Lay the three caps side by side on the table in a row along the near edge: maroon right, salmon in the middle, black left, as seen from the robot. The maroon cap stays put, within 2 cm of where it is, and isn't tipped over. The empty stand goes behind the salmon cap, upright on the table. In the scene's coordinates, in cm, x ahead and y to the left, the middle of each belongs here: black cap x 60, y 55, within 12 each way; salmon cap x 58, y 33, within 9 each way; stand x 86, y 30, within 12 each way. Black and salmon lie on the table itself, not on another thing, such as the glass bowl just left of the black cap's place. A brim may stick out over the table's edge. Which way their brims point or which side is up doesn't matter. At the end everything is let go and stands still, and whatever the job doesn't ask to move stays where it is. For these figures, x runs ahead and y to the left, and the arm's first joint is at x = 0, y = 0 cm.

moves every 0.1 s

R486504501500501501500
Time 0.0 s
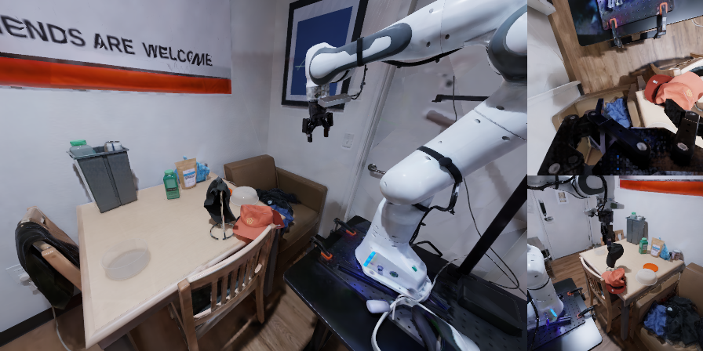C524 R566541445521598502413520455088e625467350

R471508502499503501500
R458511502499504502500
R449513503498505502500
R445513504498506502500
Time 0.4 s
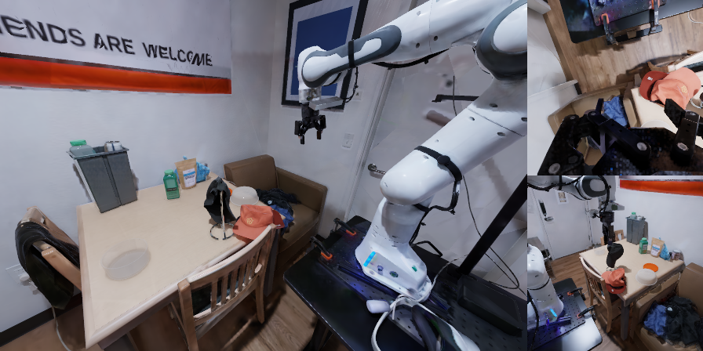C524 R558544445520598502412519457088e622466353

R445512505497506503500
R445511506497506503500
R445510506497507503500
R445510506497507503500
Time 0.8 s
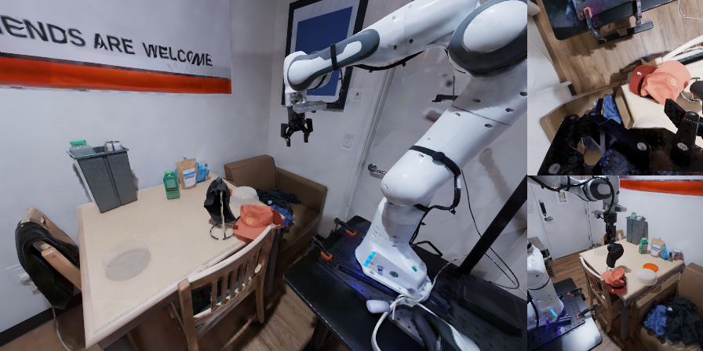C524 R542549447518598500409516461088e614465362

R444511505497507503500
R444511505497506503500
R445512505497506502500
R445512505497506502500
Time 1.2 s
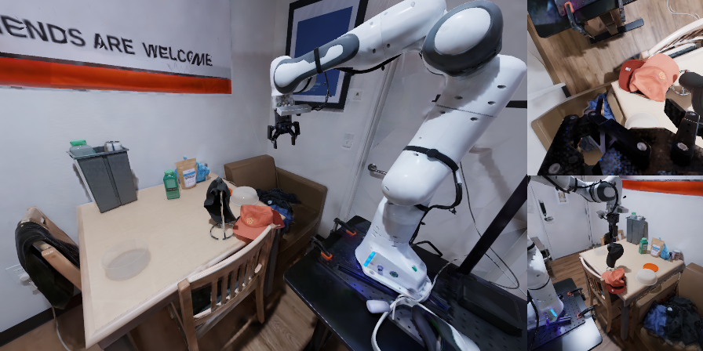C524 R528553448516599497408514464088e606465371

R445512505497507503500
R444513504497507503500
R445513504497507503500
R445513504497507503500
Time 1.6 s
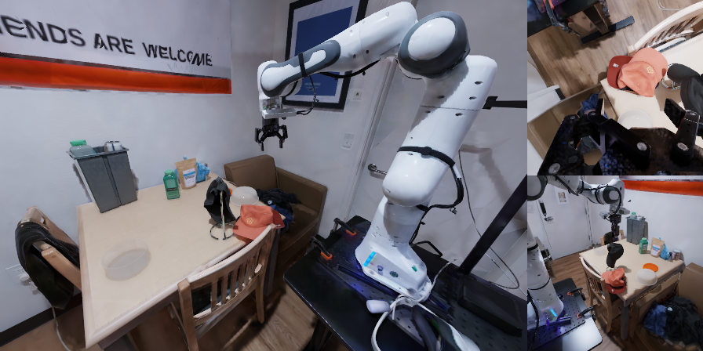C524 R513557449513599495406511469088e598467379

R445514504497507503500
R445514505497506503500
R444515505497506503500
R444515504497506502500
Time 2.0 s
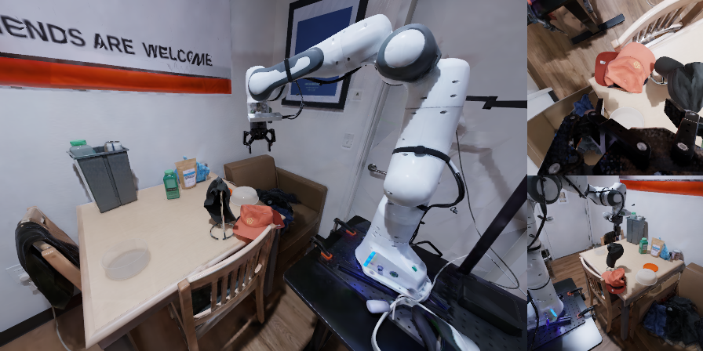C524 R499562450511599494404509473088e589471386

R444516504497507502500
R445516504497507502500
R445516505497507503500
R446517506497506503500
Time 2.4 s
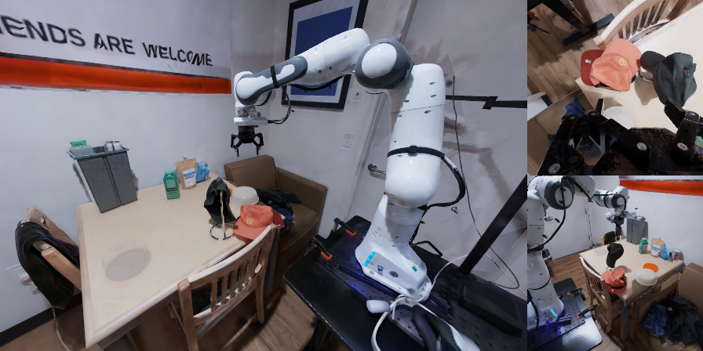C524 R485567450508599491403506477088e580477393

R446517506497506503500
R446517505497506502500
R445517505497507502500
R445517505497507502500
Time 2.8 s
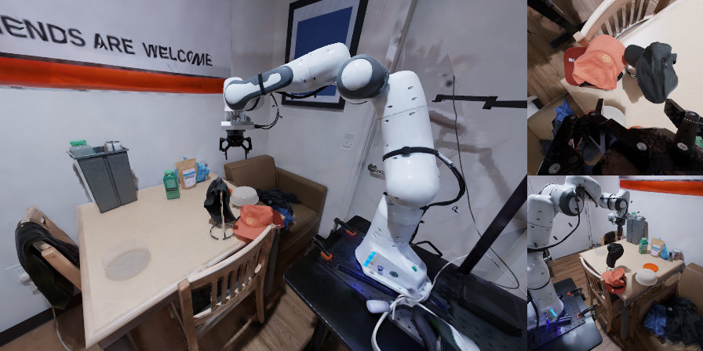C524 R471573451505599490402503481088e571485399

R449516504497506501500
R462512503497505500500
R468509503498504500500
R473507504498504500500
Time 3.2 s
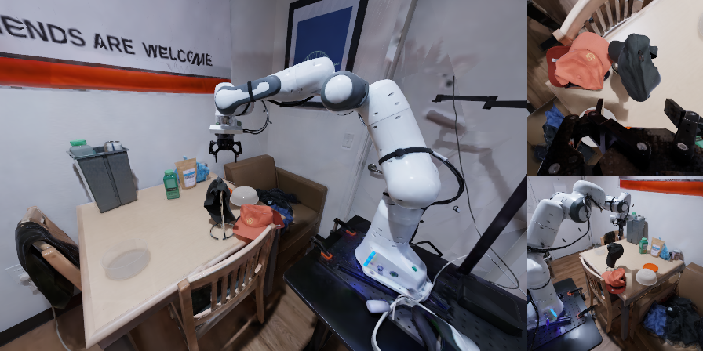C524 R460577452503599488401501484088e564494403

R476505503498504499500
R479504502498504499500
R482504502499503499500
R485503501499503499500
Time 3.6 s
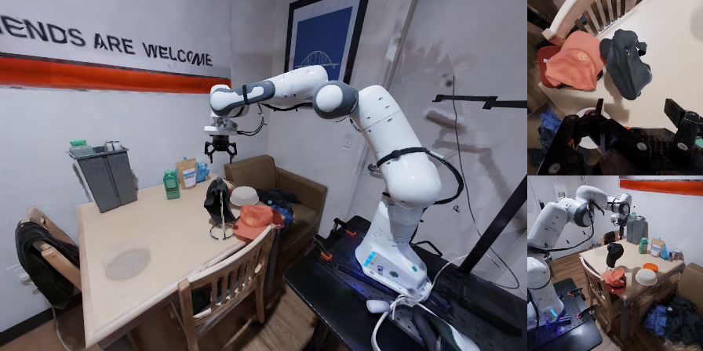C524 R454579453501599487401499487088e559500405

R488503501499503499500
R490502501499503498500
R490502501499503498500
R491502501499502498500
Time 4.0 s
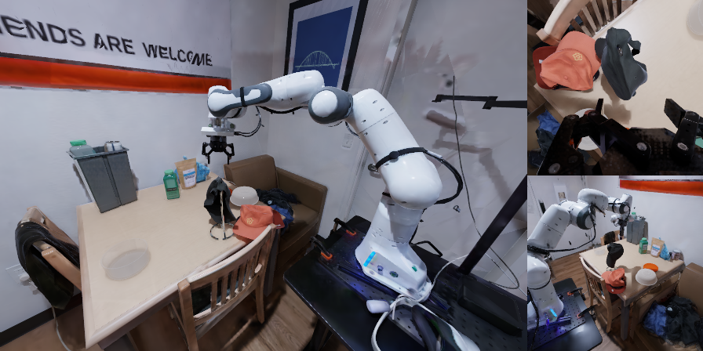C524 R451580453501599486401499488088e557504405

R493501501
R496500501
hold
hold
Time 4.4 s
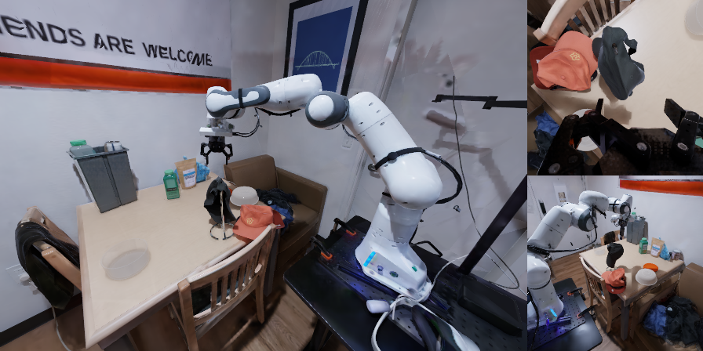C524 R449581453500599486401499488088e555507406

hold
hold
hold
hold
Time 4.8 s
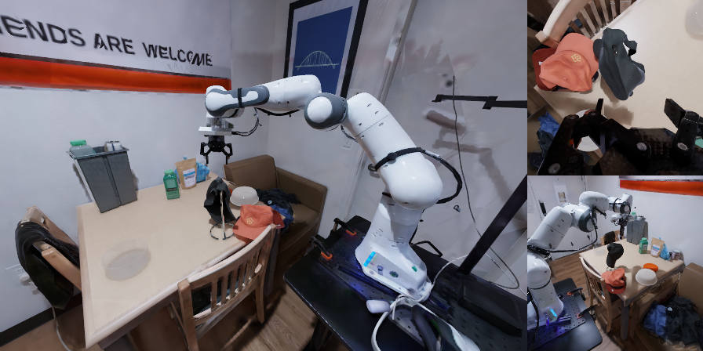C524 R449580453502599485401500489088e554508406

hold
hold
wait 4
R502514496498497500500
R502529491496493499500
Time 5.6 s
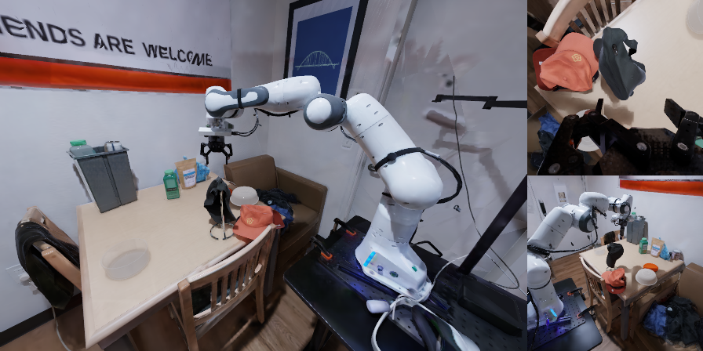C524 R449582453502599485401501489088e553509406

R503542488494489498500
R502547486494489499500
R501543487495491500500
R499535489496492502500
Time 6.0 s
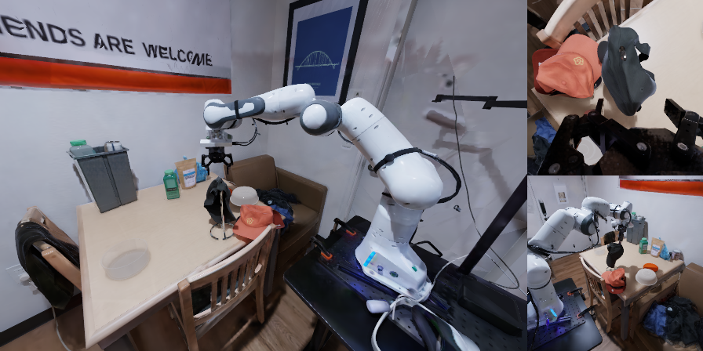C524 R451593450507598481402504482088e552513407

R498523492497494503500
R498517493498495503500
R498514494498496503500
R498513494499497503500
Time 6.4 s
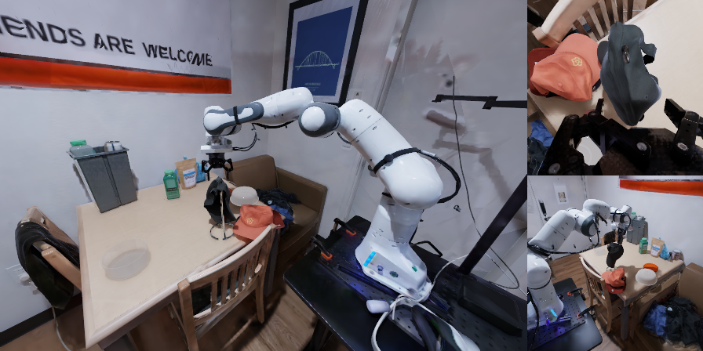C524 R451600448509598480402504480088e551515407

R498513494499497503500
R498512494499497503500
R498512495499497503500
R498511495499497504500
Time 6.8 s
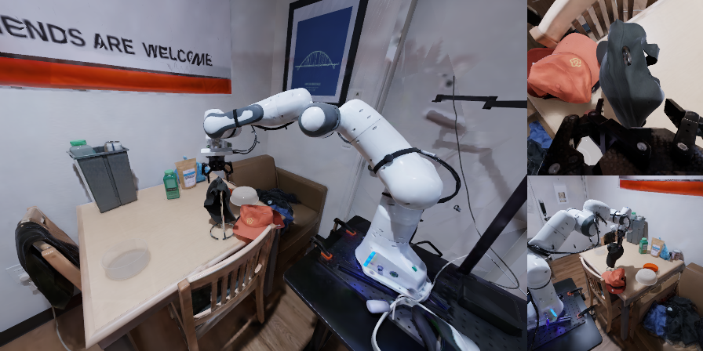C524 R451603448509598480402504479088e551515407

R498510495499497504500
R498508496499497503500
R499504496499498503500
R498502497499498503500
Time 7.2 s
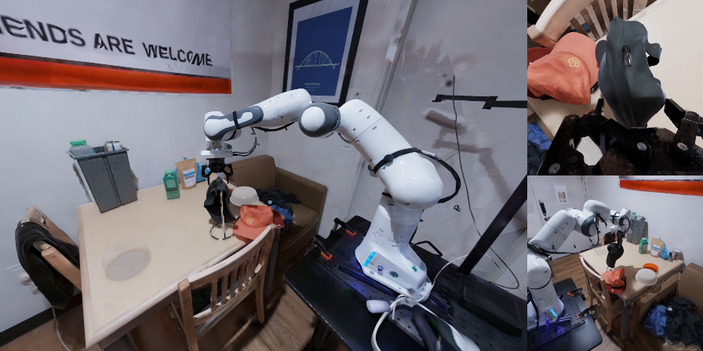C524 R451606447508598480402504479088e551515407

R498501497499498503500
R498501497499498503500
R498501497499498503500
R499500497499498503460
R501499498498498502460
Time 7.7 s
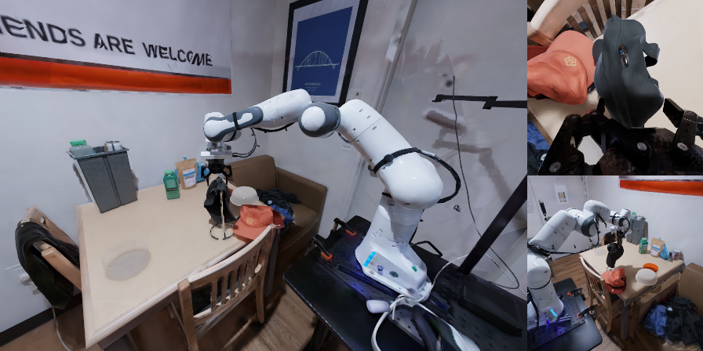C524 R450607447506598480402502478083e551515407

R503497499498499501460
R503497499499500500460
R503497499499500500460
R502497499500500500460
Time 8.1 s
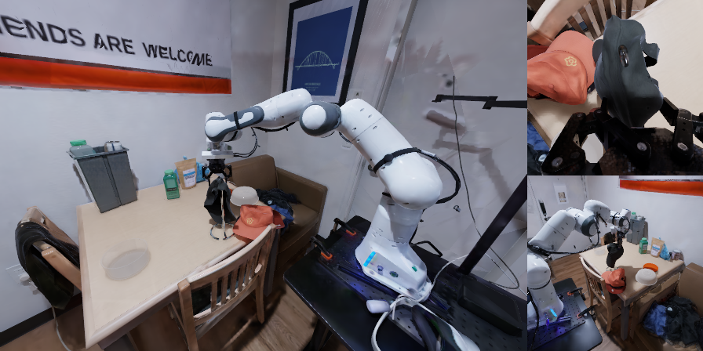C524 R451606447506598480403501477077e552514408

R501497499500500500460
R500498499
hold
hold
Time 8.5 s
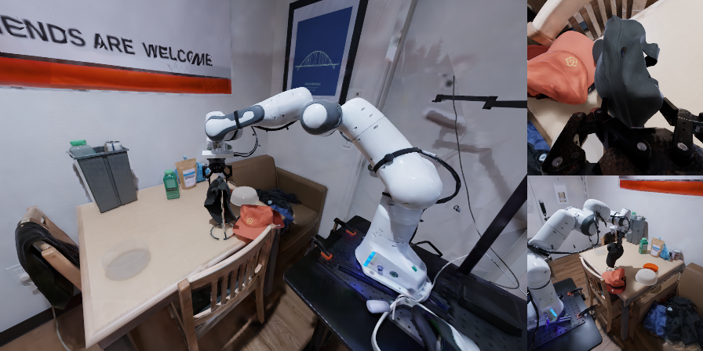C524 R451606446506598480403501477077e552513408

hold
R500482501
R500463502
R501445503500499500490
R502434504
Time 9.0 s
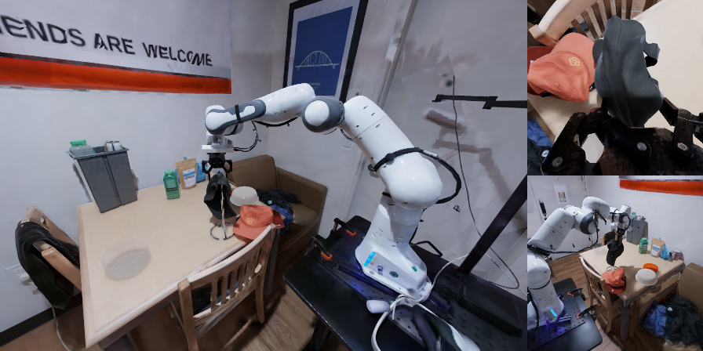C524 R451597447506598480403501477077e553510407

R502430504504496501490
R501431504506494502490
R501435504511490503490
R502439504515487503490
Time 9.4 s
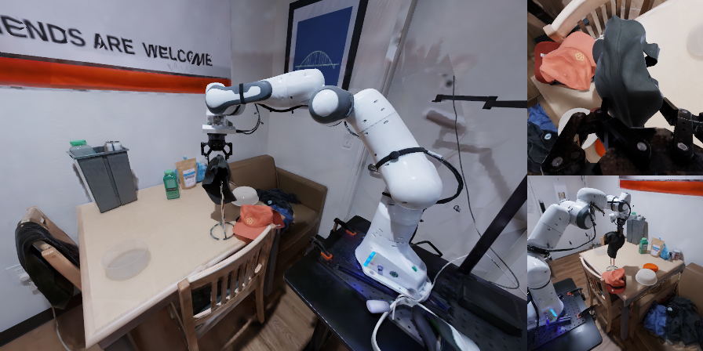C524 R450575448502599486404497471077e557502404

R503443504519485503490
R504446504521484503490
R504448505522484504490
R505448506523484504490
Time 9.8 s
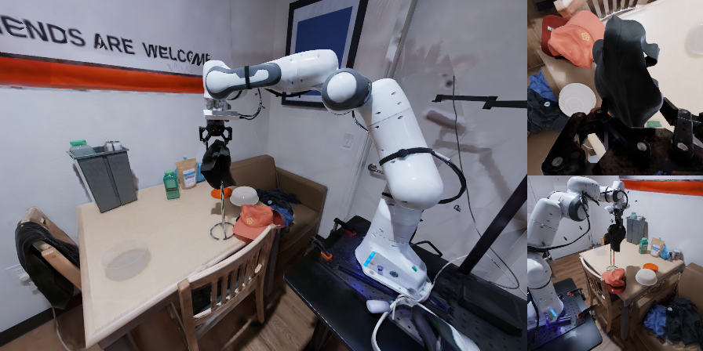C524 R450558449497600503410499456077e562492398

R506464506517488502490
R506481505511493500490
R504495506507496499490
R500502509505498499490
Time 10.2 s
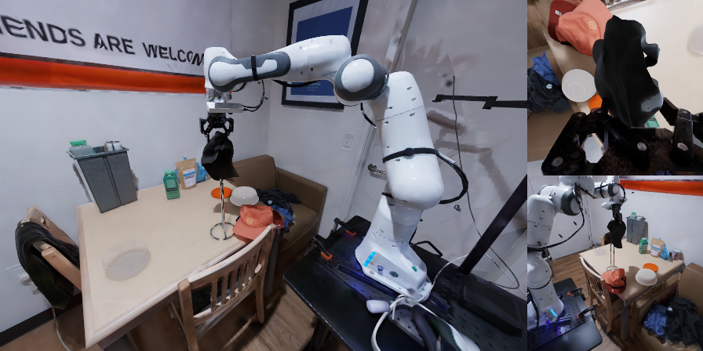C524 R452550448495599511414501450077e567486393

R498503510505499500490
R497501510505499500490
R497500507504499500490
R497499503
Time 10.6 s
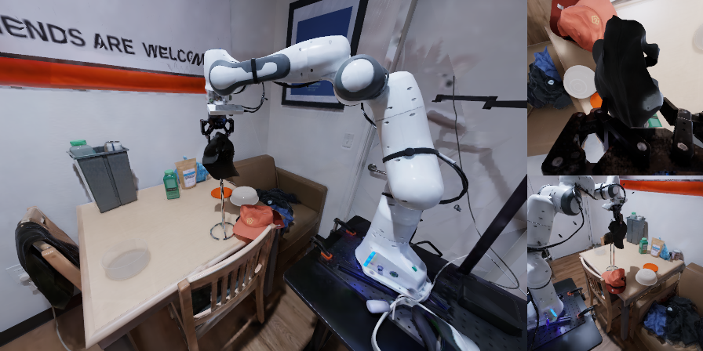C524 R452551450495599515414503449077e567486393

R497499501
R498499500
R498499500
hold
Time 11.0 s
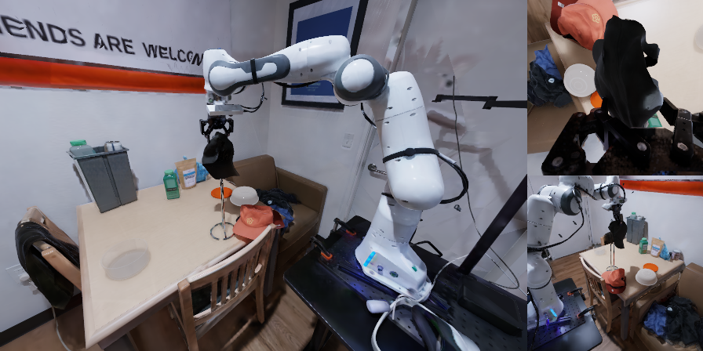C524 R452551450495599516414504449077e566486393

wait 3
R491499488505496502490
R484499475511491504490
R487500474510492503490
R490501465512490503490
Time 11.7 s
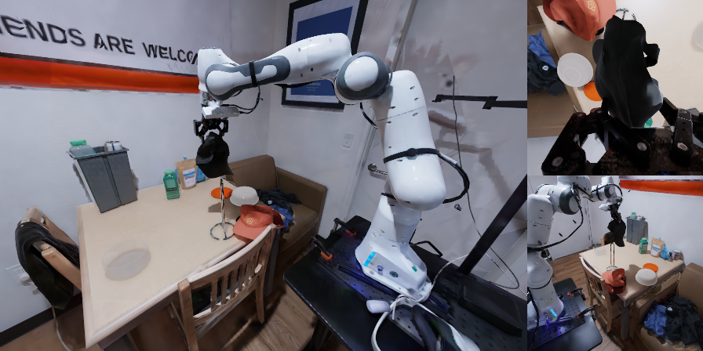C524 R445550445490597524419506442077e566485390

R491499463514489504490
R497499472511492503490
R497500467512492504490
R495499465513491505490
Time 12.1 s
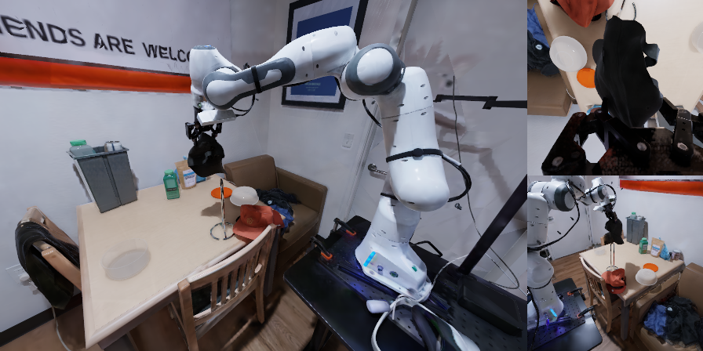C524 R440550436482592535426511434076e568482385

R498500472510493504490
R496502467511492504490
R493502465513490505490
R496503472511493504490
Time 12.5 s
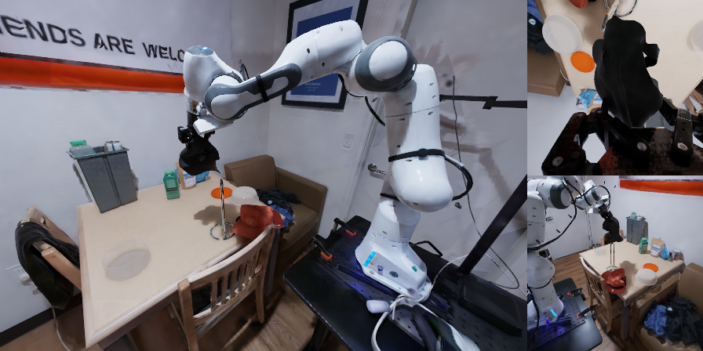C524 R435549427474586544433517428076e570479381

R495509468511492504490
R493512467511492505490
R493513470511492505490
R493520469510493504490
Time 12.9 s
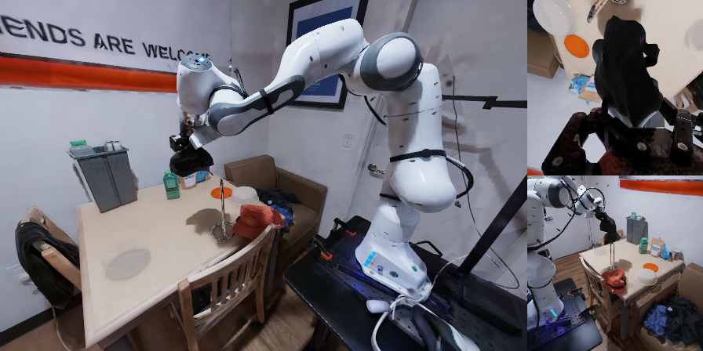C524 R430553418466579551440524424076e569479377

R492525470509493504490
R489530470509493505490
R491525478506495504490
R490531480504496503490
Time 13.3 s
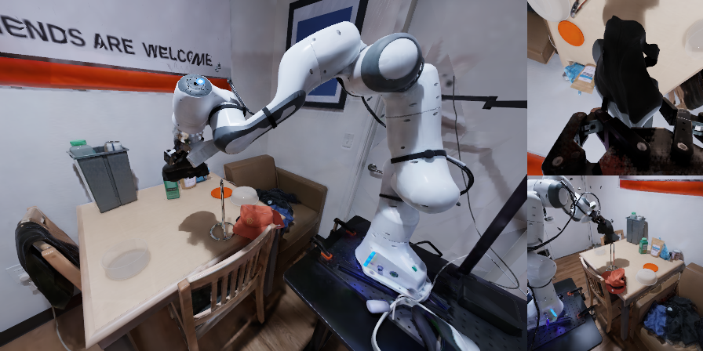C524 R427559409459572556446530422076e567480375

R489534481504497503490
R487539479504496503490
R490533482503498503490
R490535482502498503490
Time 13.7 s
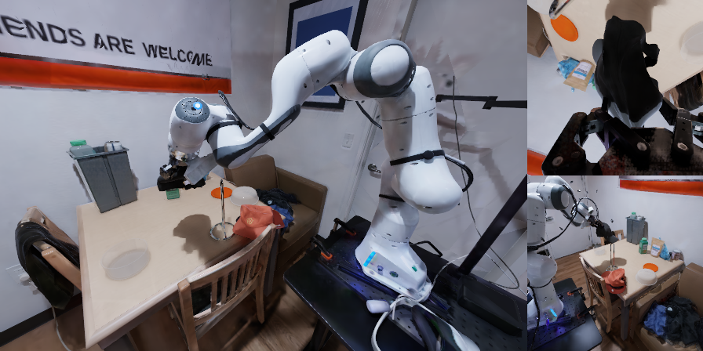C524 R424568405456569558449534421076e563483374

R489536484502498503490
R487540483502498503490
R489533486501499503490
R487536486501499503490
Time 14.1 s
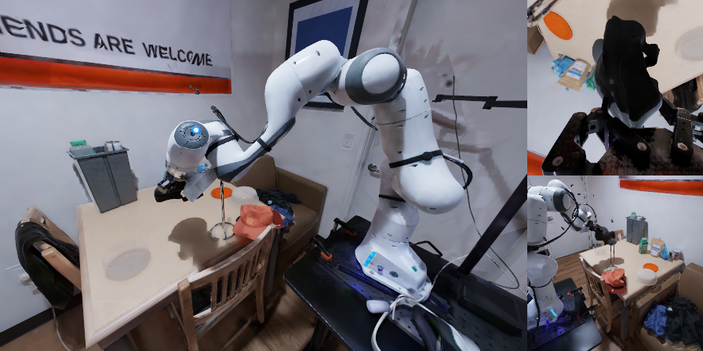C524 R422579399454566559451536421076e558487372

R486537487501498503490
R485542486501498503490
R487535489500499503490
R487537489500499503490
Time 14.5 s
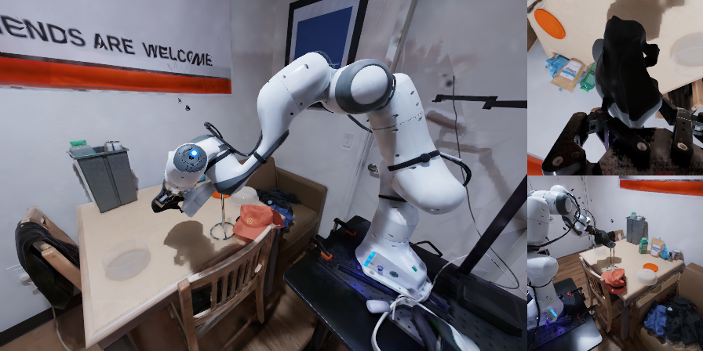C524 R420589396452564559453538420076e554492371

R487539490500499503490
R487545489500499503490
R489537491
R490539492
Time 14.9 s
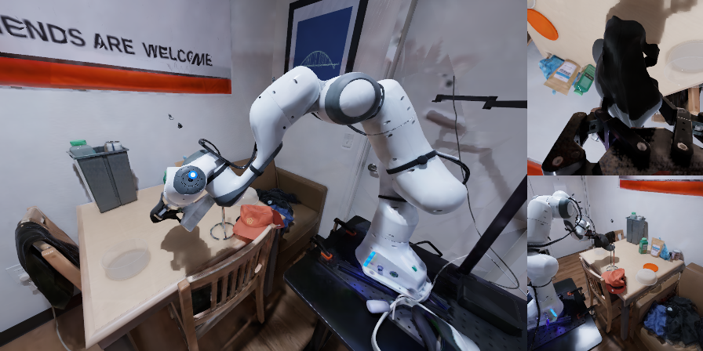C524 R418600394450563560454539420076e549497370

R490541493499500503490
R490546494
R491538495
R492541495
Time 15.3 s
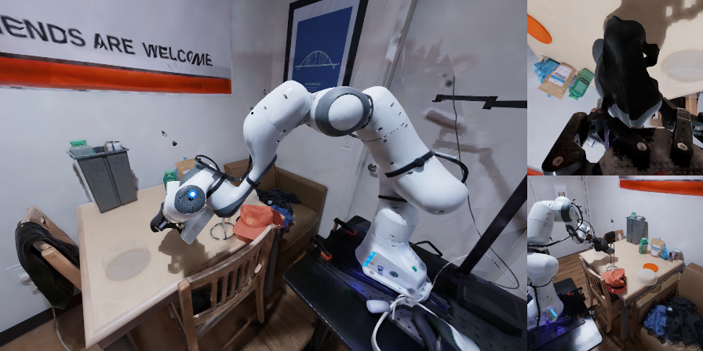C524 R416612392450562560454540420076e544505369

R492542496498501502490
R492545496498501502490
R493539496498501502490
R493536497498501503490
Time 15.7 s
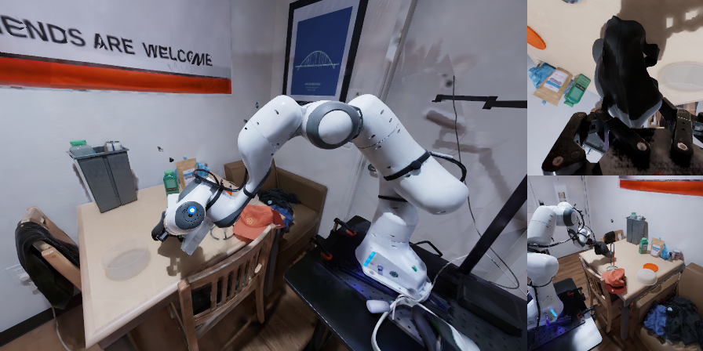C524 R416623392450562560454540421076e540512368

R493531497498501503490
R494527497498501503490
R495524497498501502490
R495521497498501502490
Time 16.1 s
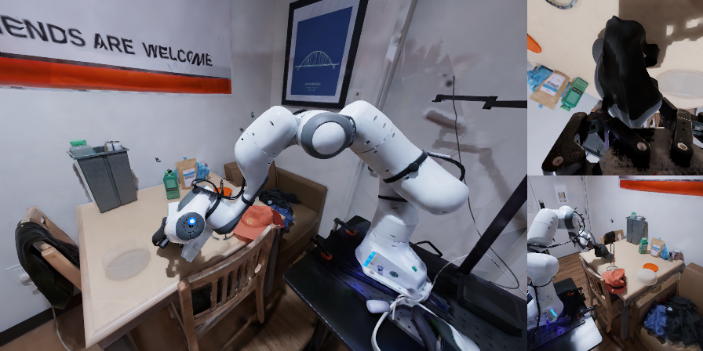C524 R415630391450562560454540421076e538517368

R496518498498501502490
R496516498498501502490
R497516498498501502490
R497515498498501502490
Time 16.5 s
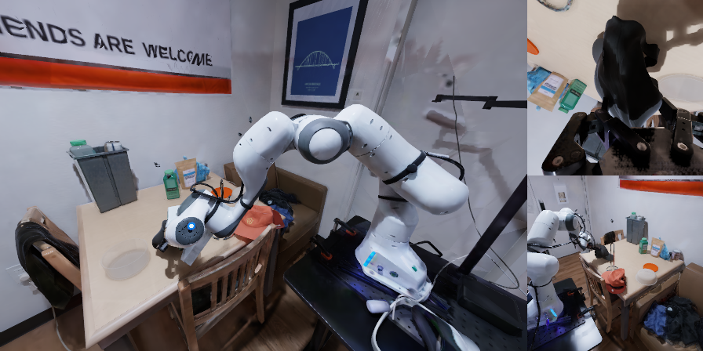C524 R414634391450562560454540421075e537520367

R498515498498501503490
R498513498497501503490
R498510498497501502490
R499507498497501502490
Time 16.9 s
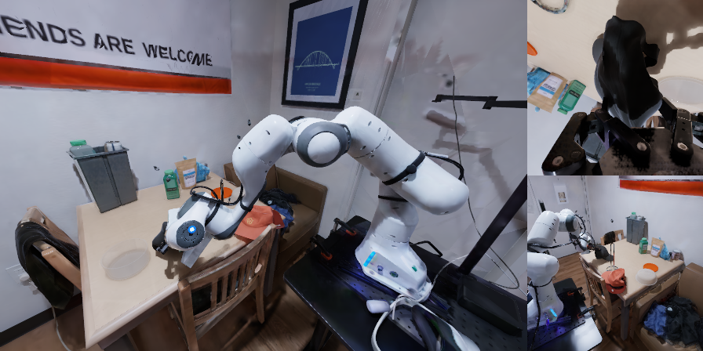C524 R414636391449561560454540421075e536522367

R499506498497501502490
R499507499498501502490
R500507499498501502490
R500506499
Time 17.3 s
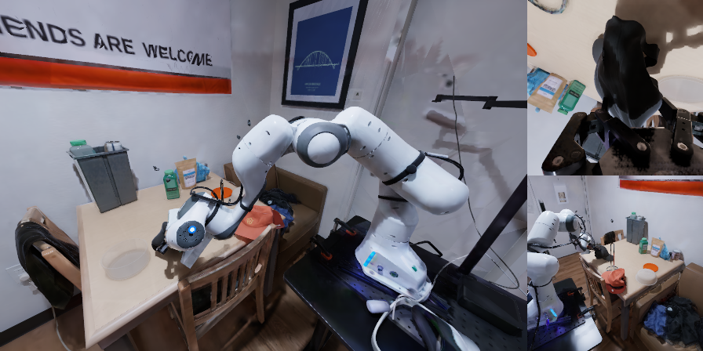C524 R414636391449561560453539421075e536522367

R500506499
R499505499
R499505499
R499505499
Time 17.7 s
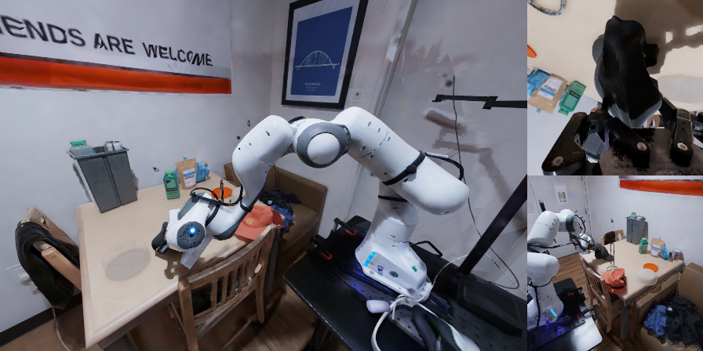C524 R414636391449561560452538421075e536522367

R499504499
R499504499
R499504499
R499504499
R499504499
R499504499
R499504499
R499504499
R499503499
R499503499
R499503499
R499503499
R499503499499499499514
R499503499499499499513
R499502499499499499513
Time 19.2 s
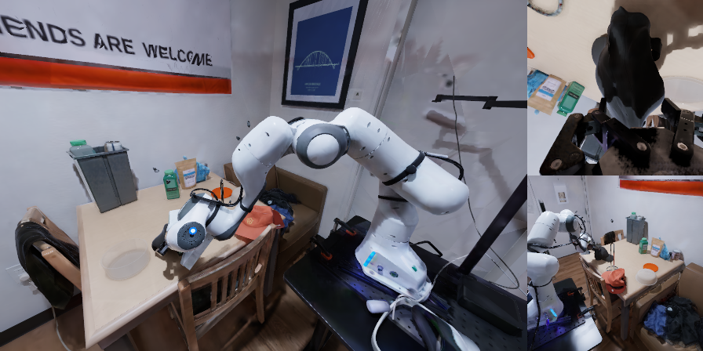C524 R414637390448562559453537420085e536523367

R500501501500500499507
R501497502
R502494502
R511475492
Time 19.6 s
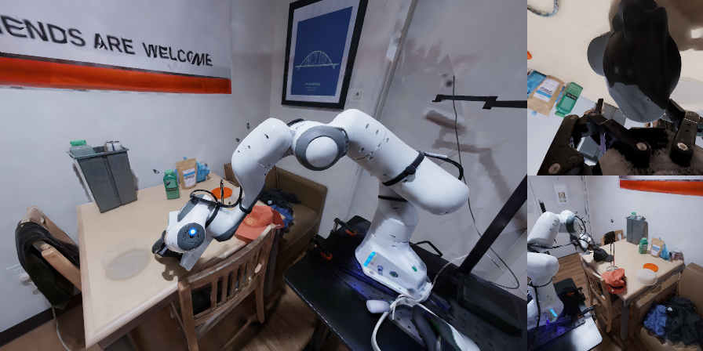C524 R413638390448562559453537420088e536523367

R520457482
R532439480499499498500
R543427481498497496500
R543441488498498495500
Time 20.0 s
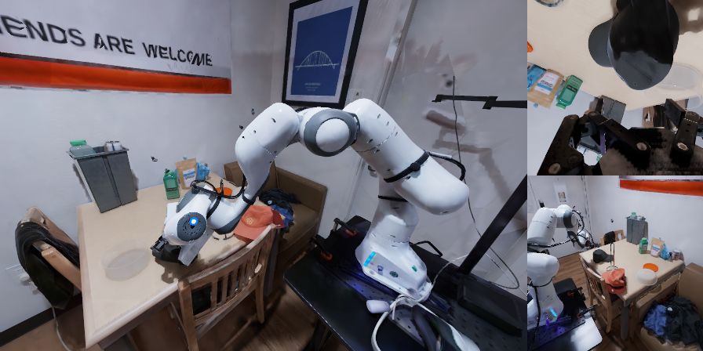C524 R415625385446562557454535418088e540513367

R550444503495494491500
R556449515491490488500
R561446526488487485500
R552457522490490488500
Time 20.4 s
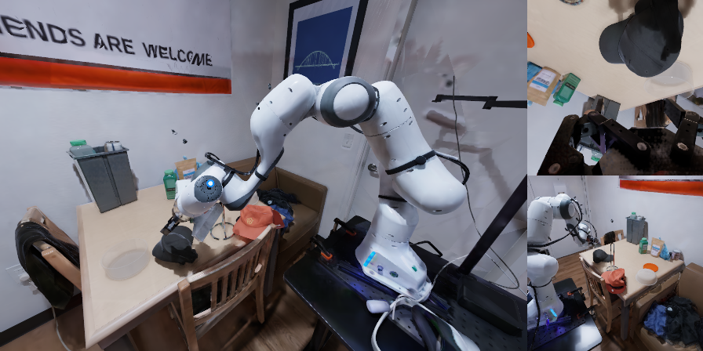C524 R423610390446570546466531411088e549498373

R554453521490489488500
R555453516489487487500
R555452515489486486500
R548459513492488490500
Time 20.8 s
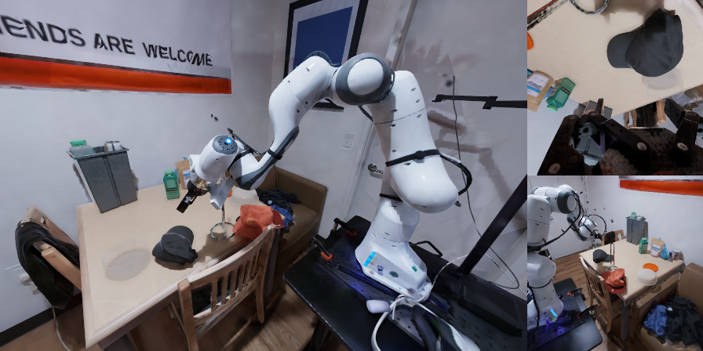C524 R433597398449580531479523405088e561486381

R548461513493488491500
R543472506494490492500
R543472507493489491500
R539476505495490492500
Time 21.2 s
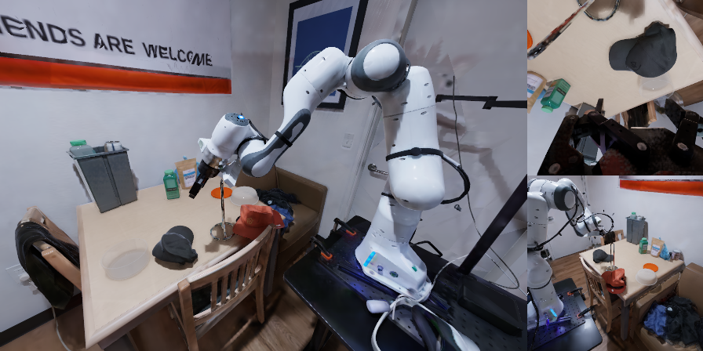C524 R440587404450585519490516402088e572480387

R542474512494488491500
R540480511496489492500
R545476517495487491500
R541482511496489492500
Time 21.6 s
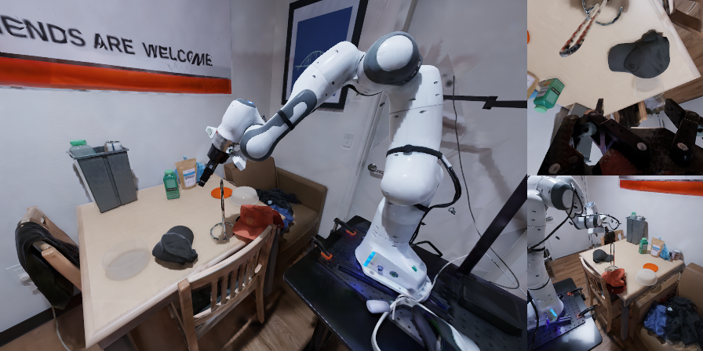C524 R446579411452587508500510400088e581476390

R542485514496487492494
R542489517496485493494
R543490520495484493500
R535494513496487494500
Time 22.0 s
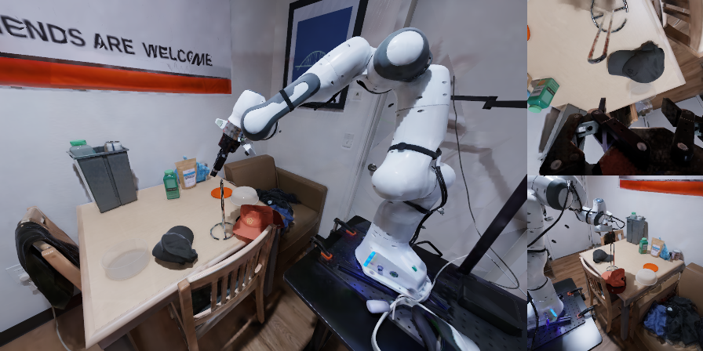C524 R454574420454589498512505401082e588474393

R532500515497487497492
R528504516497485499492
R527507519496484501494
R523509514496487500500
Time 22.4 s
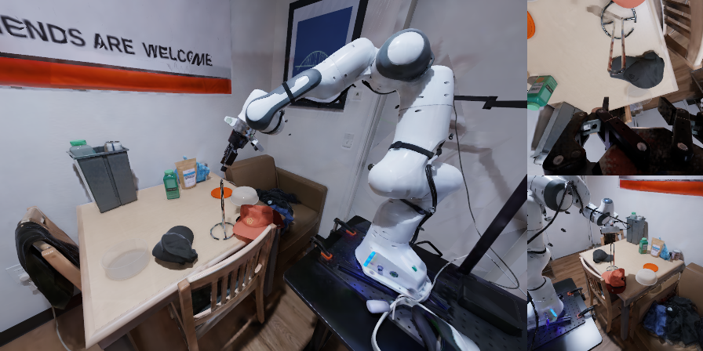C524 R461573431453588493523504403074e593474396

R519511510495488501493
R514510504495488501493
R511508501495489501494
R509506500496490501500
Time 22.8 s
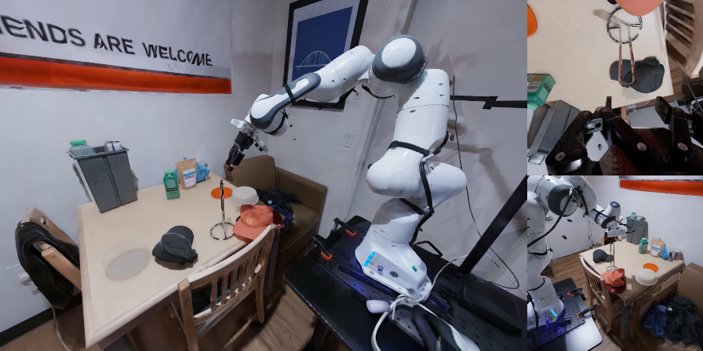C524 R465576438452587488531503405067e596476403

R508504497496491501500
R507503494496492500500
R507502492496492500500
R507502492496493500500
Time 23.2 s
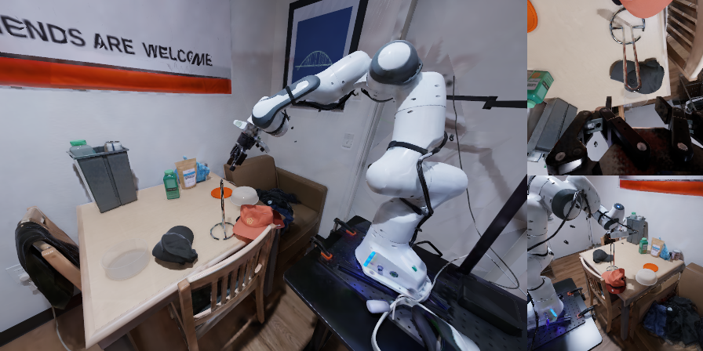C524 R466577441451586485534503406067e597478406

R507502492496493500500
R507502492496493500500
R506501489496494499500
R505501487496495499500
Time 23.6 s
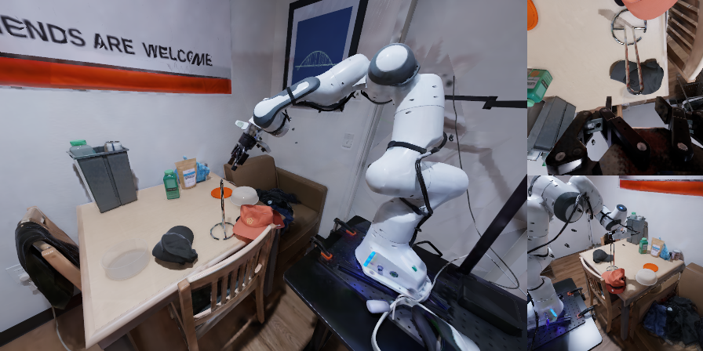C524 R467578444450585483537503407067e598479409

R504500484497495499500
R504500483497496498500
R504499483497496498500
R505499484497496498500
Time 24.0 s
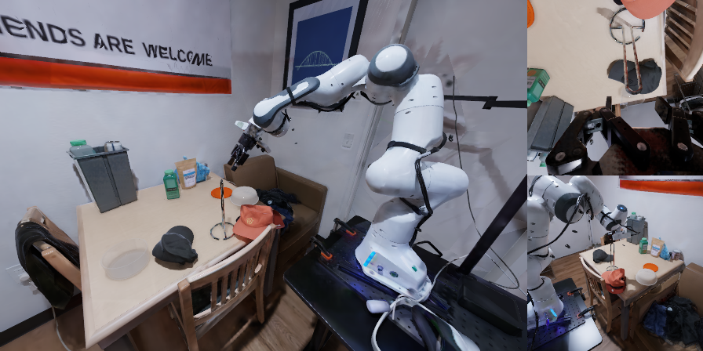C524 R467578442450584480539501408067e598479410

R504499487498497499500
R504499493
R504500497
R505501499
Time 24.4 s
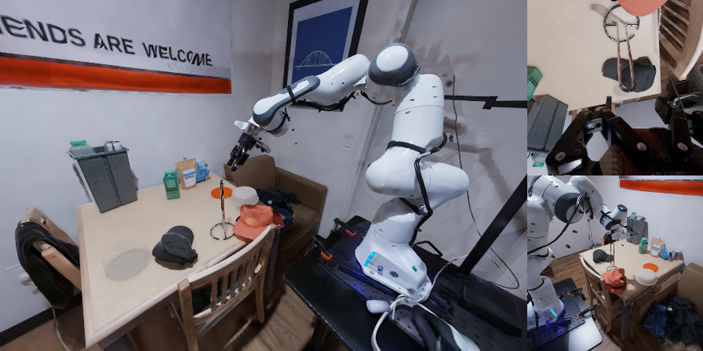C524 R467578440451584477541500409067e598479409

R504501500
R504501500
R503501500
R502501500
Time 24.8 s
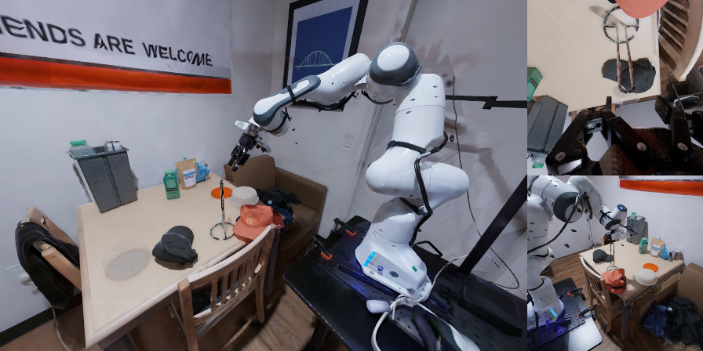C524 R468578440451584478541500409067e599479409

hold
hold
hold
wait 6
R491513497
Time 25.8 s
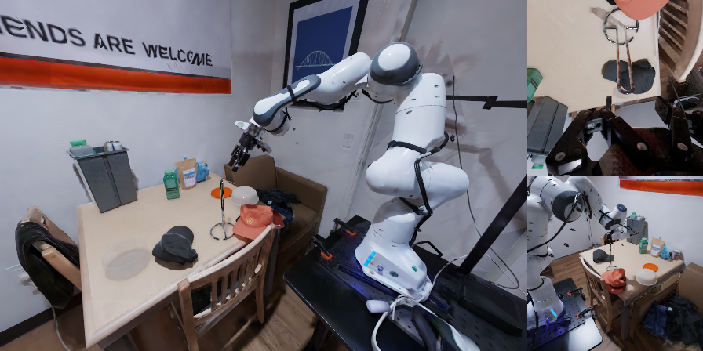C524 R468578440452585478541500409067e598478408

R484525494500501500500
R478535491
R474540489500502500500
R475540490
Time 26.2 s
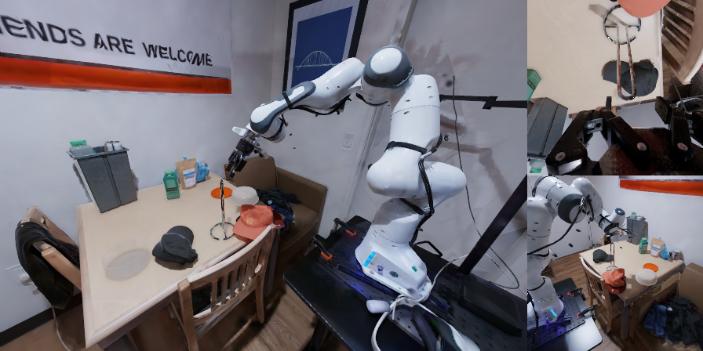C524 R464585437451585479540501408067e594481410

R477536493
R481527496
R483522498
R484518499
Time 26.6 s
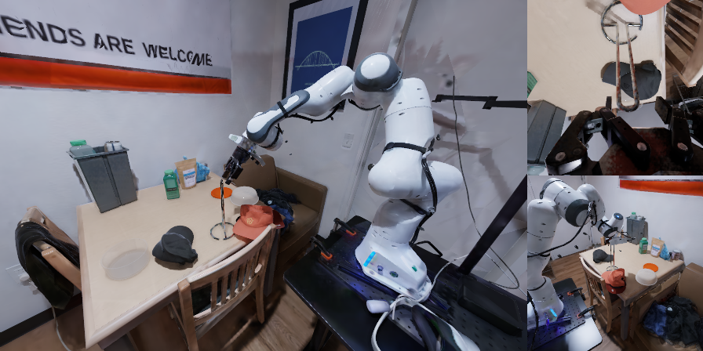C524 R461592435451585480540501408067e590485413

R484517499
R485517499
R485516498
R486516498
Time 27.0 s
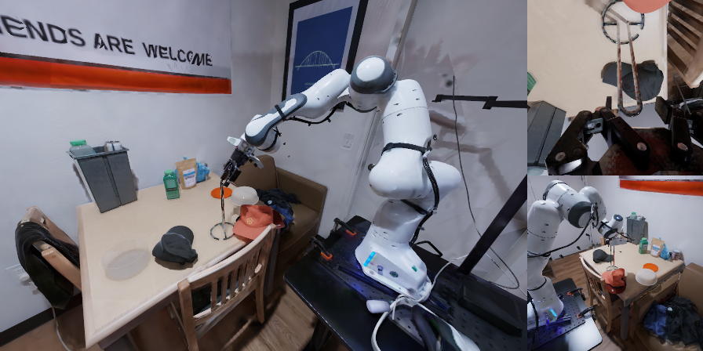C524 R459595435451585480539501408067e588486415

R486516498
R487515498
R489513499
R490511500
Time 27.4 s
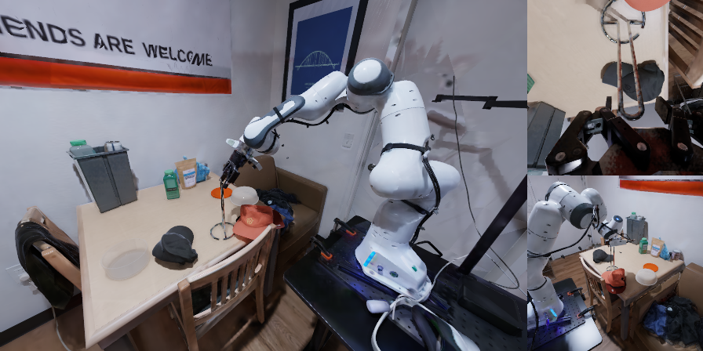C524 R458597434450584480539501408067e587488416

R491509500
R491509500
R492509499
R492509499
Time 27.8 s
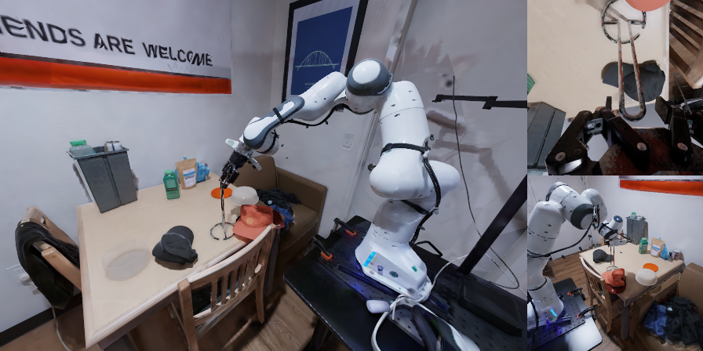C524 R457598435451585480539501408067e586488416

R493508499499500499460
R495505500499500500460
R497502501499500500460
R499500501500500500460
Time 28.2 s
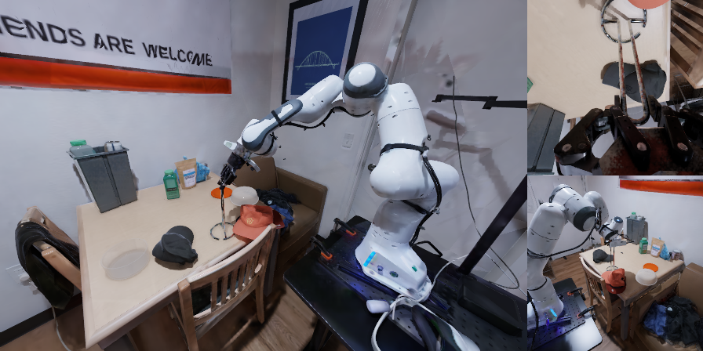C524 R455599434451585479539500408042e585490418

R501499501500500500460
R502498500500500499461
R502498500500500499461
R502498500500500499461
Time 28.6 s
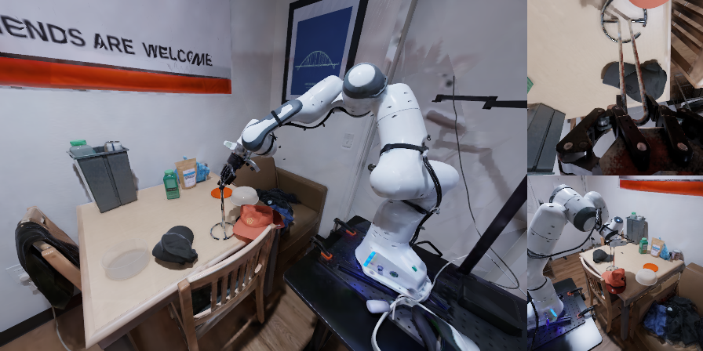C524 R455600435451585479539500408040e585491418

R502498500
R502498500
R502498500
R502498500
R502499499
R501499499
R501499499
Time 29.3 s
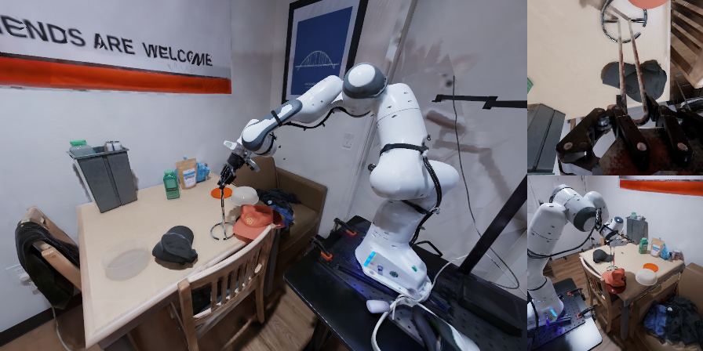C524 R455599435451585479539499408040e585490418

R501499499
R499493500
R496487502
R483486510
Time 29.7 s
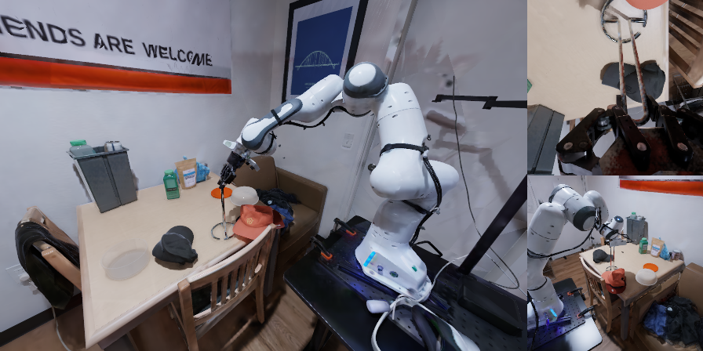C524 R455598435452585479539499408040e584490417

R470486518
R472490517
R469492523500502502490
R467495530499503503490
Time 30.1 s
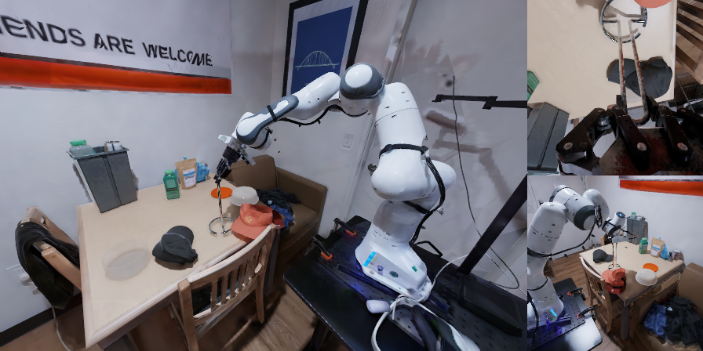C524 R450594439453586480538500408040e581491416

R464496537499504503490
R470499530499502503490
R468502531498504503490
R466505533498505502490
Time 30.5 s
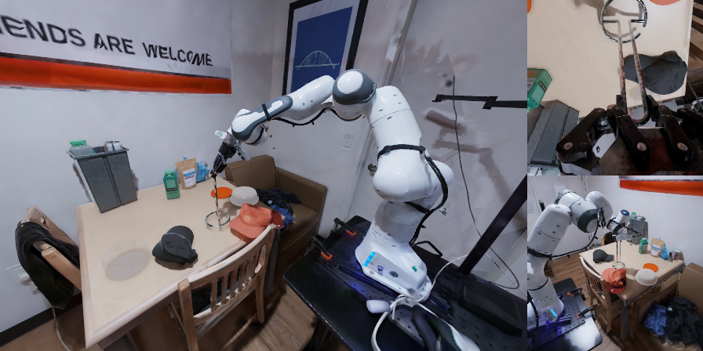C524 R443591449452586483534501406040e577496418

R463506538498507502490
R469507529498505502490
R468508531498506502490
R467510534498506502490
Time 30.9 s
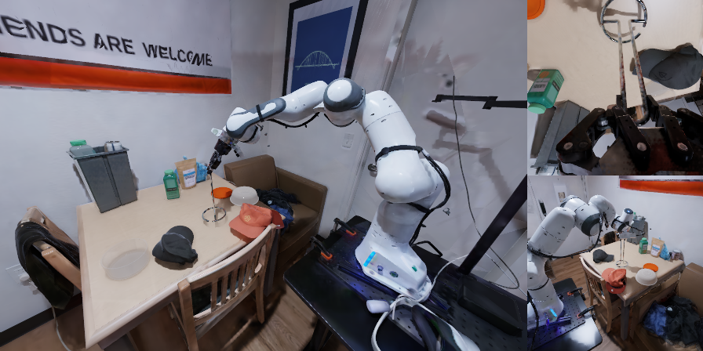C524 R435590457451586486528501404040e571502419

R464510540498508502490
R470511532498506502490
R470514532498506502490
R471516530498506502490
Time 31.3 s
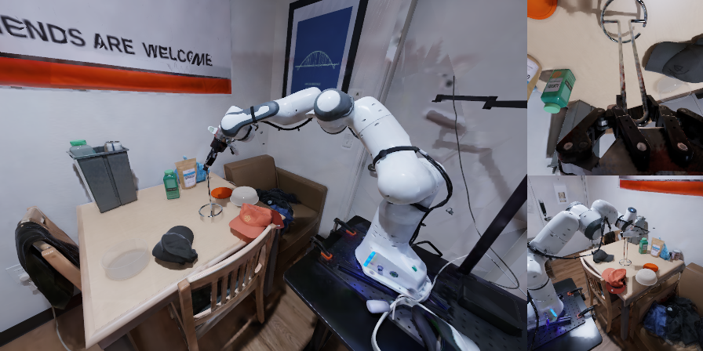C524 R428589466450586489522501402040e564510419

R472517531499506502490
R474518529499505502490
R478518526499504502490
R483521521499503502490
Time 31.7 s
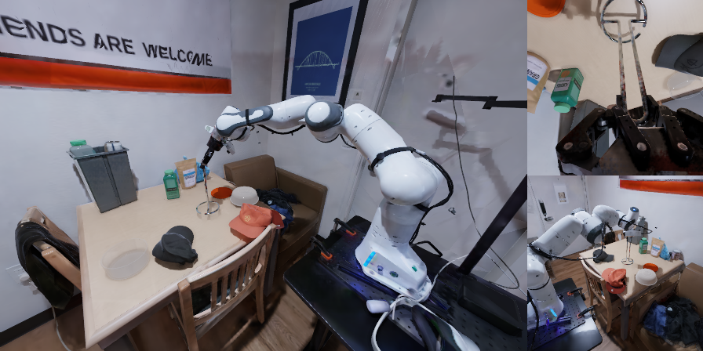C524 R423590472450586492518501402040e559518419

R487524517499502502490
R491526514499502502490
R493527513
R494526512
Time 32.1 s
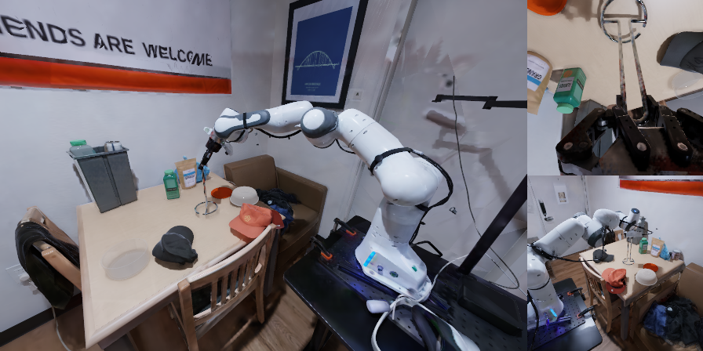C524 R420593474449586492517501401040e556524419

R495525512
R496524511
R497522510
R498520508
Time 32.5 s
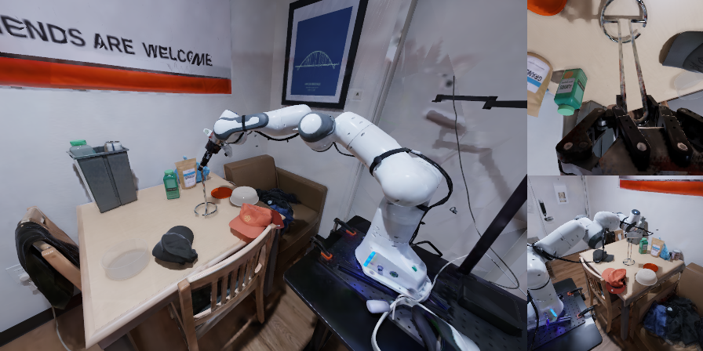C524 R419594475449586492516501401040e555527418

R499518507
R500517507
R500517507
R501517507
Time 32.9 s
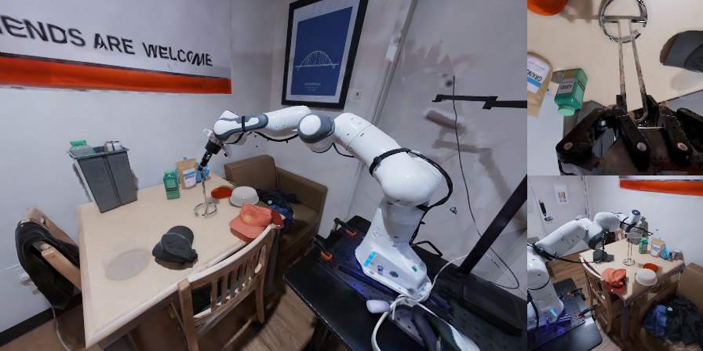C524 R419596475449585492516501401040e554529418

R501516506
R500512504
R499505503
R498499502
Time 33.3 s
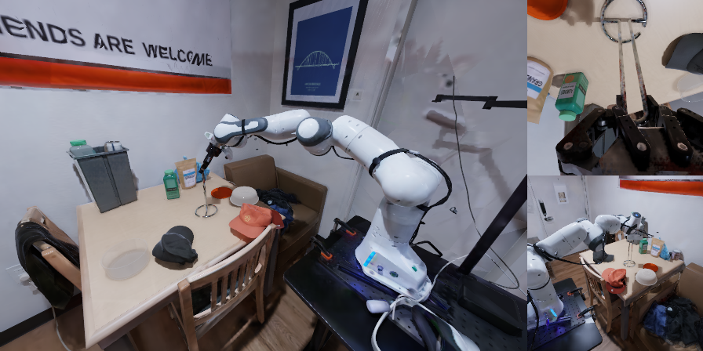C524 R419599477449585492515500401040e554531419

hold
R499499498
R499499498
R499499498
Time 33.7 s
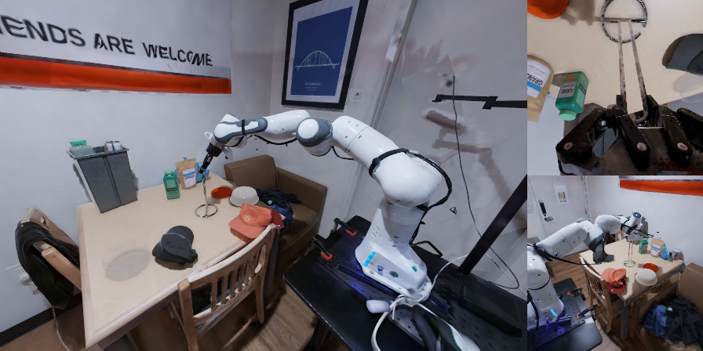C524 R419599477448585492516501401040e554532419

R499499498
hold
hold
hold
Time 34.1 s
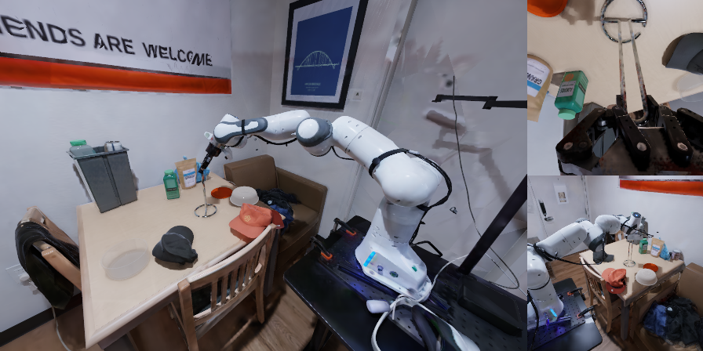C524 R419599477448585492516501401040e554532419

hold
hold
hold
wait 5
R501499500499500500532
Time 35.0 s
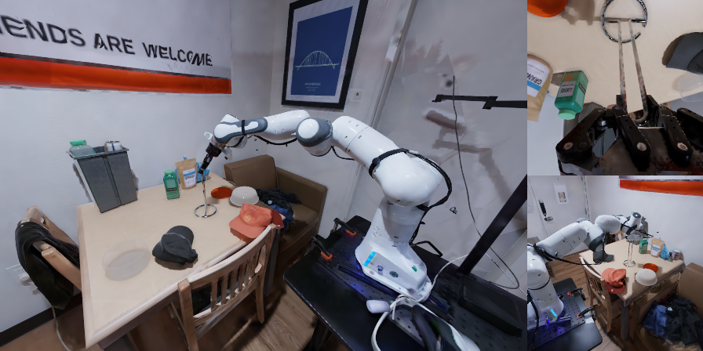C524 R419599477448585492516501401040e554532419

R501498500499500500532
R501498499499500500532
R502500499500500499523
R502503499500500499514
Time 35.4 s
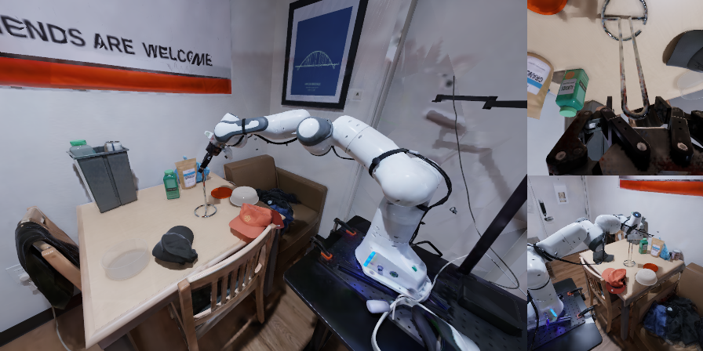C524 R418598477447584492516500401068e554531419

R503504499500500499506
R514486501
R526465503
R539462504497501498500
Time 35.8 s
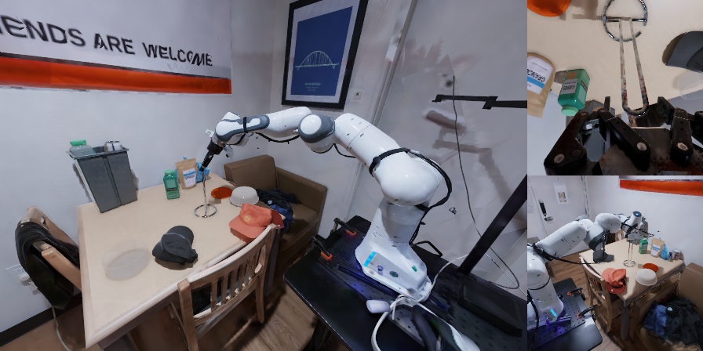C524 R421594478447584492515501401071e557527420

R549466502494502496500
R550478498492502495500
R552497494490502493500
R551510492488503493500
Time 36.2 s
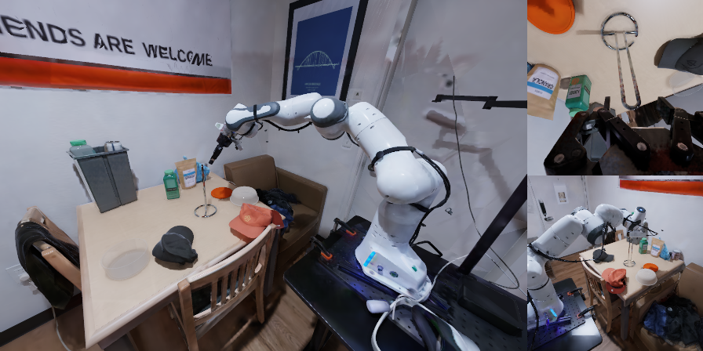C524 R432587481449585489513495401071e565515423

R550517491487504492500
R549518492486504493500
R548516493485505493500
R547513494485505493500
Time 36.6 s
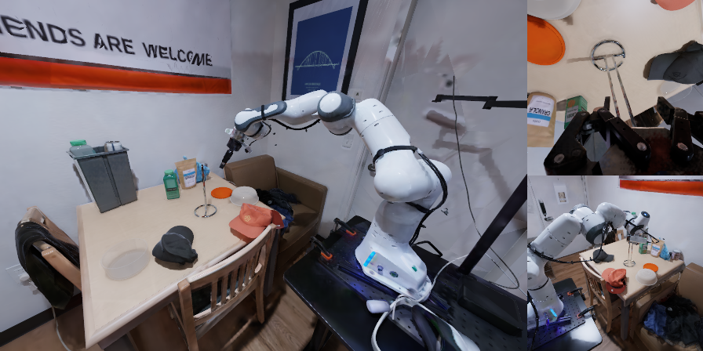C524 R449594481455587479507480402071e573510427

R546512494486505493500
R545511494486505493500
R544511494486506493500
R543511494486506493500
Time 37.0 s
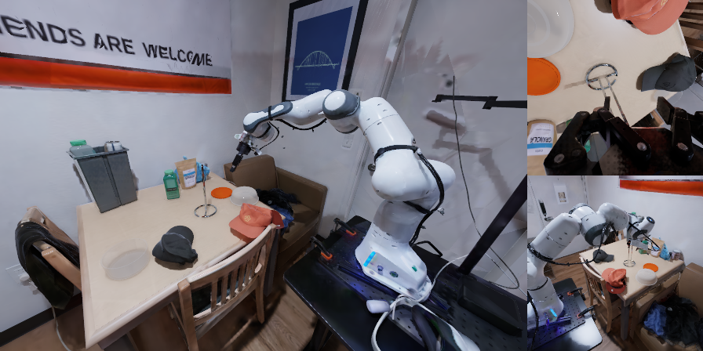C524 R463600481460586469501467406071e580508429

R543511495486506493500
R543511496486506493500
R542512496486507493500
R541514496486507493500
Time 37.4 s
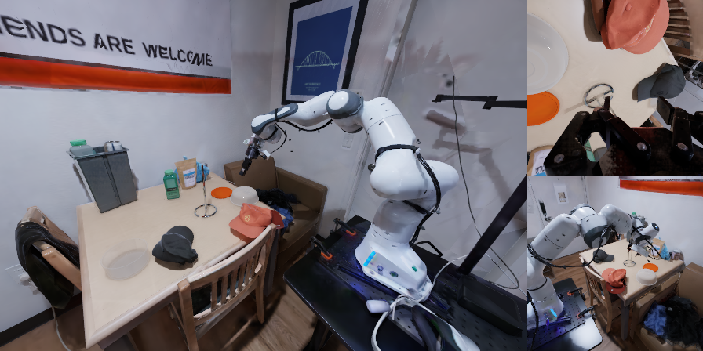C524 R476605480463584461496456410071e585508432

R540515496487507493500
R539517496487506493500
R538519496487506493500
R536521496487506493500
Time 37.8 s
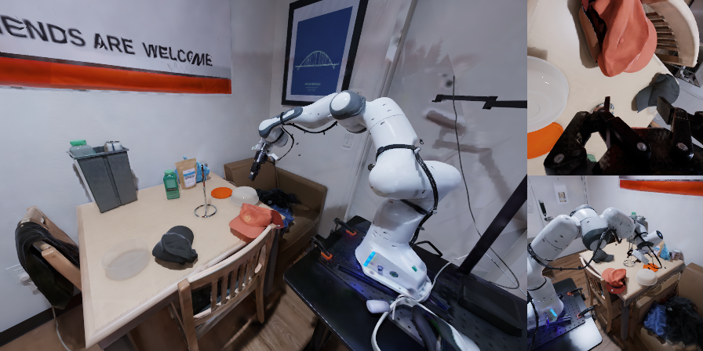C524 R491612479467581451487445417071e590508434

R532525494488506494495
R528529493488506494495
R524530492489506495500
R514522494491505496500
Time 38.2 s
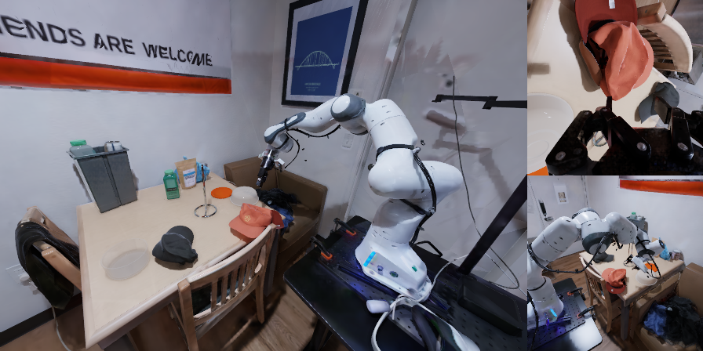C524 R502621477470577444481438424066e593510436

R510519495493504497500
R506516496494504497500
R505514496495503497500
R504512497495503498500
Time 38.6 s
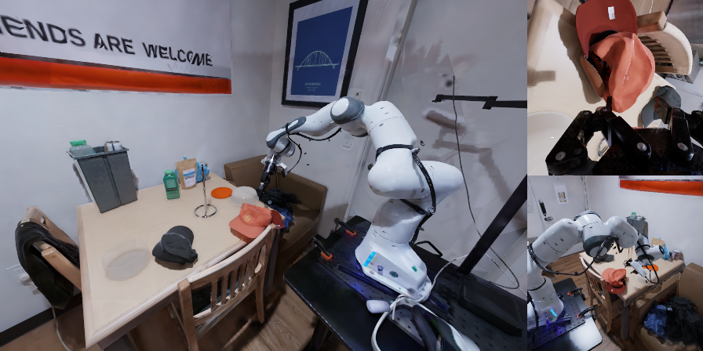C524 R506626475470575441478435427066e594513438

R503511498495503498500
R502509499496503498500
R501508500496503499500
R500507500496503499500
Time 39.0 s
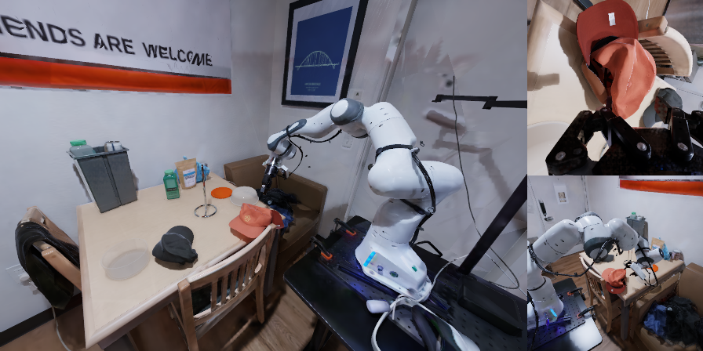C524 R509629474470574440476433429066e595514438

R500507500496502499500
R500507500497502499500
R498504501497502499500
R496502501498502499500
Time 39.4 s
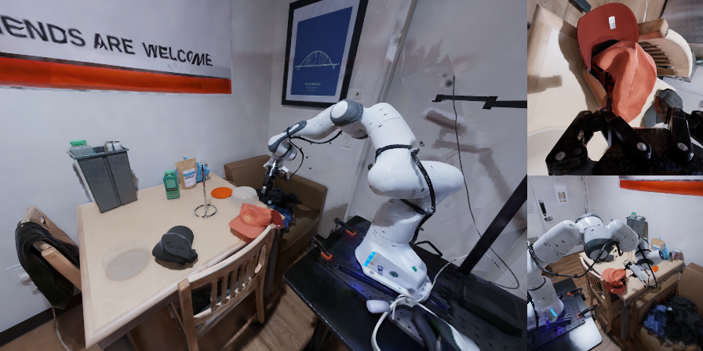C524 R510631473471573439475432431066e595515439

R495501502
R495500502
R495500503
R495500503
R495500503
R496500503
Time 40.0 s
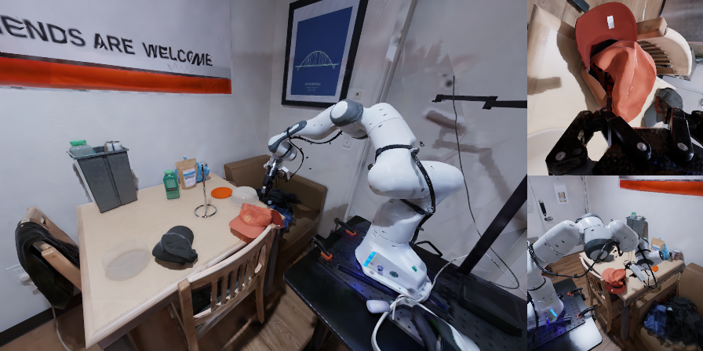C524 R510631473470573439474432432066e595515439

R496501503
R497501502
R497501501
hold
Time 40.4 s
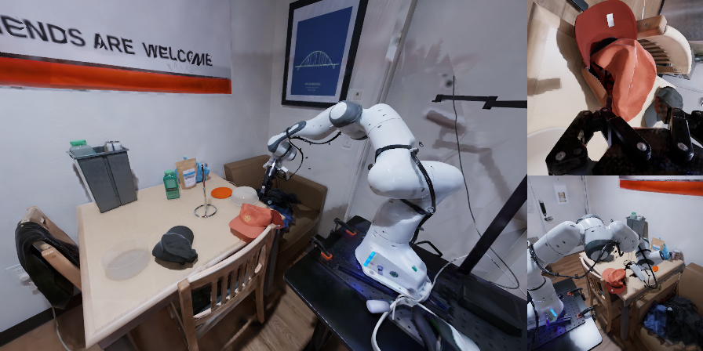C524 R509631473470573438474431432066e595516439

hold
hold
hold
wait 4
R501511491497503501491
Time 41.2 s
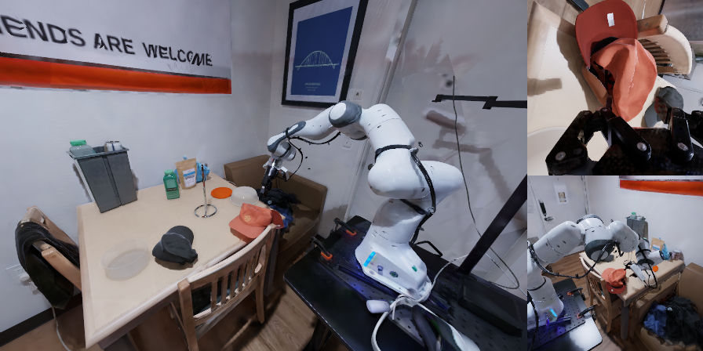C524 R508631474470573438474431432065e594517439

R500523481495506502491
R500531475493508502494
R498535474495508502500
R496532477497506503500
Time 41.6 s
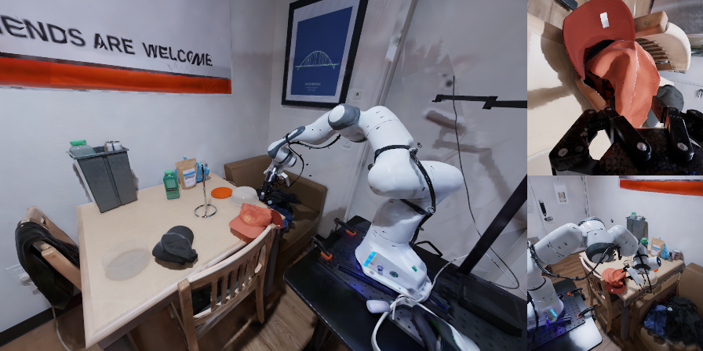C524 R508639467466568435470427439057e595519440

R495525480499505503500
R495516486500503503500
R494511488501502503500
R493508490502501503500
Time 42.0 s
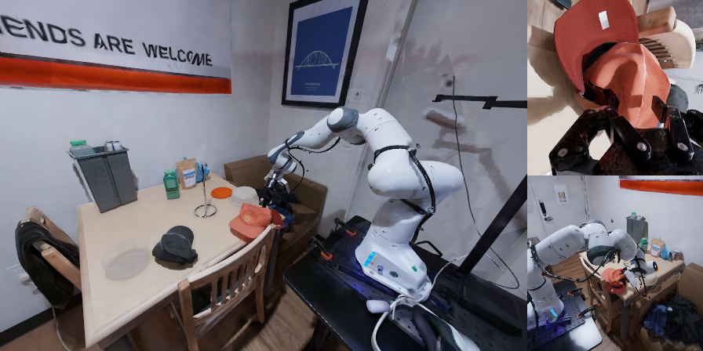C524 R507645463464567435467425442057e595522441

R492507491502500503500
R492507491502500503500
R492508491502500503500
R492508491502500503500
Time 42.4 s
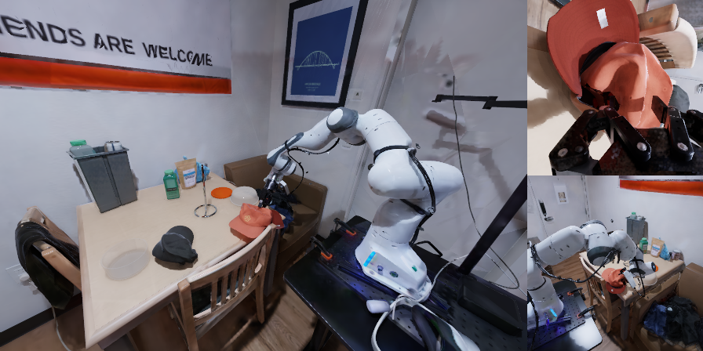C524 R506647461463566435467425442057e594523441

R492508491502500503500
R493507493503500503500
R494505495503500503500
R495502496503500503500
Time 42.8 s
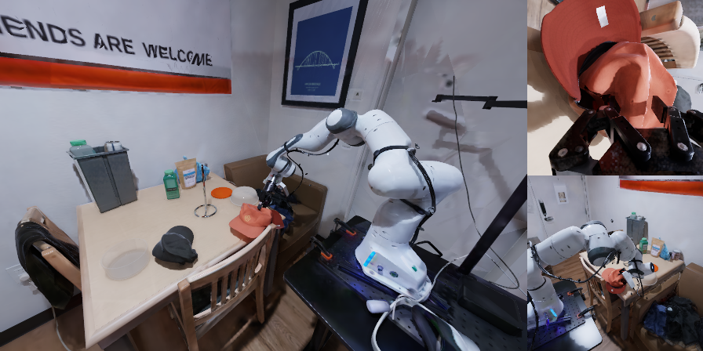C524 R506649459463566435467425442057e594523441

R495501497502499503500
R496500497502499503500
R497500498502499503500
R498500498
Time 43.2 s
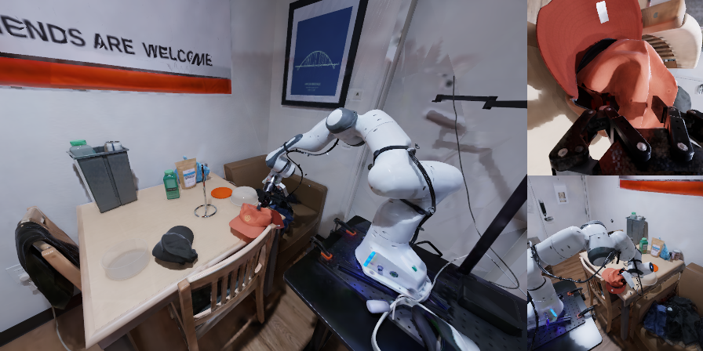C524 R504649459463567436469426441057e594523441

R500499499501500501460
R501498500500501501460
R502498501500501500460
R502498501499500500460
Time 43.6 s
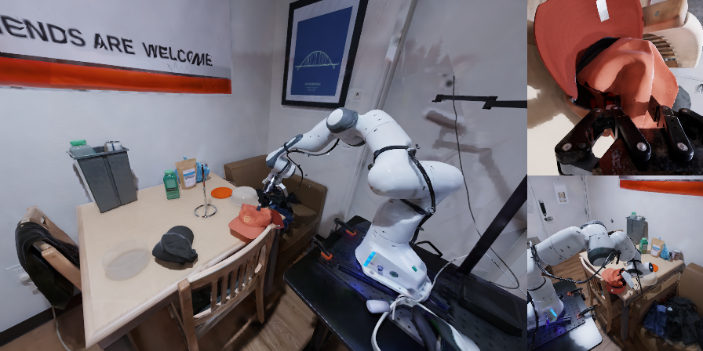C524 R504649458461567436469426441042e594523442

R502498500500500500460
R502499500500500499460
R502499500500500499462
R501499500500500499462
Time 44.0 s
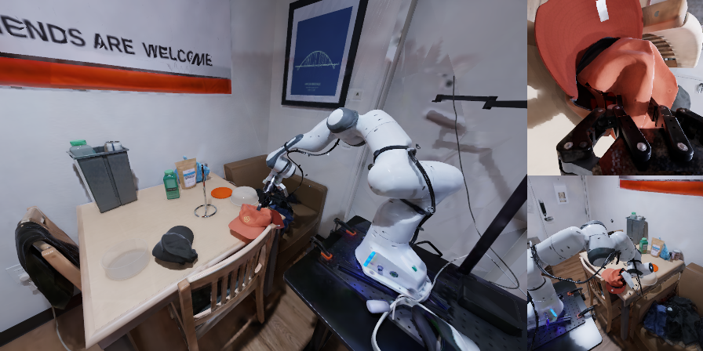C524 R504649459461567436469425441038e595523442

R501499500500500499462
R497477496
R493454492
R484440483500502499490
R479433475499504497490
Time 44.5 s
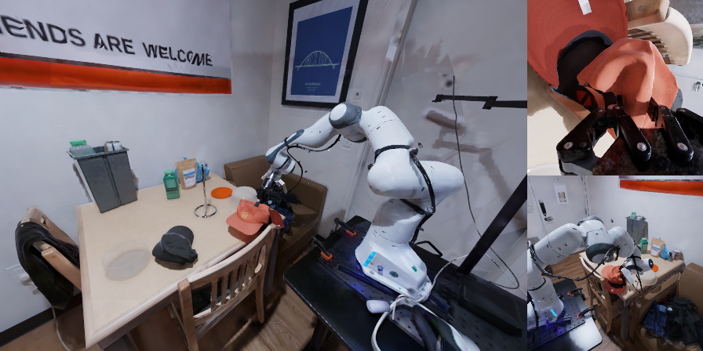C524 R500639457460566437470425441038e595517439

R476453467499508495490
R473476463499511494490
R472497462499513494490
R479505472499511495490
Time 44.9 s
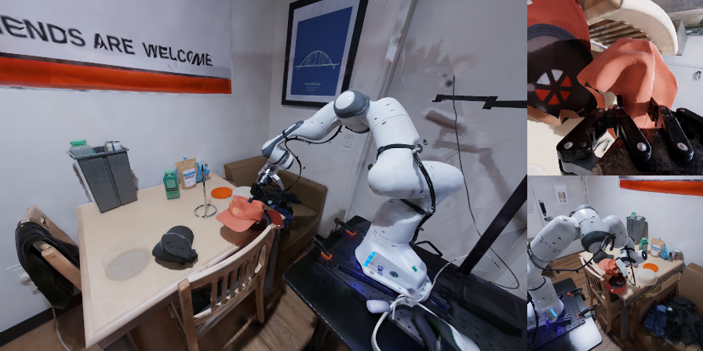C524 R492630447456566440463425445038e594508435

R477508474499511495490
R473506475499513495490
R469504474499514495490
R473502477499511496490
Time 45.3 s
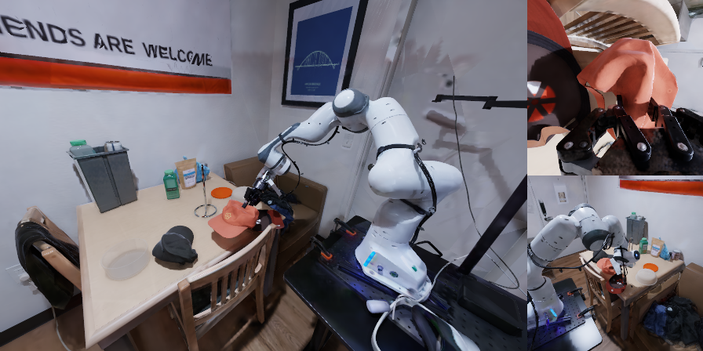C524 R485633439451567444455426450038e591507433

R475501479499509496490
R477500484499509496490
R479500487499509496490
R480500489499508497490
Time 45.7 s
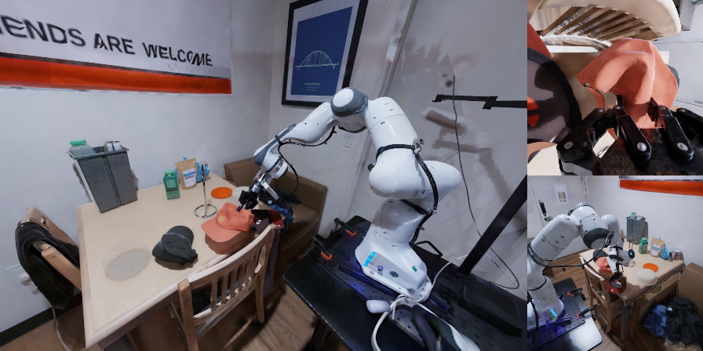C524 R480634433449568447451427453038e588507432

R482500490499506497490
R484499492499506498490
R485499493499505498490
R485499494499505498490
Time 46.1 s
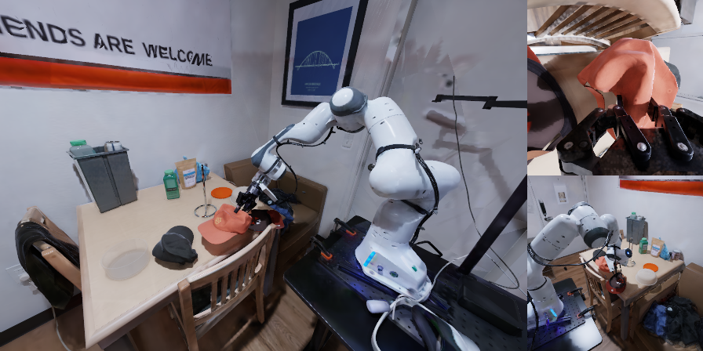C524 R477635430448569449447427456038e586507431

R485500494499505498490
R484500494499505498490
R486500495499504499490
R488500497499503499490
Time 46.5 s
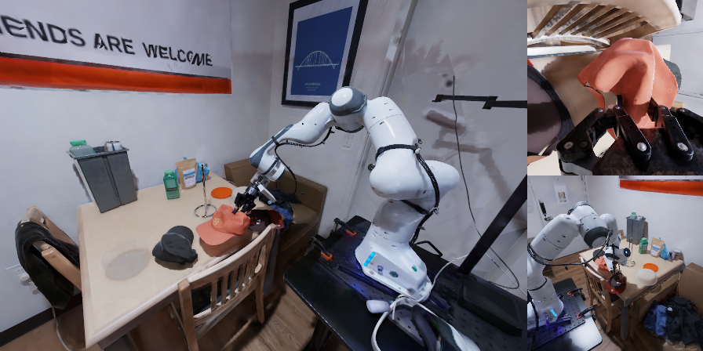C524 R475635428447569451446428457038e585506431

R490499499499503499490
R490499500499503499490
R490499500
R490499500
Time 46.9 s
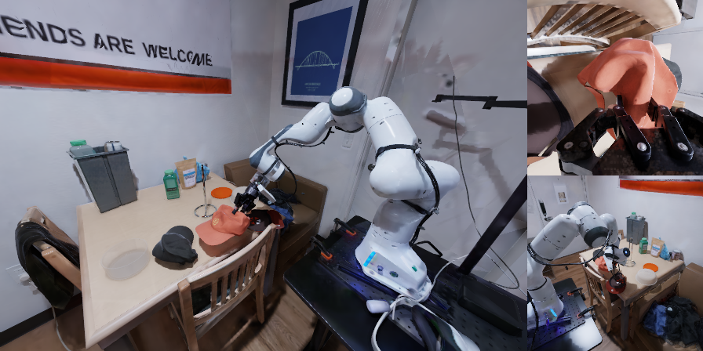C524 R475635428447569451445428457038e585506431

R491499500
R492499501
R494500502
R496500502
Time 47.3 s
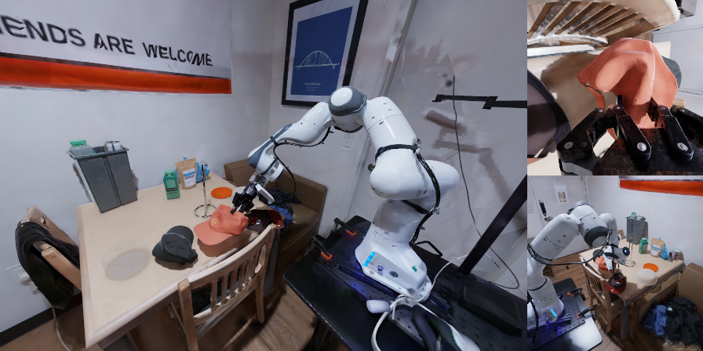C524 R473634428447570452444428459038e584507430

R498501502
R500502501
hold
hold
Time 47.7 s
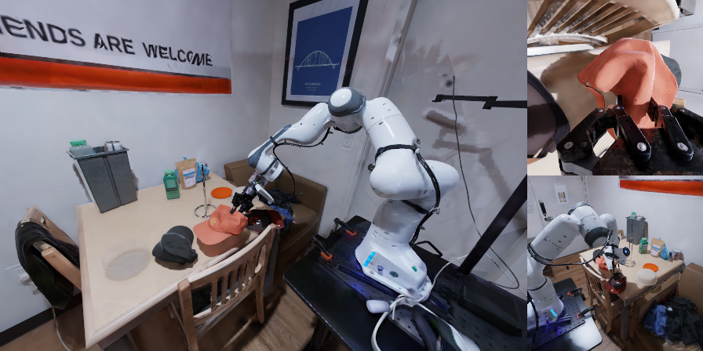C524 R472635428447569451444428459038e584507431

hold
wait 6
R502514502501500500490
R503525503502500499490
R503533502503499499490
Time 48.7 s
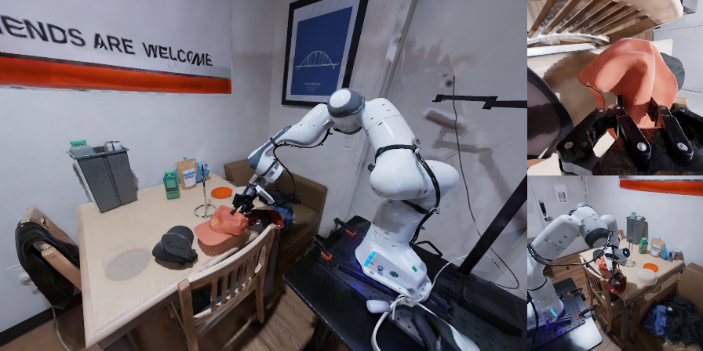C524 R473638429447570452443429460038e583509431

R501528501
R499526500
R498522501503498500490
R498520502503498499490
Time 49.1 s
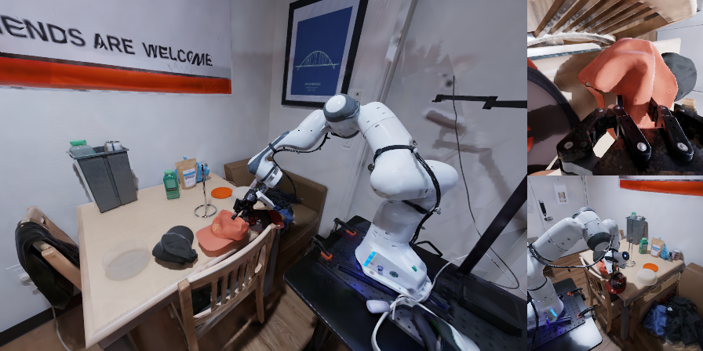C524 R474644429447571453442430459038e582513433

R498519501503498499490
R498517501503498499490
R498515500503498500490
R499514500502498500490
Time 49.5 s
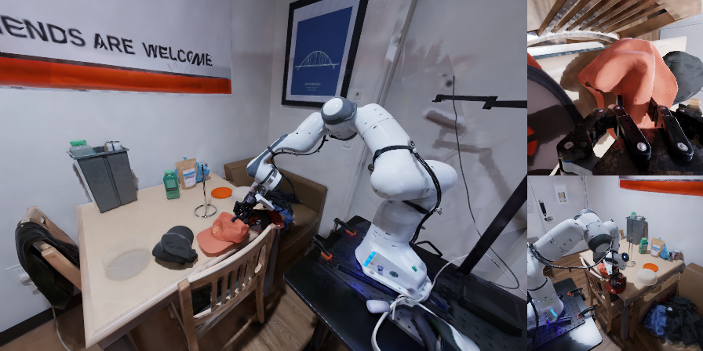C524 R474648429447572455441431459038e580515433

R500514500502498500490
R500514501502498500490
R499511500502497500490
R499508500502497500490
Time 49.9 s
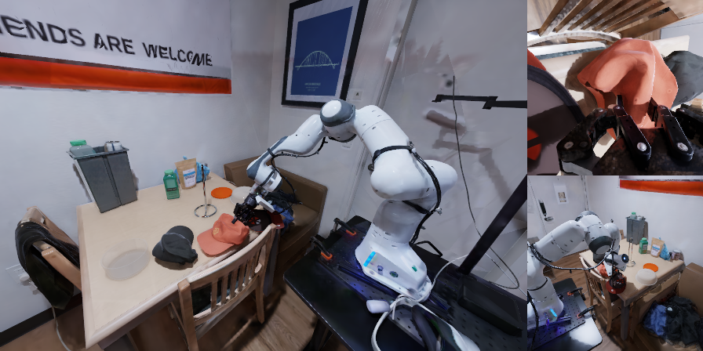C524 R474651430447572455441431459038e580517434

R499506500502497500490
R499505499502497500490
R499505499502497499490
R499505499502497499490
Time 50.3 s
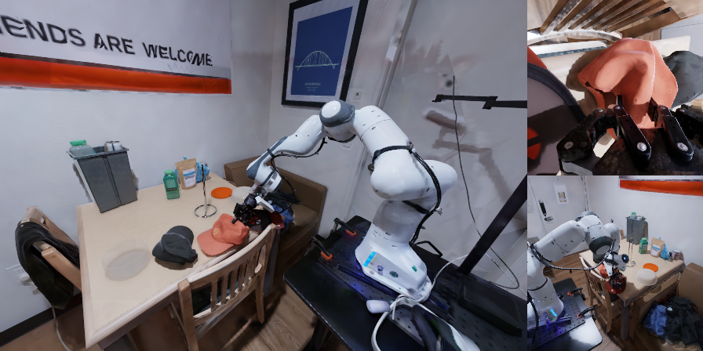C524 R474651430448572455441431458038e580518434

R499504499
R499502499
hold
hold
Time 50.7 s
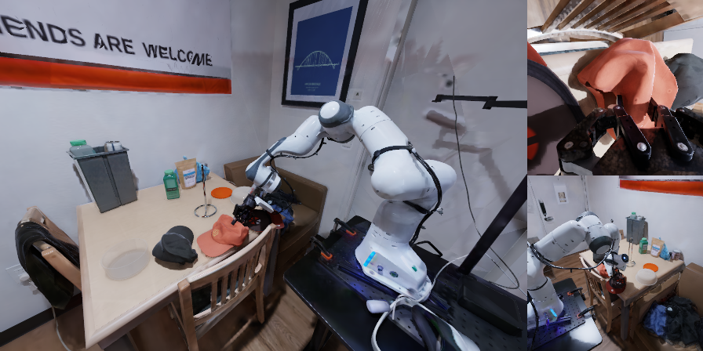C524 R474652430449573455442432455037e579518434

R501499500499501500520
R501499500499501500520
R501499500499501500520
R501498500499501500513
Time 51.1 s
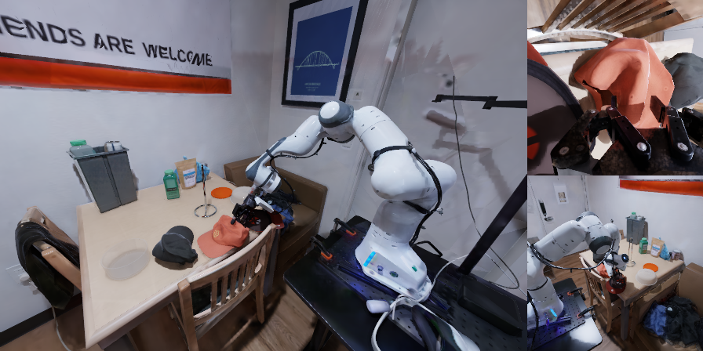C524 R474652430449573455442432456055e579518434

R510484507
R519469515
R524451519
R529436517
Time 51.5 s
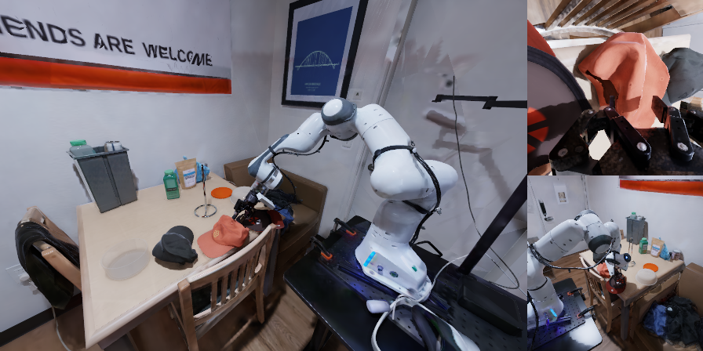C524 R476647435447572456442431457058e582514433

R525425508
R521419499
R517439492501498498500
R515462489501498497500
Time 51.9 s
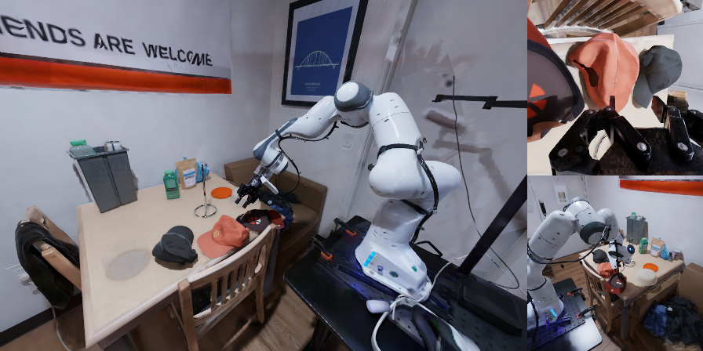C524 R478628439446572456443430457058e588501429

R514483488
R512494489
R509497491
R508497493
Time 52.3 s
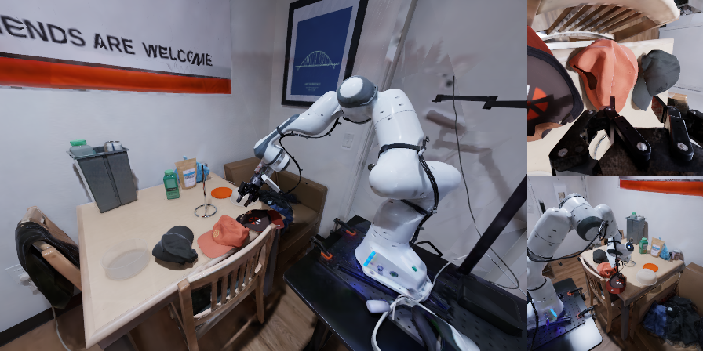C524 R480625437449573455442432456058e589497426

R506495496
R504494498
R502494499
R500496499
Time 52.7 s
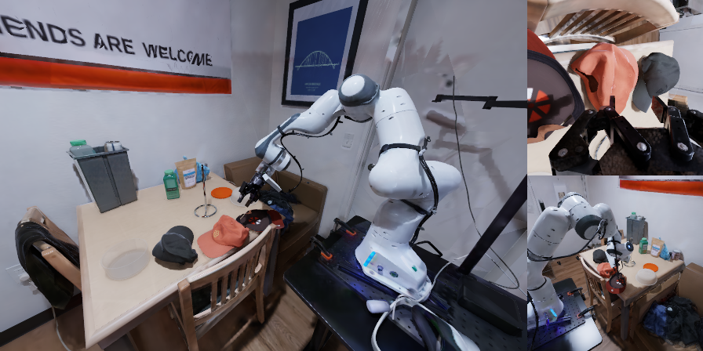C524 R482625437449574455441432456058e590496425

R499498499
hold
hold
hold
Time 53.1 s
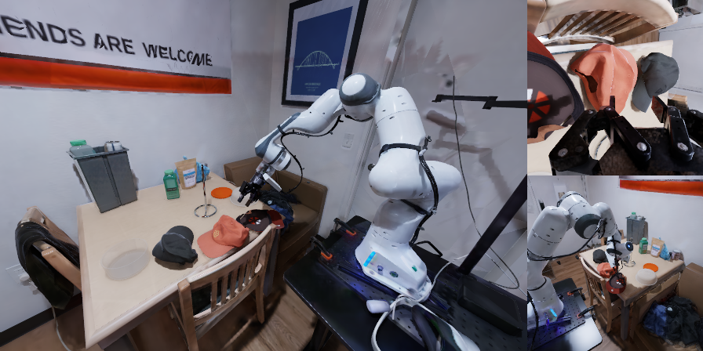C524 R482624436449574455441432456058e590495425

hold
hold
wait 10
R499500502
R499500502
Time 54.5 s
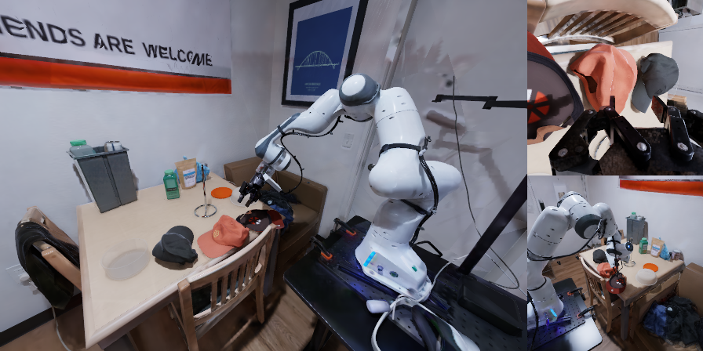C524 R482624436449573455441432456058e590496425

R499499502
hold
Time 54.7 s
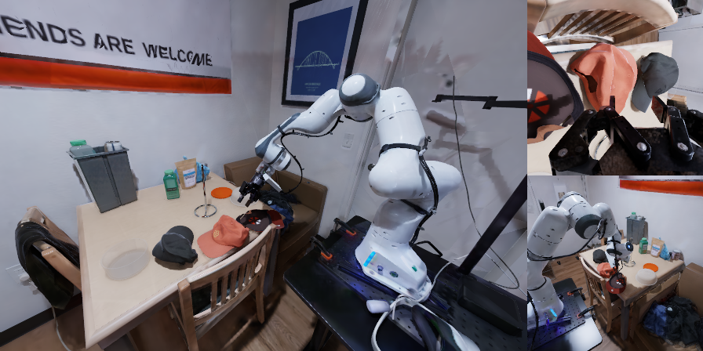C524 R482624436449573455441432456058e590496425

done
